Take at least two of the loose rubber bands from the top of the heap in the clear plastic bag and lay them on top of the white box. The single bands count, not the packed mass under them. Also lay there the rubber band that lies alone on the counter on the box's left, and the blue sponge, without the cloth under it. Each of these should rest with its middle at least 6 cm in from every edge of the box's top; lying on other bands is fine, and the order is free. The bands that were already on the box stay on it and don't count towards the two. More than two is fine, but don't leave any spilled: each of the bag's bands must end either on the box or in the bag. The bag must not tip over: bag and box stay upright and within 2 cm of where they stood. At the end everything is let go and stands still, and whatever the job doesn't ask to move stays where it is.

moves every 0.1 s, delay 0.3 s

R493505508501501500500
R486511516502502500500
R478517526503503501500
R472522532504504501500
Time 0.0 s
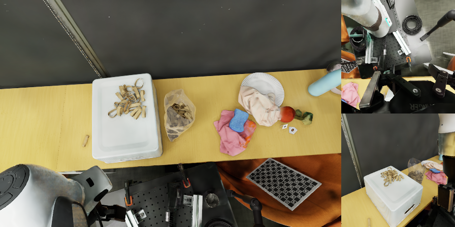C573 R449652220511595471401511497087e502555143

R469522535504505500500
R467522538504505500500
R467522539504505500500
R468522541504505500500
R477516532503504499500
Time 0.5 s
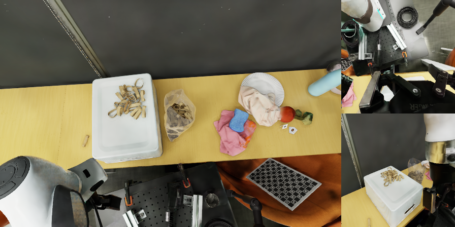C573 R440660230508597476400509501087e498553153

R477516533503504499500
R476517535504504499500
R472519539505504500500
R478515530504504499500
R477516531504504500486
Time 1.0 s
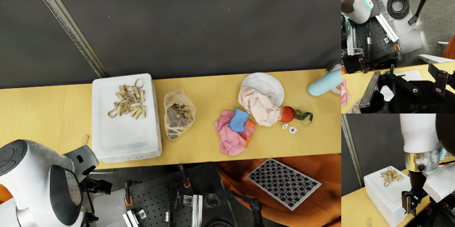C573 R432666239506598479400508505087e493552165

R475518534504504500486
R471520538505505500488
R477515530504504500500
R476517532503504500490
R474518534504504500490
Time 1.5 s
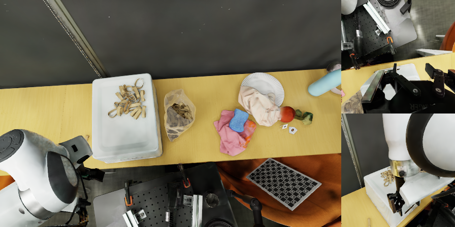C573 R423673249505599484401506509073e488554177

R471520538505505500492
R476516530504504500500
R475519530504504500490
R473521532504504501490
R469524535505504501492
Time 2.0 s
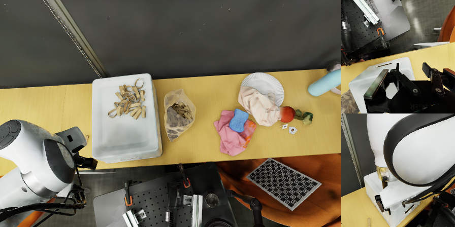C573 R415679258504599488401505513063e484557188

R475519527504503501500
R475523528504504500490
R475526530504504500490
R473530533505505500492
R479524527504504500500
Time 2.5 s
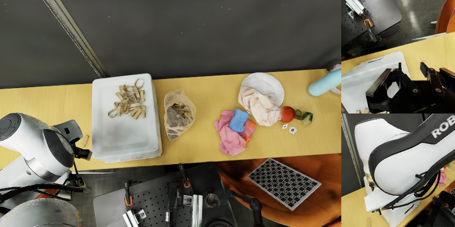C573 R407686267502600491401503516050e480562199

R480529526504504501493
R480532526505504501493
R479537528506505501495
R483529522504504500500
R485533520503503500500
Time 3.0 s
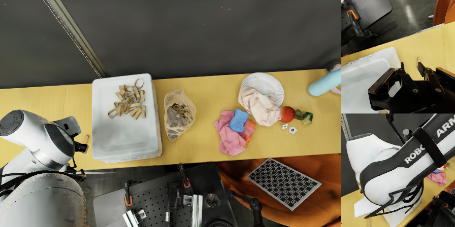C573 R400696274501600495402501520035e475569208

R487535519503502500500
R488536519503502500500
R489534517503502499500
R491530514503502499500
R492525512
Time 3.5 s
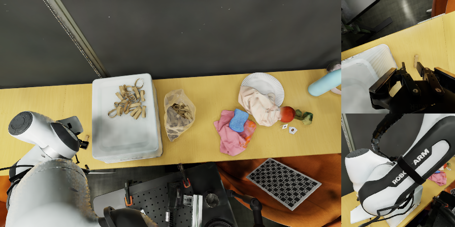C573 R396708279500600498403500523035e470576215

R494520510
R495516509
R496513509
R497512509
R497511509
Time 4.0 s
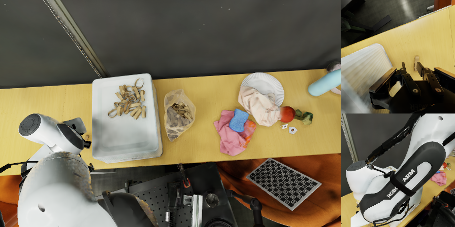C573 R394717281500600498403500524035e467582220

R497511508
R497511508
R497508507
R497505507
R498503507
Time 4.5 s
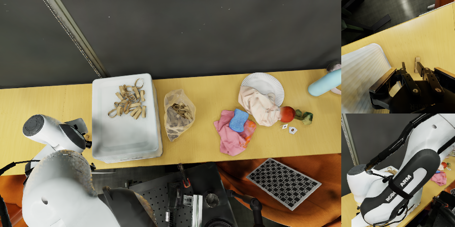C573 R394721281500600498403500524035e466585221

R498502507
R499502507
R499502505
R499502503
R499501502
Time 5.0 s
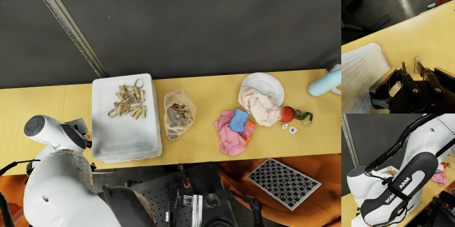C573 R394722282500600499403500524036e465586221

hold
hold
hold
hold
hold
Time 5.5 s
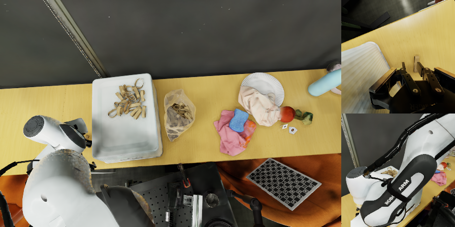C573 R393722283500600500403500525036e464586222

R499502501
R497503502
R496504503
R495505504
R494506504
R494506504499499500500
R494506504
R494506505
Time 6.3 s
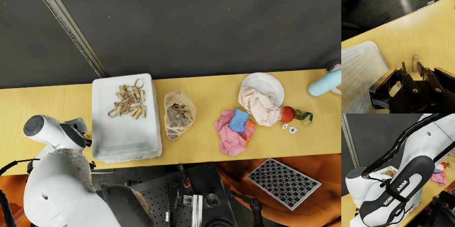C573 R392724284500600501403500525036e464588222

R495506504
R495506504
R495506504
R496505503
R497506503
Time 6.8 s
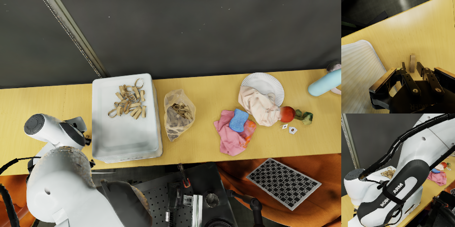C573 R389726286499600501403499525036e462590224

R498507502
R499506502
R500507501
R501508501
R501506500
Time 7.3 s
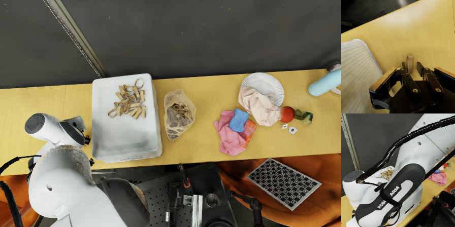C573 R388728287499600501403499525036e461593225

R501505500
R501505500
R501505500
R501505500
R501505500
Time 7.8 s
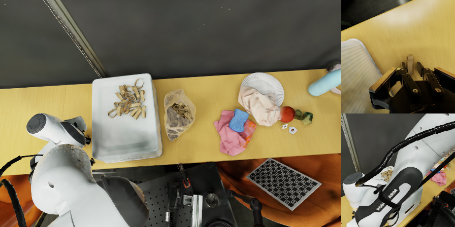C573 R387731287499600500403499525036e460595225

R501506499
R501508499
R501510499
R500500500500500500500
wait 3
R500501500500500500464
R500502500500500500464
R500502500500500500466
R500503499500500500476
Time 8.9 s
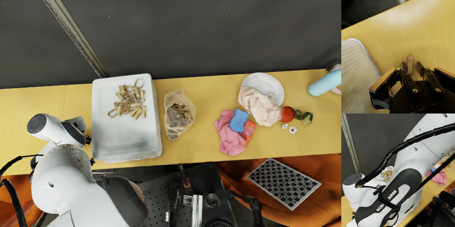C573 R387731287499600501403499525033e460595226

R500503498500500500484
R500503498500500500489
R500503498500500500489
R500503498499500500489
R500503498
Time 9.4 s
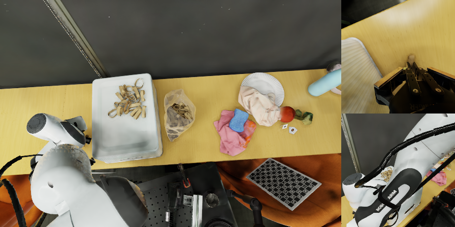C573 R387731288500600501403499524011e460594225

R500503498
R500503498
R500503498
R500503498
R500503498
R500503498
R500493498
R500484498
R500467498
R500449498
R501428497499499500490
R504413495
R507429493498498499490
R511428490497496499490
R515429488497495499490
R524425489497495500490
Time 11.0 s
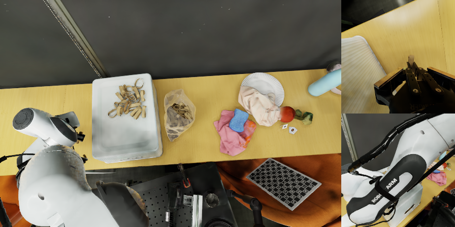C573 R385711290499600503403498525011e463587221

R533420490497495500490
R532438489497495499490
R545447488497495499490
R556455487497495499490
R562466488497495499490
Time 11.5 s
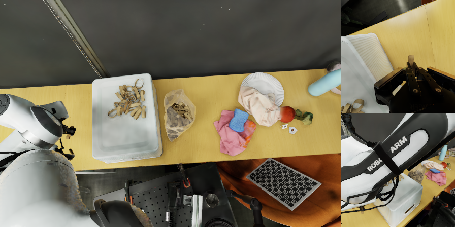C573 R389691292499600502403499523010e468577215

R565472489497495500490
R563477487498495500490
R546483485498495500490
R543486486499495500490
R544488487499495501490
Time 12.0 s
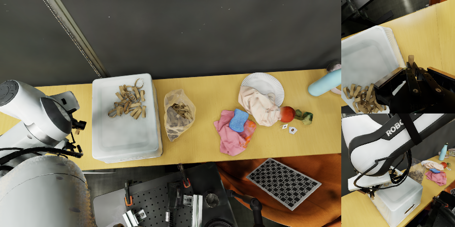C573 R407682294500600501402500520010e477569209

R549489490499495501490
R541488492500496501490
R543488493501496501490
R544489493501496502490
R549489493501496502490
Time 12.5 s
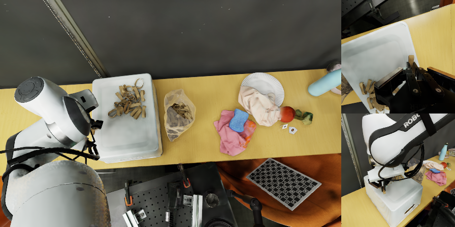C573 R422681293501600499401501517010e482565205

R539489493501497502490
R540495493501497501490
R537500492501496501490
R537503492501496502490
R531501492501497502490
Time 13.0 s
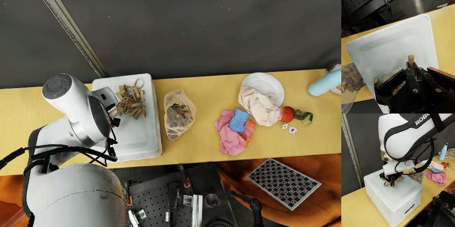C573 R436681295501600499401501516010e487562203

R524503492501497502490
R516504492501497502490
R511505492501497502490
R509504492
R509504494
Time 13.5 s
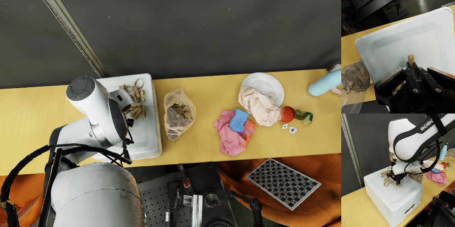C573 R445686295501600499401501514010e489562203

R508502495
R507502497
R505503497
R504505498
R504504498
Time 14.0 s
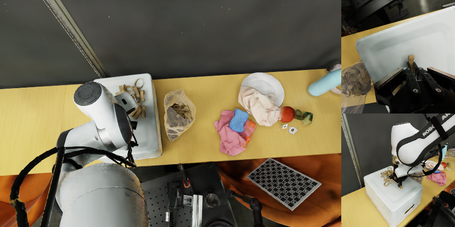C573 R447690294501600499401501514010e489562203

R504502498501498501519
R504499498501498501519
R504497498501498501518
R504497498501498501511
R504497497
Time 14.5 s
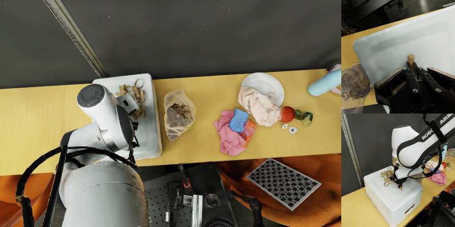C573 R447692294500600499401501514023e489562204

R504496497
R504496496
R503496496
R501496496
R499496497
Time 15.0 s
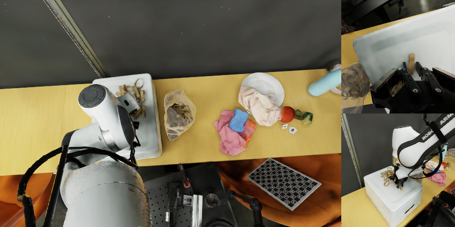C573 R448692294500600500401500513030e489562204

R498496498
R498497499
R499498500
hold
hold
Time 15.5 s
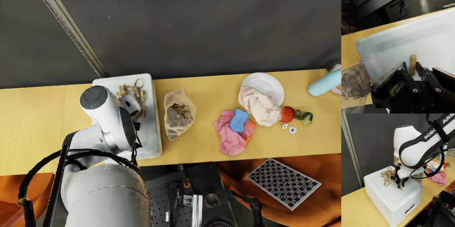C573 R448691293500600500401500512030e490562203

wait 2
R499489501
R499478501
R503459502500503499500
R507443501499505499500
R519438505498513499500
R529440508498519499500
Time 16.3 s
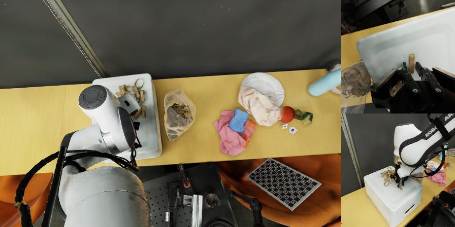C573 R448687294499600501401499513030e490560200

R539454511498523499500
R544469512498524498500
R539481511498521498500
R538487512497521499500
R538488513497522499500
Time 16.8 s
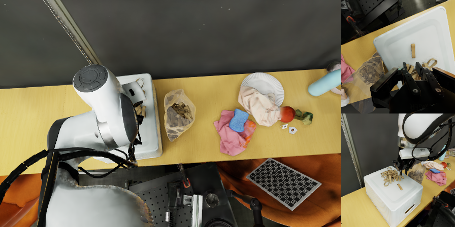C573 R458667297499600502405498531030e493557192

R535488513498521499500
R538488514498521499500
R540489514498522499500
R537490513497520499500
R539492514497521499506
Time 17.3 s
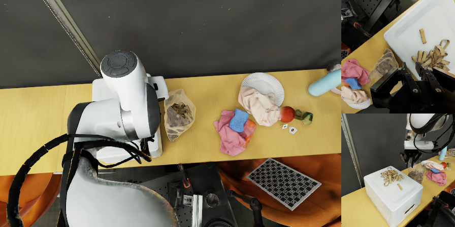C573 R473664302499600502414498552030e496556191

R540494516497522499506
R536497516497520499500
R538501517497521499500
R536505518497520499500
R534506517497519500500
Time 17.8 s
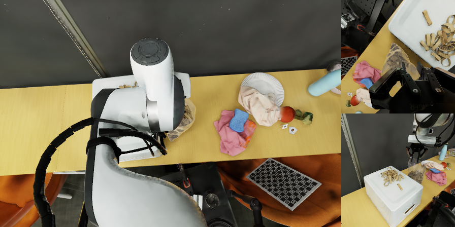C573 R490660307500600502430498571036e499556192

R526506515497515500500
R521506514497511500500
R517506513497507499500
R515506512497505499500
R514506511496504499500
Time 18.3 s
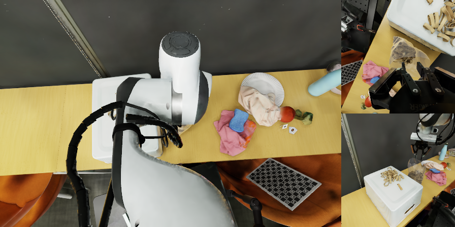C573 R500660311499600503442498581036e500557195

R513505510496504499500
R512505509497503499500
R512505509497503499500
R512505508497502499500
R511505508497502499500
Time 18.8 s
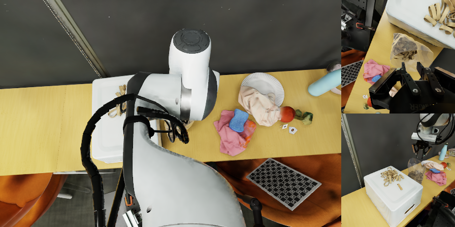C573 R505661313500600502444498583036e501558197

R508504507497501499500
R506504506497501499500
R504503506497500499500
R504503505497500499500
R504503505497500499500
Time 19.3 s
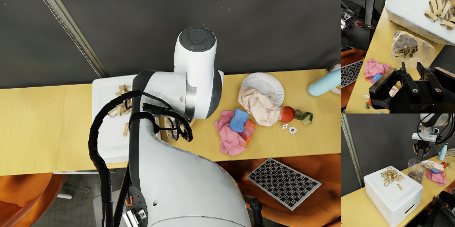C573 R507662314500600502445498584036e502559198

R504504505
R503503504
R501502503
hold
hold
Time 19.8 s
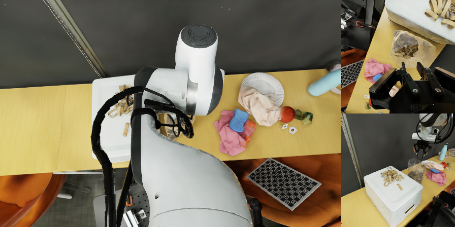C573 R508663315500600500446500584036e502560200

R500498498
R501498498
R502499497
R501499497
R501499498
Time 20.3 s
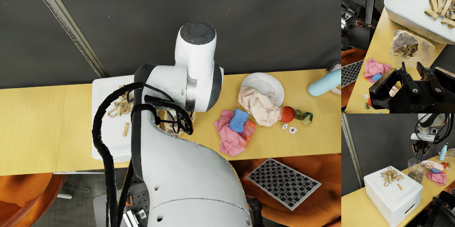C573 R508663316500600499445501584036e502560202

R500499498
R500499498
R500499498
R499499498
R500499498
R500499498
R499500497
R499500497
R500501498
hold
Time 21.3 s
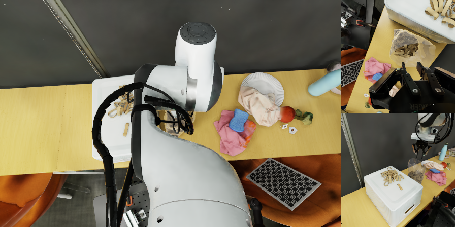C573 R508662315501600500445501584036e502560201

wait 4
R498507501
R496514502500502500500
R493526503501503500500
R491535505501504500500
R492546507502503500500
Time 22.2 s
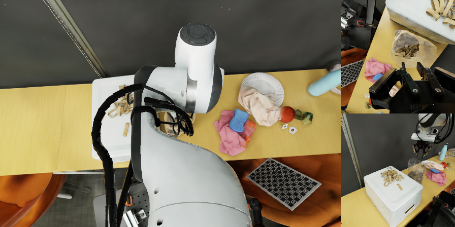C573 R508663314501600498445502584036e502560201

R494553508
R497545509
R498545509
R499543510
R499533510
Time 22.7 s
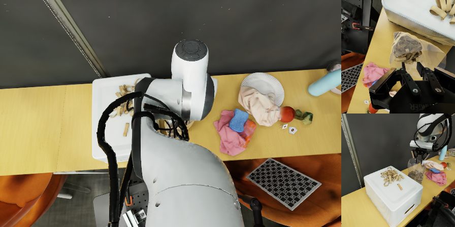C573 R506677313501600499448501585036e501562204

R499532509
R499530509
R499523509
R499523508
R499522509
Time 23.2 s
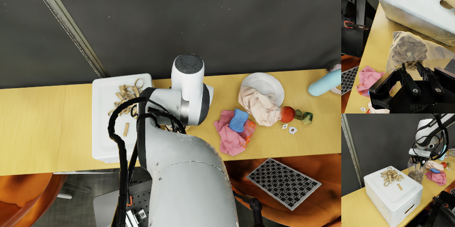C573 R506688313500600499448501585036e502565209

R498521507
R498521507
R498517506
R498516506
R497516505
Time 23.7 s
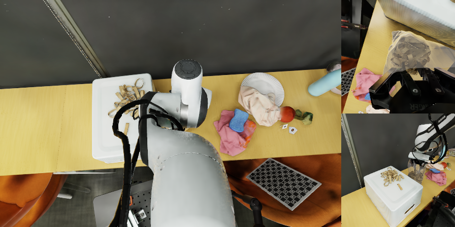C573 R505694313500600499448501585036e502567212

R498515504
R497516503
R497517503
R497518502
R498518502
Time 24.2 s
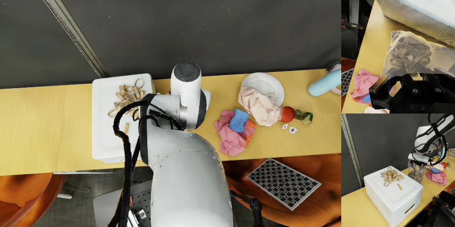C573 R505695313500600500448500585036e502567213

R498517502
R498517502
R498517502500501500464
R498516502500501500464
R498516502500501500467
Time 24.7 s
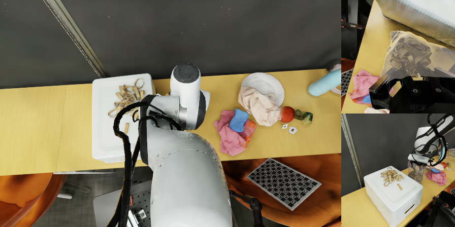C573 R505696313500600500448500585036e501567213

R498516503500501500476
R498514503500501500485
R499510502500501500494
R500504502
R501500503
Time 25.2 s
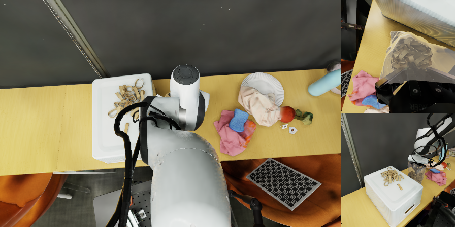C573 R504699313500600500449500586000e501568214

R502497503
R502497503
R502497502
R502498502
R501498501
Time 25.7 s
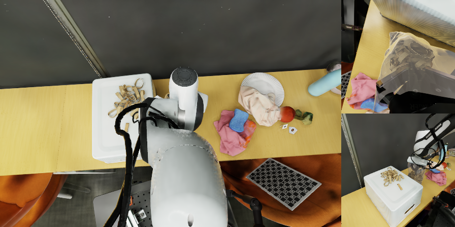C573 R504701313500600500449500586000e501569215

R501499501
hold
hold
hold
hold
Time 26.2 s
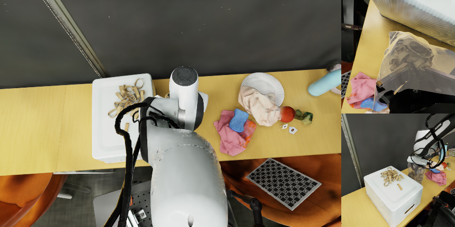C573 R504701314501600500449500586000e501569215

R501493500
R501488500
R500476499
R500465498
R499448496499499501517
R499435494499499501517
R498425492499499501533
R497421490499499501524
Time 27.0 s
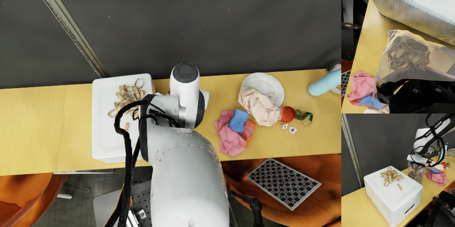C573 R505696316501600501449500586002e501567213

R497427489499499501516
R497434489499499501508
R496456489
R496474489
R496488490
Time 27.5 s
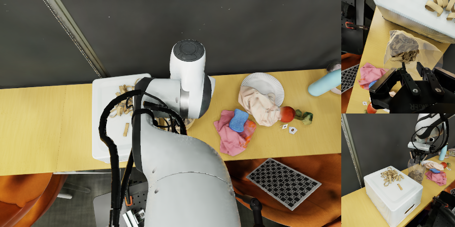C573 R505671317501600501450499587035e501562205

R496494491
R496494491
R496494491
R496494493
R496494494
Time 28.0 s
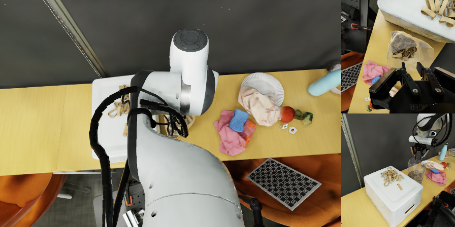C573 R505666316501600501450499587035e501560202

R496495496
R497497497
R497499497
R498501498
R498502498
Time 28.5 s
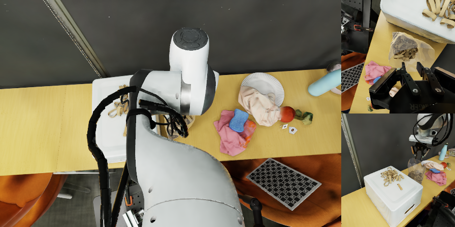C573 R505665315501600500450500586035e501560201

R499502500
hold
hold
hold
hold
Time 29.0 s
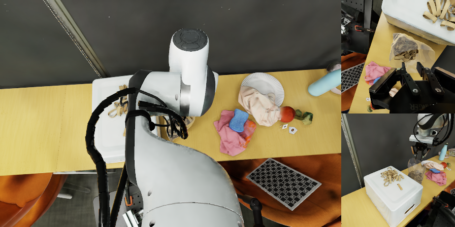C573 R504665314500600500449500586035e501560200

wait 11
R500508501502501498500
R499516501505502497500
R499523501506503496506
R499525499507504495506
R499523498506504494500
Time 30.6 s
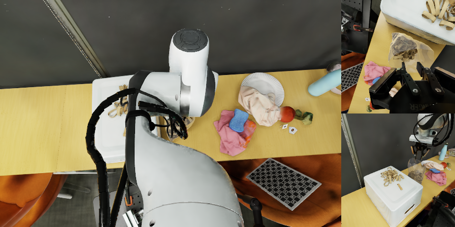C573 R504666315500600503449498586035e501560200

R500519498505504494500
R500512498504503495500
R501509499503503496500
R502508499502503496500
R502508499501503496500
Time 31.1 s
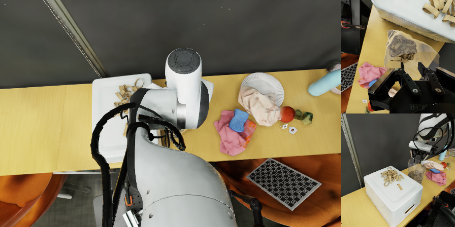C573 R503674315503599510451493587042e501560200

R502510499501502496500
R502511500501502497500
R502510501501502497500
R502508501500502497500
R503506502500502497500
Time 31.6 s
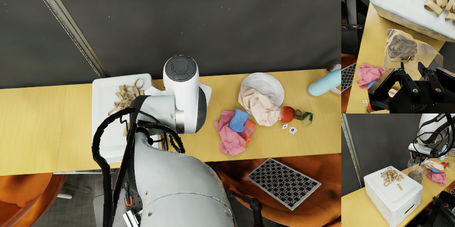C573 R504676315504599512451491587042e500560200

R503504502500502497500
R503504502500502497500
R503504502500502497500
R502504502
R500503502
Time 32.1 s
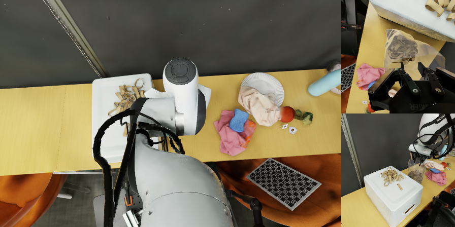C573 R504677315505599513452491587042e500560201

R500502502
hold
hold
R501498501
R500498501
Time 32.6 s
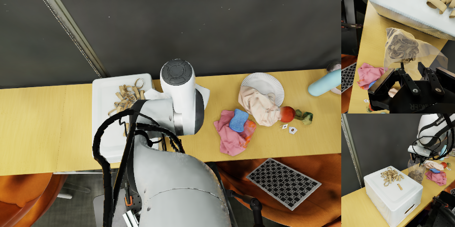C573 R504679315507599513453492588042e500560202

R500499501
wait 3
R501507501
R502514503
R503524505
R504531507
R504527506
R504525507
R504520507
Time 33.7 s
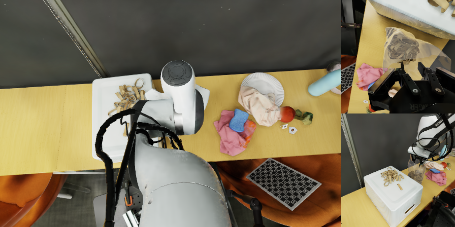C573 R504683316507599512453492588042e500562204

R504517506
R504514506
R503511505
R503510504
R503509504
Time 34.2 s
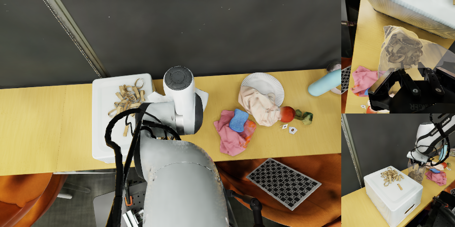C573 R505691318507599512453493588042e500565209

R503510503
R503510503
R503508503
R503505503
R503503502
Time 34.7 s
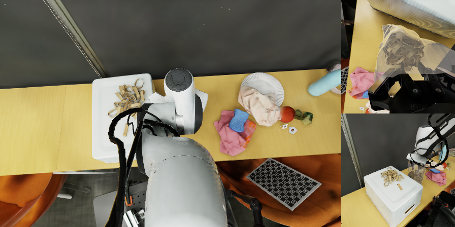C573 R506694318507599512453493588042e500566212

R502501502
R502500501
R502500501
R502501501
R502501500
hold
R501503500
R501505500
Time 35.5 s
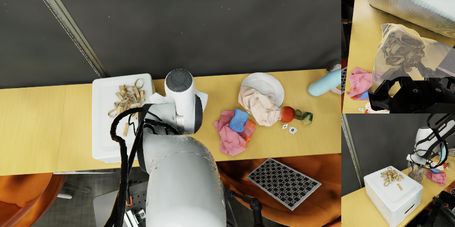C573 R506696319507599513453492588042e500567213

R500507500
R500508500
R499509499
R499509499
R498508498
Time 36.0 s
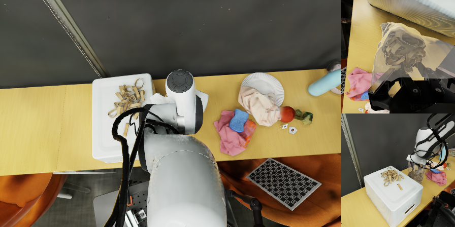C573 R506697319507599513453492588042e500567213

R498508498
R498507497
R498507497
R498507496
R497508496
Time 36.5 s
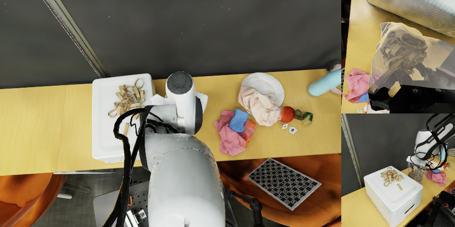C573 R506699319507599513453492588042e500568215

R497508496
R498508496
R498508495
R498507495
R498507495
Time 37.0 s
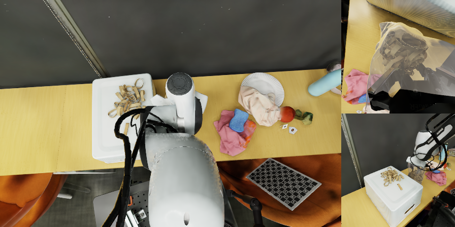C573 R506700320507599513453492588042e500569215

R498506495
R498506495
R498505495
R498504495
R498503496
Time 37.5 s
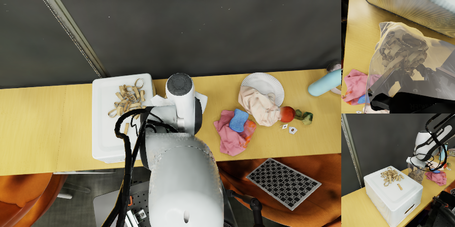C573 R506701320507599513453492588042e500569216

R498502496
R498501496
R498501497499500500460
R498500498499500500460
R498500498499500500460
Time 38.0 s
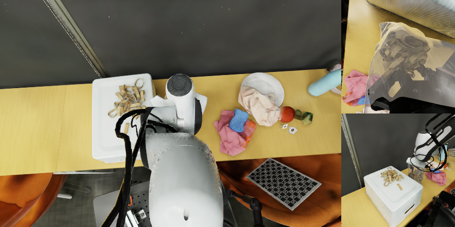C573 R506702319507599513453492588042e500569216

R498500499500500500470
R498499499500500500479
R499498501500500500487
R500497501500500500488
R500497501500500500488
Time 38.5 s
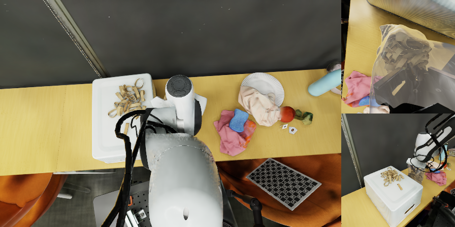C573 R506703318507599512453493588012e500569216

R500497501500500500488
R500497501
R500497501
R500497501
R500497501
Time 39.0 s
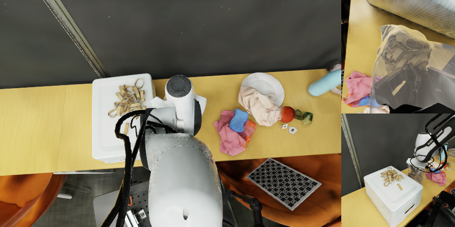C573 R506703318507599512453493588012e500569216

R500497501
R500497501
R500498501
R500498501
R500498501
R500498501
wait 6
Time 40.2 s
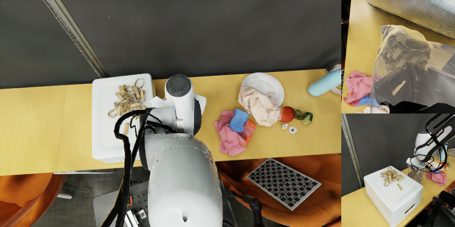C573 R506702318507599512453493588011e500569215

R500494499
R499487498
R499473496
R498461494
R497444492
R496433491
R496425489
R495423488
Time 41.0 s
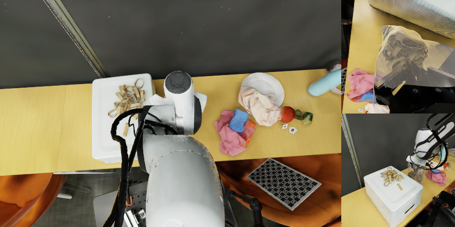C573 R505694318508599512453493588011e500566211

R495430488
R495439489
R496462491
R496481494
R497496497
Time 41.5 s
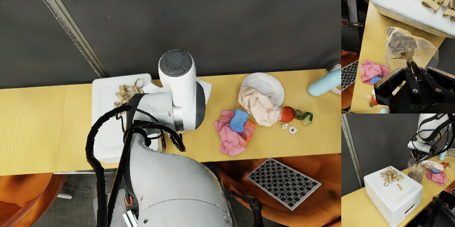C573 R505667316509599512453493588011e500559198

R497503498
R497504499
R497503499
R497503500
R498503500
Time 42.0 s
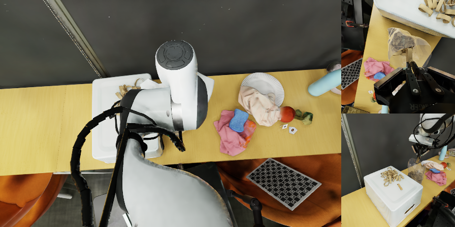C573 R504662314508599512454493588011e500557194

R500502500
hold
hold
R501500502
R501500502
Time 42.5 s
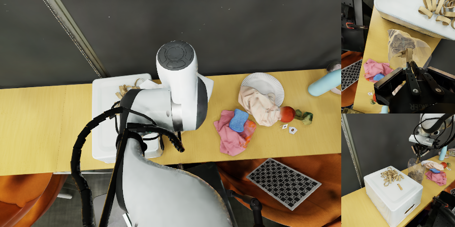C573 R503662314507599512453493588011e500557194

R501500502
R501500502
R501500502
R501500502
R501500502
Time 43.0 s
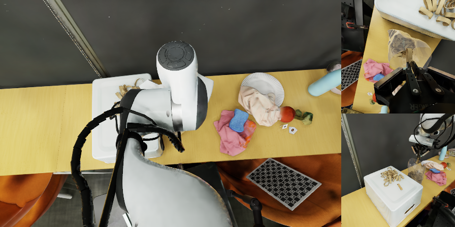C573 R503662314507599512453493588011e500557194

hold
hold
hold
hold
hold
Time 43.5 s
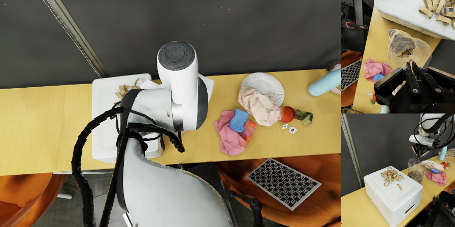C573 R504662314507599512453493588011e500557194

hold
R497493497500496500490
R493487494499493500490
R480483488498487500490
R468480481497482500490
R472483480497485500490
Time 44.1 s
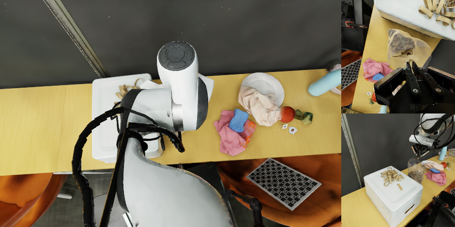C573 R503662314507599512450493586011e500557193

R466487476496484500490
R463492473495482500490
R467495473495484500490
R464498472495483500490
R462500471495481499490
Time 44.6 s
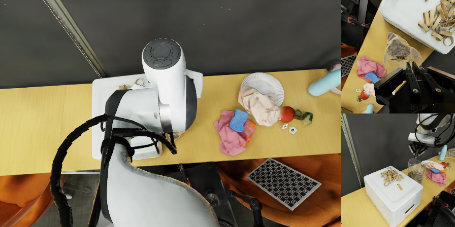C573 R492658312504599512433493574011e498556191

R468500473495484499490
R466503472495482499490
R464505472495481499490
R470504474495484499490
R468508473495483499490
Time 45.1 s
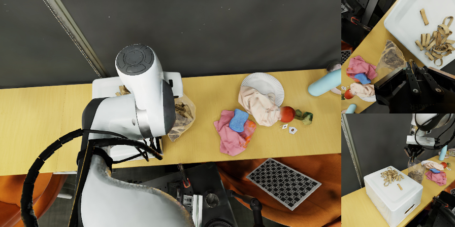C573 R479660307502600510418496558011e497555189

R467511473495481499490
R473511476496483499490
R474518478496482499490
R475526481496481500490
R480525485497484500490
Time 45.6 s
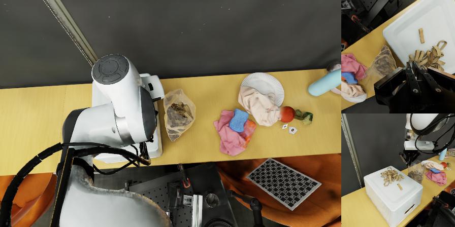C573 R466664300500600506407498537011e495556189

R482533489497483500490
R486535491497482500490
R488534493497483500490
R491531495498488500490
R493526496499493500490
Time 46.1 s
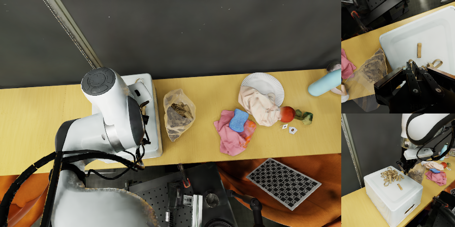C573 R459673296500600502401500515011e493557192

R494522496500496499490
R496517496
R496514496
R498510496
R499508497
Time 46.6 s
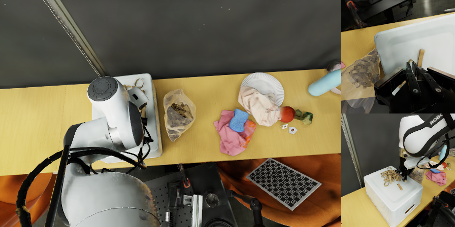C573 R456684295499600499400499505011e491559198

R500508497
R500509497
R500509497
R500507497501499498520
R500504497501499498520
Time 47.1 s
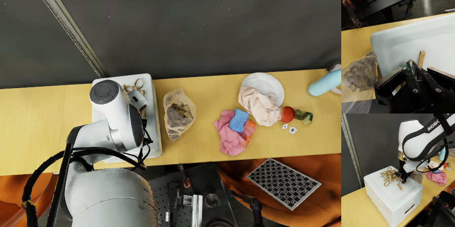C573 R455687295499600499400499505011e491560200

R500502497501499498520
R501501497501499498512
R501500497
R501500496
R501500497
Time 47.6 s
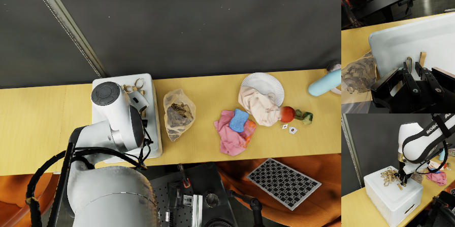C573 R455689295498600499400498505031e491560201

R502499497
R503498498
R503498499
R503497499
R501497499
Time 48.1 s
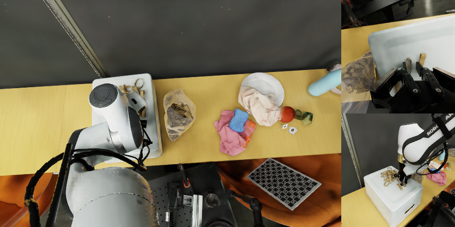C573 R455690294500600500400500503031e490560201

R500497499
R500498499
hold
hold
hold
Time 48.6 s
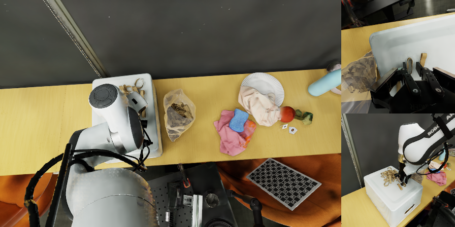C573 R455689294500600500400500504031e491560200

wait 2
R500488500
R500476500
R502462501500504500500
R505451501499508500500
R511449503499515501500
R516451505499520502500
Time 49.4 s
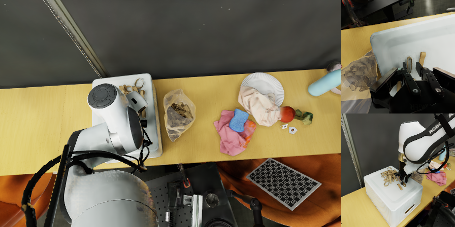C573 R456685294500600502400500505031e491559197

R523460507498524503500
R527467509498526504500
R531475511498527504500
R533480513498528504500
R534484514498528504500
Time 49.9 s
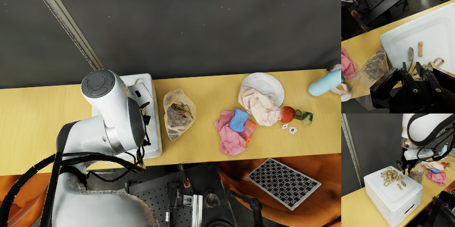C573 R463668297501600504404500528031e494556190

R534486515498527504500
R535488516498527504500
R535490516499527505500
R535493517499527505500
R535497518499527505500
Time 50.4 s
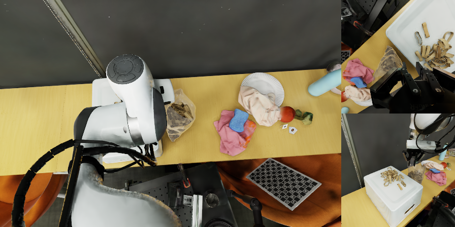C573 R478662303501600507420497559031e497555188

R533500518499526505500
R529504519498523504500
R522506518498520504500
R517508518498513504500
R513508516498508504500
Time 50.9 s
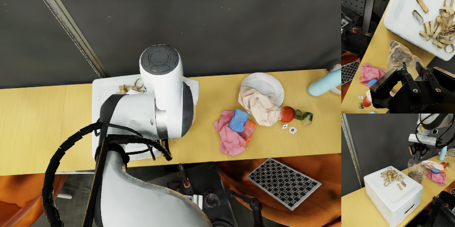C573 R494660308501600509444493582031e499555189

R510507515498504504500
R508507514498502503500
R506506514498501503500
R505506513498501503500
R506506513498500503500
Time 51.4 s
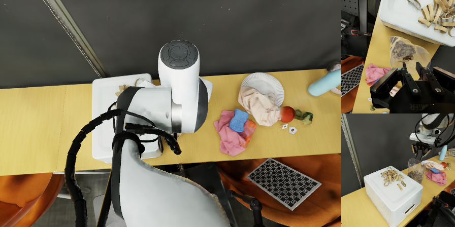C573 R501661311501600509454493588031e500556192

R506506512498500503500
R504506511498500503500
R502505510498499503500
R499505509498499503500
R498504508498499503500
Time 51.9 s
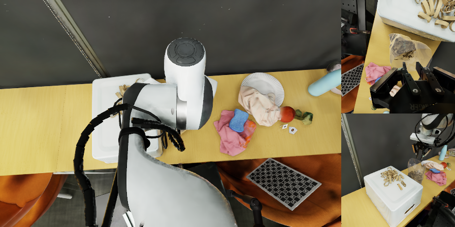C573 R504661312502600508455493589031e500557193

R498504508498499503500
R498504507498499503500
R498504506498498503500
R498503504498498502500
R498502502
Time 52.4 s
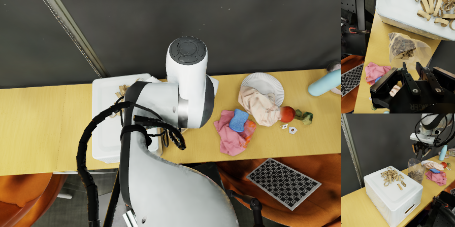C573 R504662314500600508456493590031e500557195

R498500500
R498499499
R499498498
R500498498
R501499498
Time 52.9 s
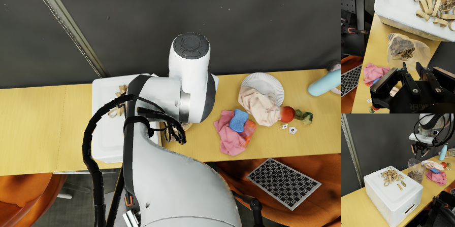C573 R503663315499600507455494589031e500558197

R501499498
R500499498
R500499498
R500499498
R500499498
R500499498
R500499498
R500499498
R500499498
R500500498
R500501498
R500501498
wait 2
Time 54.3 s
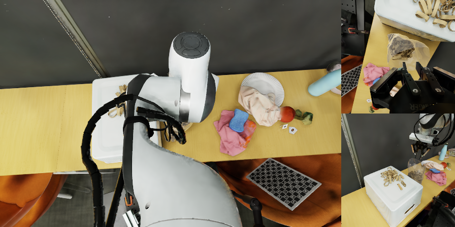C573 R503662315499600507455494589031e501558197

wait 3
R500508501501501501500
R500515501501502502500
R500527501501503503500
R500537504501504503500
R500547507501504503500
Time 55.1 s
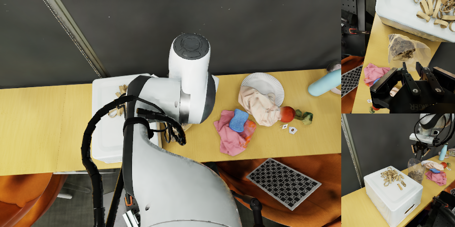C573 R503664314498600506455494589031e501558197

R500553510501504502500
R501547512501503501500
R500547513
R500545514
R499535513
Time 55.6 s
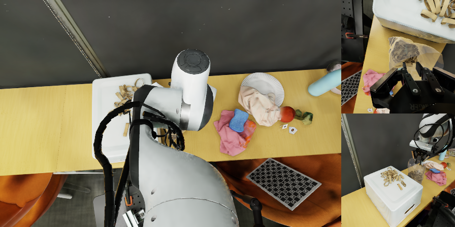C573 R503677312496600505458494591031e501560201

R499533512
R498531512
R498524511
R498523511
R498522511
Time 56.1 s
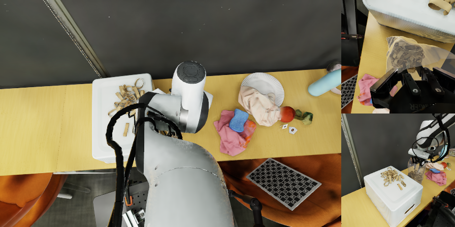C573 R503690313496600505459494591031e500564208

R498517510
R498517510
R498517510
R498515510
R498515510
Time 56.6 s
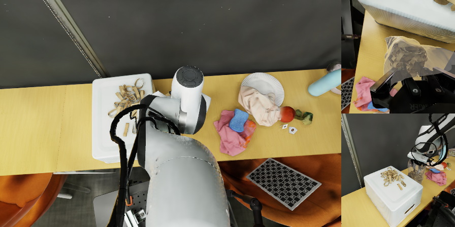C573 R503694314496600505460494591031e500566211

R498516509
R498514509
R498513509
R498513509
R498513509
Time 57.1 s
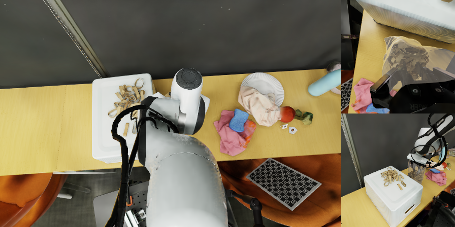C573 R502697314496600505460494591031e500567212

R498513509
R499513509
R499512508
R499512508502500501468
R499512508502500501468
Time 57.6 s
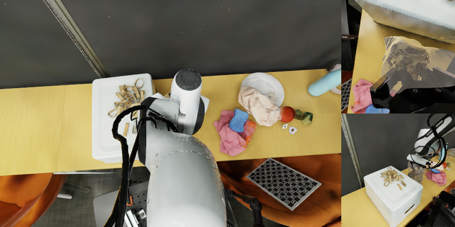C573 R502698314496600505460494591031e500567213

R499512508502500500471
R499510506501500500480
R500507505501500500490
R500502504
R500499504
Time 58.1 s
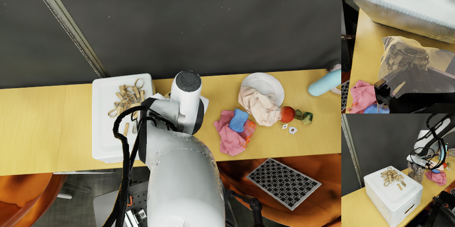C573 R502701315495600506460492591001e500568214

R500498503
R500499502
hold
hold
hold
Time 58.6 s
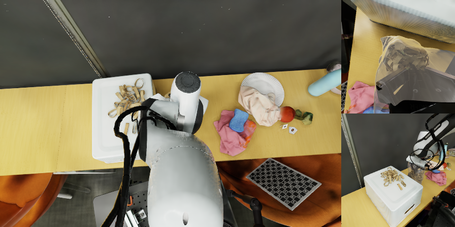C573 R502702316495600507460492591000e500569215

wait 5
R501493499
R501486499
R502473498499499500514
R503460496499498500500
R504443492497493498527
R505431488497489497518
R507428486496488495528
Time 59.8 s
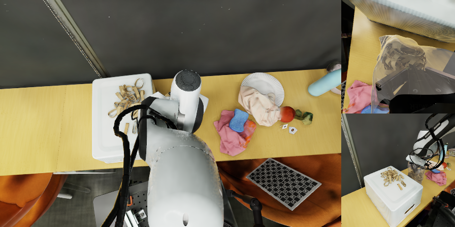C573 R502699318495600508459491591011e500568214

R509431484496488494521
R509452485497491495513
R508472486497495496500
R507488487497497497500
R508495488497498497500
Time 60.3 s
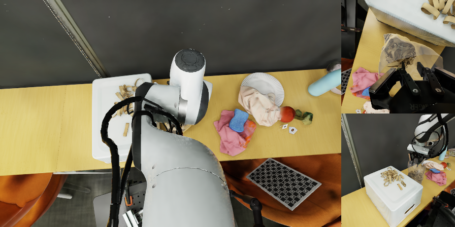C573 R502676318496600506447493585042e500563206

R508496489497499497500
R508496489497500497500
R506495491498500497500
R503495493
R501495496
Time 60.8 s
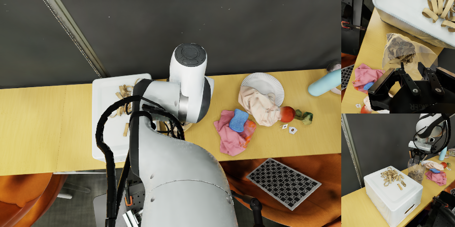C573 R503675316497600504445495584041e500561204

R499496497
R498498497
R498501498
R498502498
R498502499
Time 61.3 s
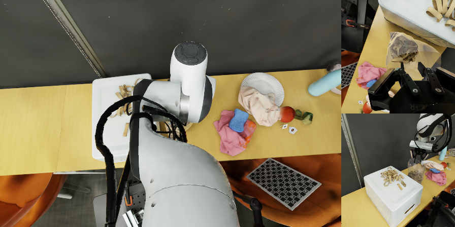C573 R504673315499600504445496583041e501561203

hold
hold
R501500502
R501500502
R501500502
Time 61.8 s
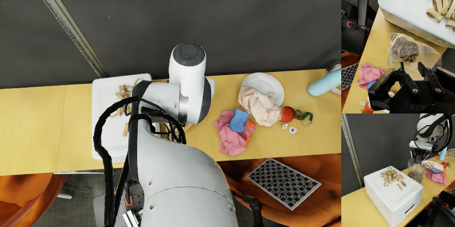C573 R503674314499600503446497584041e500561202

hold
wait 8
R499510499498495500505
R499519498495491499505
R499532497492485497513
R499540498489481497509
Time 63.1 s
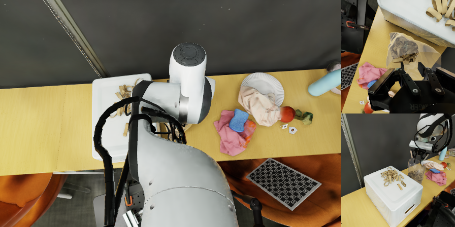C573 R504674315499600504446497584043e500561203

R499535500490484497506
R500532502492488499500
R500527504494492500500
R501523504495493500500
R501520505496494500500
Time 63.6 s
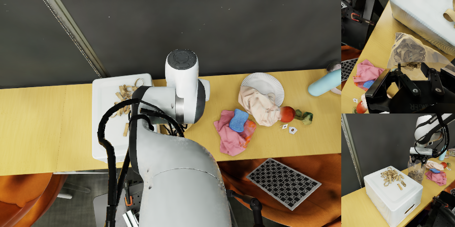C573 R504684312504600496433505574055e500564208

R501516506497495500500
R500514506498496501500
R499513507499497501500
R499513507
R500514507
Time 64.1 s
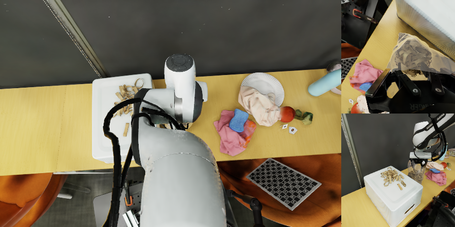C573 R504691311505600493430509571055e499566212

R500515506
R500513506
R500510505
R500508505
R500506505
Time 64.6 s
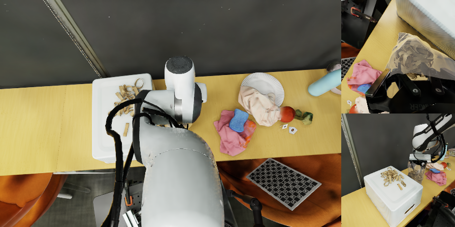C573 R504694311505600493430509570055e499567213

R500505505
R500505505
R500504505
R500503505
R500502504
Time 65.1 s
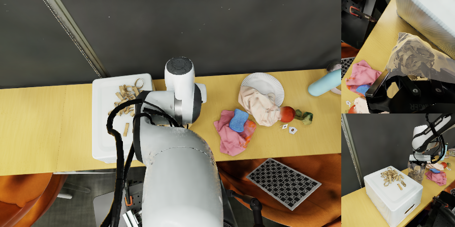C573 R504695311505600492429509570055e499568214

R500501502
hold
hold
R499498499
R499498499
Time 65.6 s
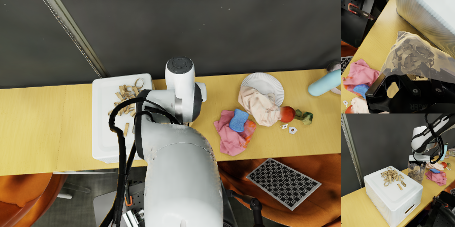C573 R504696313504600492428508569055e500569216

R499499498
R499499498
R499499498
R499499498
R499499498
R499499498
R499499498
R499499498
R499499498
R499499498
R500499498
R500499498
R500502498
R500504498
R500507498
R500509498
R501511499
R501512500
R501512501
R501513502
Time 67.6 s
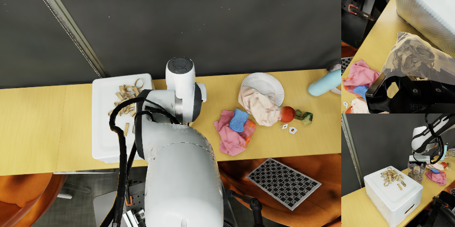C573 R504697312504600491428509569055e500569216

R501512503
R501512504
R501512504
R501513505
R501513505
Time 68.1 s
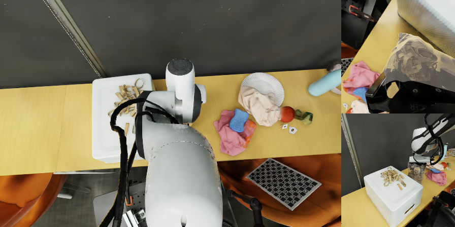C573 R504699311504599490428510569055e500570217

R501512505
R501511505
R501510505
R501509505
R501508504
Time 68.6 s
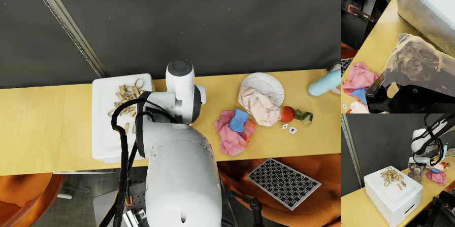C573 R504700311504599490428510569055e500570217

R501505503
R501503502
R501502502
R501501501
R501501501
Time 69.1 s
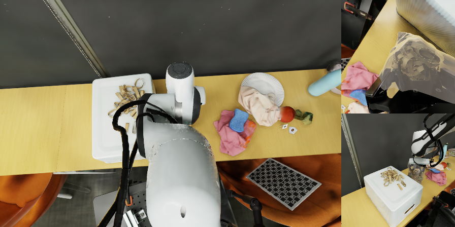C573 R504702312504600492428508569055e500571218

hold
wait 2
R501501501500500500490
R501502500500500500490
R501502500500500500483
R500503500500500500490
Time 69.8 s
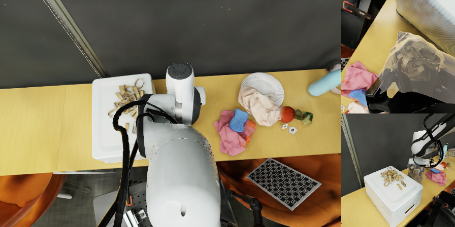C573 R504702312504600492428508569053e500571218

R499502500499500500460
R499502500499500500463
R499502500499500500463
R499502500499500500463
hold
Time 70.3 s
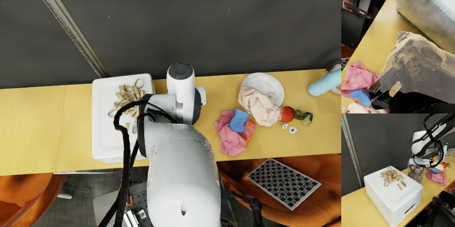C573 R505703312504600492428508569036e500571218

hold
hold
hold
hold
hold
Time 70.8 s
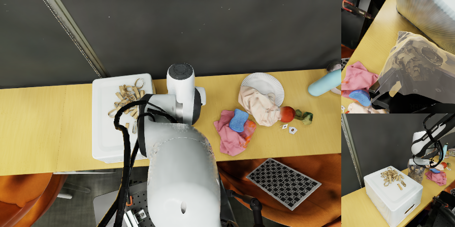C573 R505703312504600492428508569036e500571218

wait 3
R498492500
R498484500
R497469501
R496455500
R495436500
R494421498
R493410497
R494429494
R494429494
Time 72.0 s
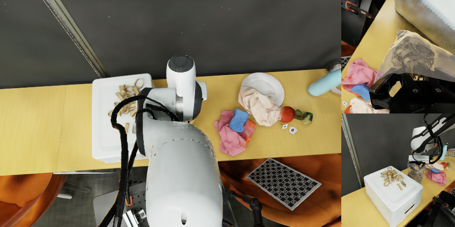C573 R504693315504600492429508569036e500569216

R494436493
R494436493
R494450493
R495466492
R496480490
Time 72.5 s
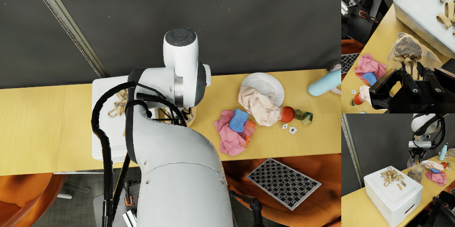C573 R503670317504600493429508570036e500564209

R497488489
R497489489
R497489490
R497489491
R498489494
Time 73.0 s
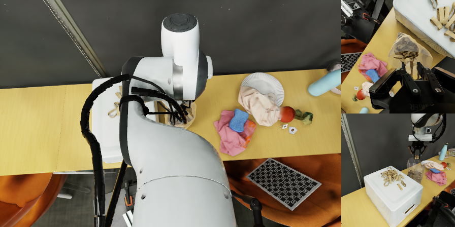C573 R503664317504600493429508570036e500563207

R499492496
R500497497
hold
R501504499
R501504499
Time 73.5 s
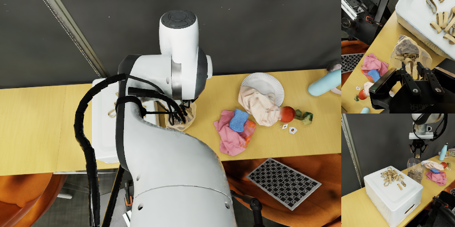C573 R502660315504600491428509569036e499562205

R501503500
R501502501
R501501502
R501501502
R501501502
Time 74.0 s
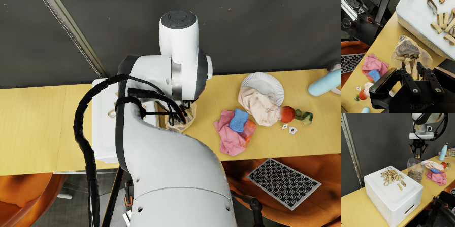C573 R502661314504600491428509569036e499562205

R501501502
R501501502
R501501502
R501501502
R501501502
R501501502
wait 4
R496495499501498500490
R492490497501495500490
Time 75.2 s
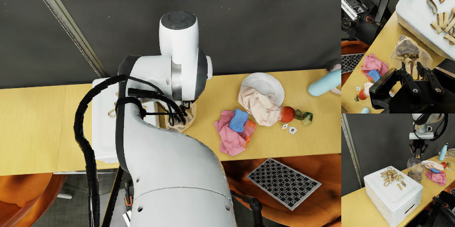C573 R502661315504600492428509569036e499562205

R478487493501490500490
R464485489501487501490
R453487485501484501490
R449491483501483501490
R451494482502483501490
R454499482502484501490
R455502482502484501490
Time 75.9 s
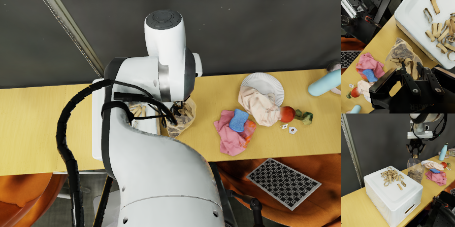C573 R490659314503600493419507558036e498561203

R456503482502483501490
R455506483502483501490
R455508483502483501490
R456509483502483501490
R459514483502483501490
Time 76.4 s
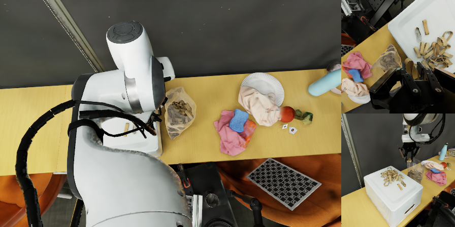C573 R472661309502600496409504541035e494560200

R461519484502483501490
R464523485502483501490
R470530488501483501490
R476534491501484501490
R482535495501485500490
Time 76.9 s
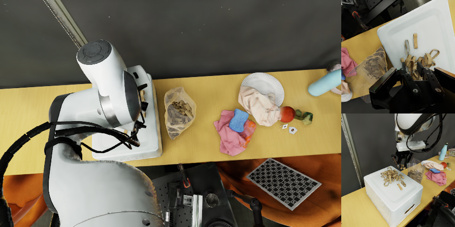C573 R456667304501600498402501522035e491560199

R488528497501489500490
R492523499501492499490
R495518500501495499490
R496516500501497499490
R496514500
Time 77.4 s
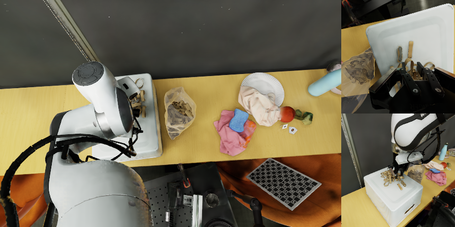C573 R449679301499600499400499507035e490561202

R496512500
R496509500
R496508500
R497508500
R497509500
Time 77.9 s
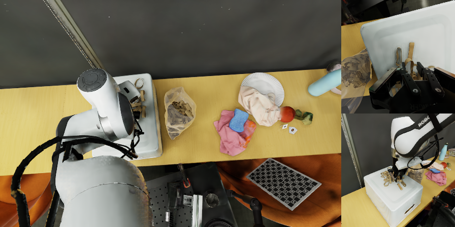C573 R449685301499600499400499506035e489562204

R497509500
R497507500500499498520
R498507499500499498520
R498506499500499498520
R498505500500499498514
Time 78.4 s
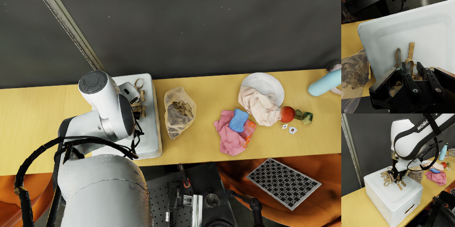C573 R448686301499600500400499505038e489563205

R498503500500499499506
R497501501
R498500501
R498499501
hold
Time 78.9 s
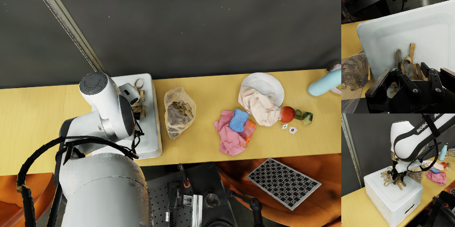C573 R448688300499600499400499505055e488563206

hold
hold
hold
hold
hold
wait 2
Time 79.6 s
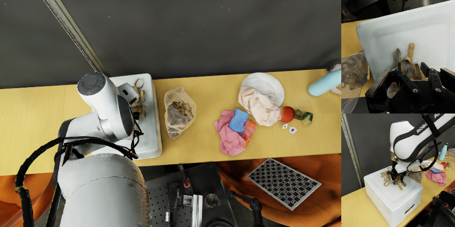C573 R448688301500600500400500504055e488563206

hold
R501488500
R502475500
R515457500
R529442497499501499500
R542443495499503499500
R549451493499503500500
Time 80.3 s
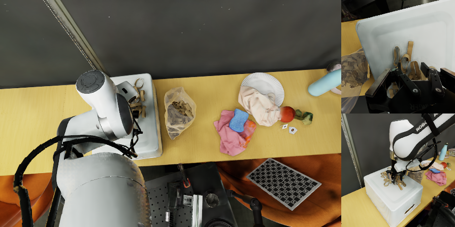C573 R448683303500600501400500505055e489562203

R550462491499503501500
R537476489498502502500
R535481488497502502500
R535483487497502503500
R540480487497503503500
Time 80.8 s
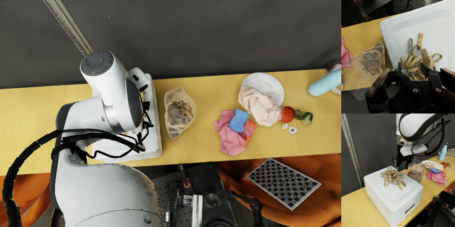C573 R463668306502600502401502512055e493559198

R533482487498502503500
R535481487498502503500
R535482487498502503500
R540482488498502504500
R532485488498501504500
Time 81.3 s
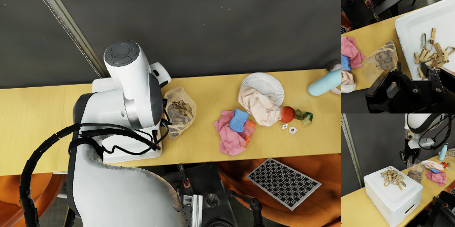C573 R477663307503600502402503518055e496557195

R534486488498502504507
R535487489498502504507
R539487490498503504505
R532489491498501504500
R533490492499502504505
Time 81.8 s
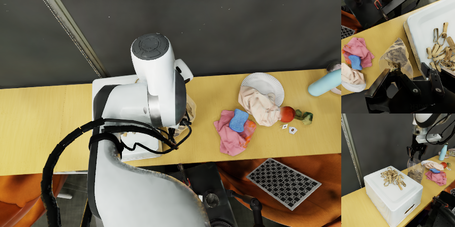C573 R491659307503600501403503524062e498557193

R534491493499502504505
R539492493499503504505
R531492493499501504500
R532494494498501504505
R533496495498502505505
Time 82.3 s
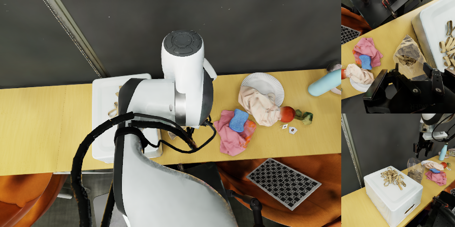C573 R507658308504600501405503531067e501556192

R538498496498503505500
R531500497499502505500
R532505499499501504505
R533509500499502504505
R537512502499502504500
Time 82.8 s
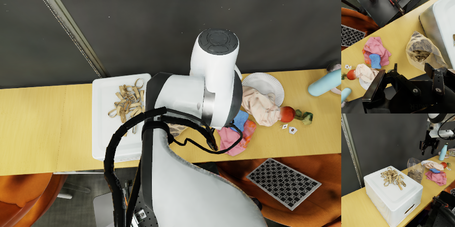C573 R522657307504600501407503537072e503557193

R530510503500501504500
R531514504500502504505
R531518506501502504505
R535522507501503504500
R529519507502501504500
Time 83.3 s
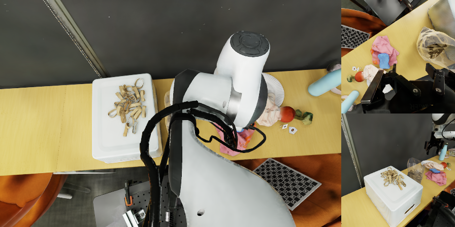C573 R536660307504600499409504542078e506558197

R529522507502502504500
R528525507502502504500
R530529507502503503500
R524525506502502503500
R525527506502501503505
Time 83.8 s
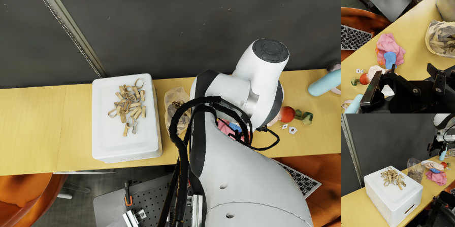C573 R548668308503600498412503548082e509561202

R526529507502501503505
R530532507502502503500
R525526506502501503500
R527528507502500503500
R527528507503499503500
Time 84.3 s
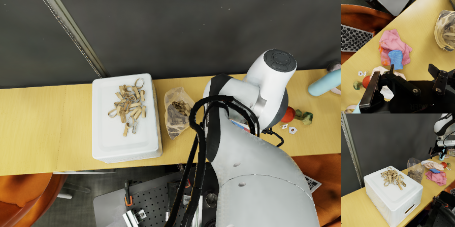C573 R558679308503600498415504552087e513566209

R528528507503498503500
R526526506503498503500
R523523506502498503500
R519519507502498503500
R515515507503497503500
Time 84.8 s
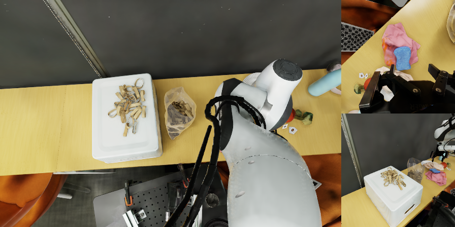C573 R568689309503600498416503554087e517571215

R512512507503497502500
R510509506503498502500
R508508505503498503500
R508507504503498503500
R508507504503498503500
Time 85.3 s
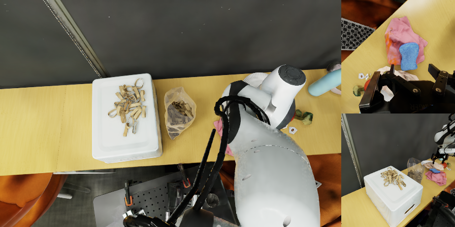C573 R574696310502600497416504554087e520575219

R509507504503498502500
R506505504503498502500
R504503504503498503500
R502501504503498503500
R502500503503498503500
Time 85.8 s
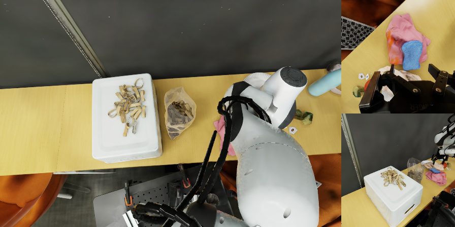C573 R576698310502600498416503554087e521577220

R501500503502498503500
R501500502502498503500
R501500502502498502500
hold
hold
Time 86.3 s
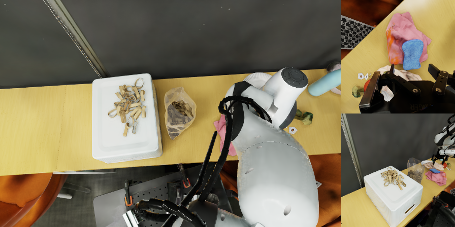C573 R577699311501600499416502554087e522578221

hold
hold
hold
hold
hold
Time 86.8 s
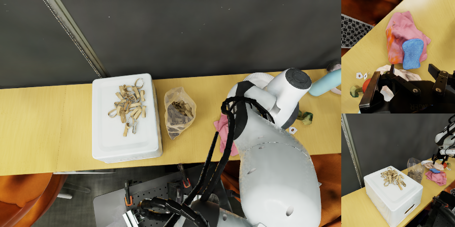C573 R577699311500600500415500553087e522578221

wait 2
R496507499
R492514499500499500500
R489525499
R487530498
R489529497
R492525497
R495520497
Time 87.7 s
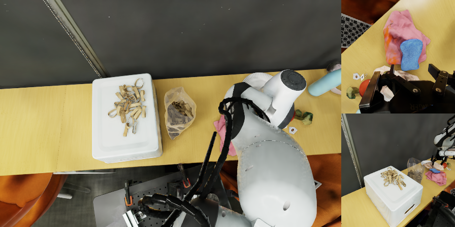C573 R575704312500600500414500551087e522579222

R497515498
R497512498
R497510498
R498506498
R498506498
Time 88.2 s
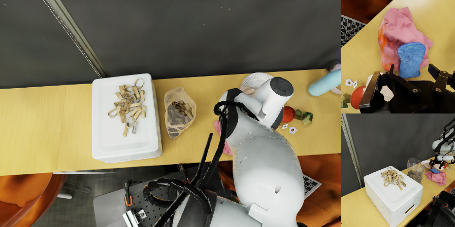C573 R573712311500600500414500551087e523583225

R498507498
R498508498
R498506498500499500460
R498504498500499500460
R498501499500499500460
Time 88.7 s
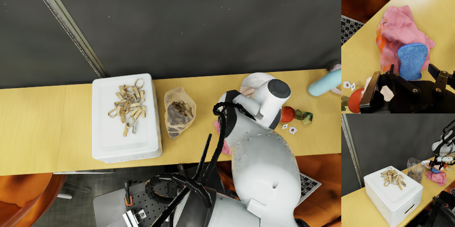C573 R573715311500600500414500551087e523584226

R499500499500500500460
R499499499500500500460
R499499498500500500460
R499499498500500500460
R499500498500500500460
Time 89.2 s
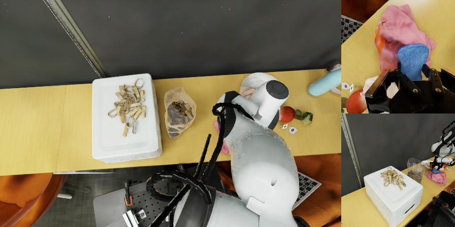C573 R573716311500600500414500551048e523585226

R499500498500500500460
R499500498500500500460
R499499498
R499499498
R499499498
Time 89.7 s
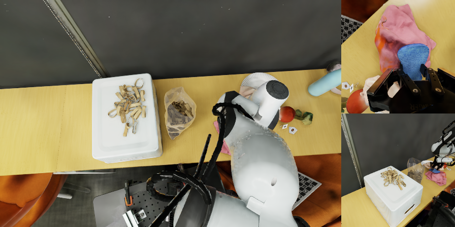C573 R573716311500600500414500551047e523584226

R499499498
R499499498
R499499498
R499499498
hold
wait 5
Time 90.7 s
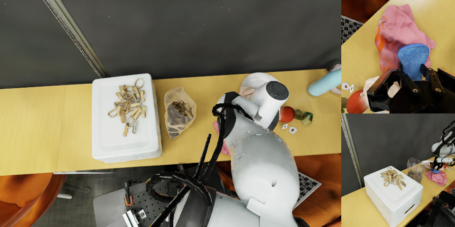C573 R573716311500600500414500551047e523584226

R500489501
R500479501
R499461500
R497445498
R488431495
R481423492
R469423489498497499490
R462426486499495498490
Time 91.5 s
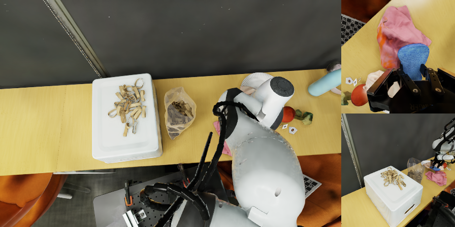C573 R572704313500600502414499551047e521578221

R456431483500493498490
R454433482501492498490
R451438481502491497490
R448441481502491497490
R449453481502491497490
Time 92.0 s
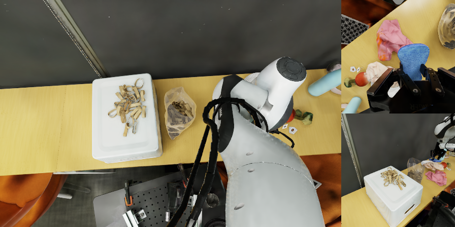C573 R558678312499600505410497543047e514566208

R453463482501493497490
R457472483501494497490
R471481486500497497490
R471486488500497497490
R469488490501497497490
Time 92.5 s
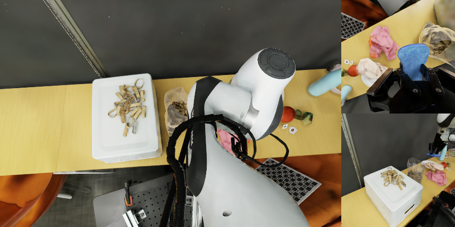C573 R538661307498599510405495530047e507557193

R463489491502496496490
R470490494502498496490
R469491495503497496490
R468493495504497496490
R463494495504496496490
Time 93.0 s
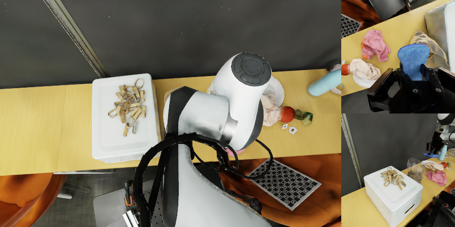C573 R523658303497599511403495522047e504554185

R471494497504498496490
R469494497504498496490
R468494497504497496490
R463494497504496496490
R470494498504498496490
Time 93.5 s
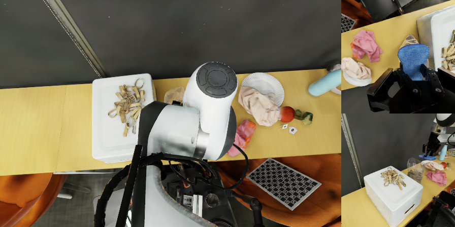C573 R509657300497599514401495514047e501553179

R469494499504498496490
R467495499505497497490
R462496499505496497490
R470496500504498497490
R468498499504498497490
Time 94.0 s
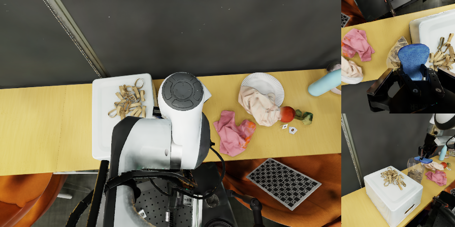C573 R495658297497599517400495507047e499552175

R466499500505497497490
R461500499505496497490
R469499500505498497490
R468501500505498497490
R467502501505497497490
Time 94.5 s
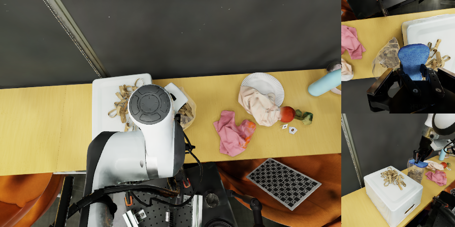C573 R480659294496598520400496499047e498552172

R461504501505496497490
R468502502505497498490
R466504503505497498490
R464506504505497498490
R459508503505496498490
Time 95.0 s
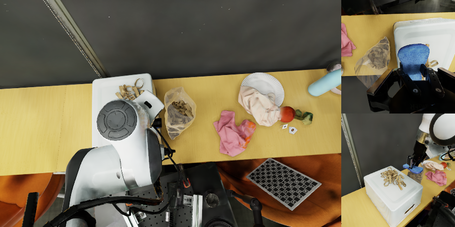C573 R466662291495597523400497491047e496552171

R465507505504497499490
R464511506503498499490
R463514507503499499490
R458518507
R464515508
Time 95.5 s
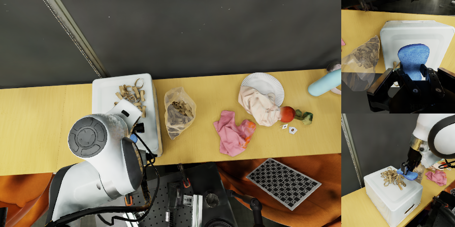C573 R452666288495596527401499484047e494552173

R467522508
R471527511
R472530512
R475527512
R479525513
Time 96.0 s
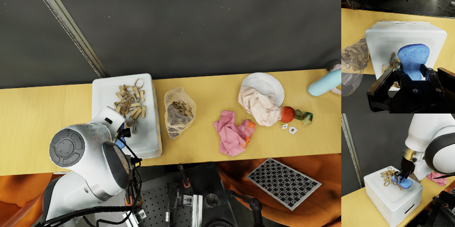C573 R442673285496596528402501482047e492553178

R483521514
R485518515
R486515515
R487512515
R489509515
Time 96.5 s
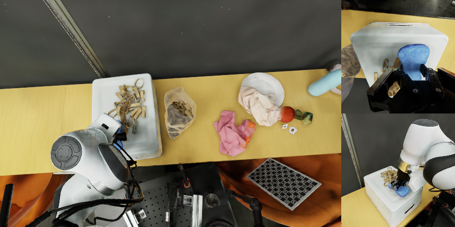C573 R438683284496596527402501482047e490555186

R490507516
R490507516
R491507516
R491508516
R492506516502501501519
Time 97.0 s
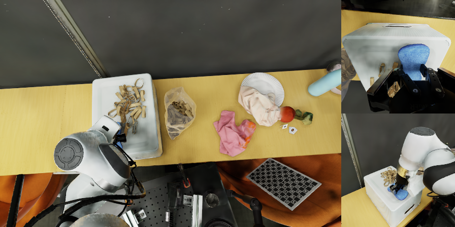C573 R436688284496596527402501482047e490556190

R492503516502501501519
R493501516502502501519
R493499515502502501513
R493499515
R493499515
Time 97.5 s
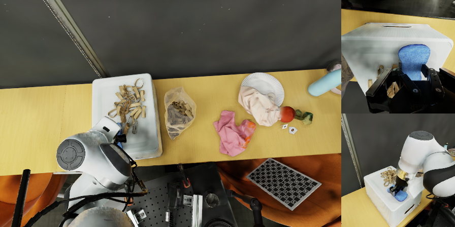C573 R436690284495596527402500481061e489557192

R494500513
R495501509
R497501505
R499501502
hold
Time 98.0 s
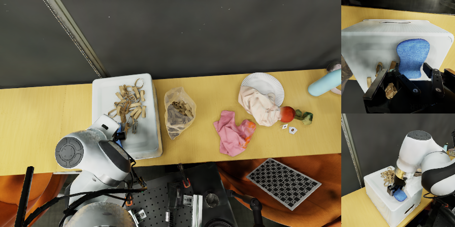C573 R434689287495596529401500483066e489558193

R501499498
R501498498
R501498498
R502498498
R502498498
R502498498
R502498498
R502498498
R502498498
R502498498
R502499498
R502499498
R501500498
hold
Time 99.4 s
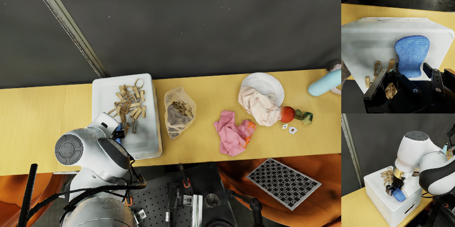C573 R434690288495596529401500483066e489558195

hold
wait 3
R500488497
R501476493
R502454486499500500507
R504437479499499499507
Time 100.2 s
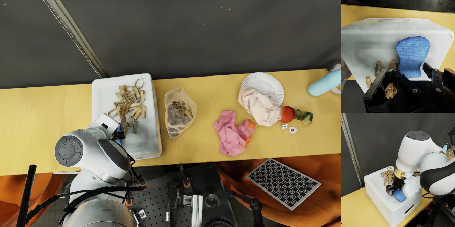C573 R434689288495596529401500483066e489557192

R505430475499498498520
R507430472500498498514
R506452476499498498512
R504475482
R503494489498498499500
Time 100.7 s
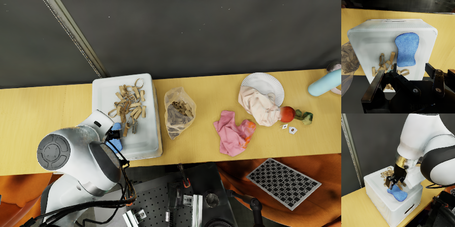C573 R434670284494595530401499485084e491554179

R501504493497498499500
R499506496497498500500
R498504498497498500500
R498502499
R498501500
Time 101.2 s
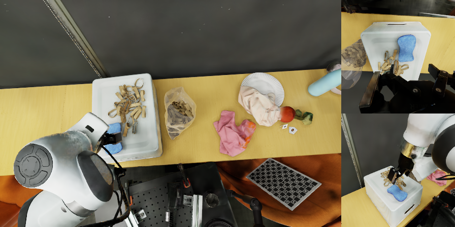C573 R436663280495595530401500485087e493552168

R497500501
R497500502
R498500503
R499500503
R500500503
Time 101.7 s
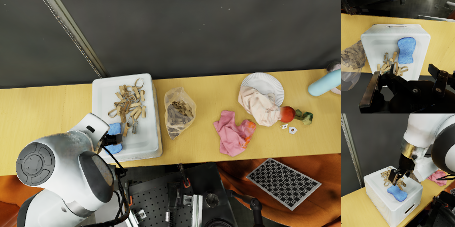C573 R436663279495596529401500483087e493552168

R500500502
hold
hold
hold
hold
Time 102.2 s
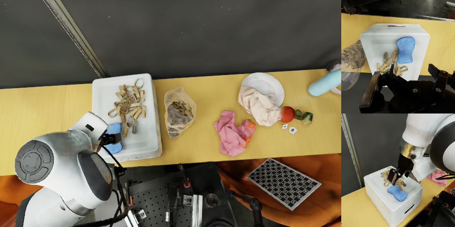C573 R435663280495596528401500483087e493552169

hold
hold
hold
hold
hold
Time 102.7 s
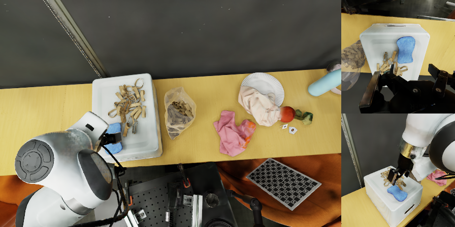C573 R435663280495596528401500483087e492552169

hold
hold
hold
hold
hold
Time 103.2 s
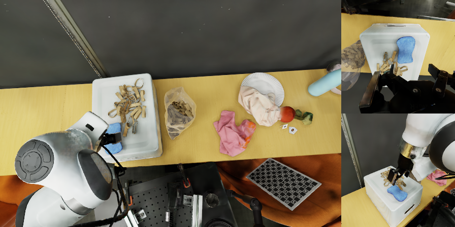C573 R435663280495596528401500483087e492552169

hold
hold
hold
hold
hold
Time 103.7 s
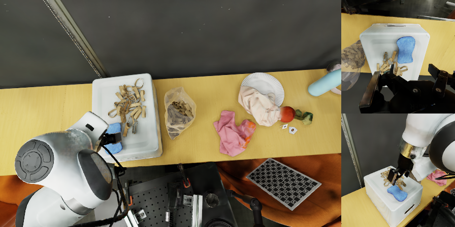C573 R435663280495596528401500483087e492552169

done
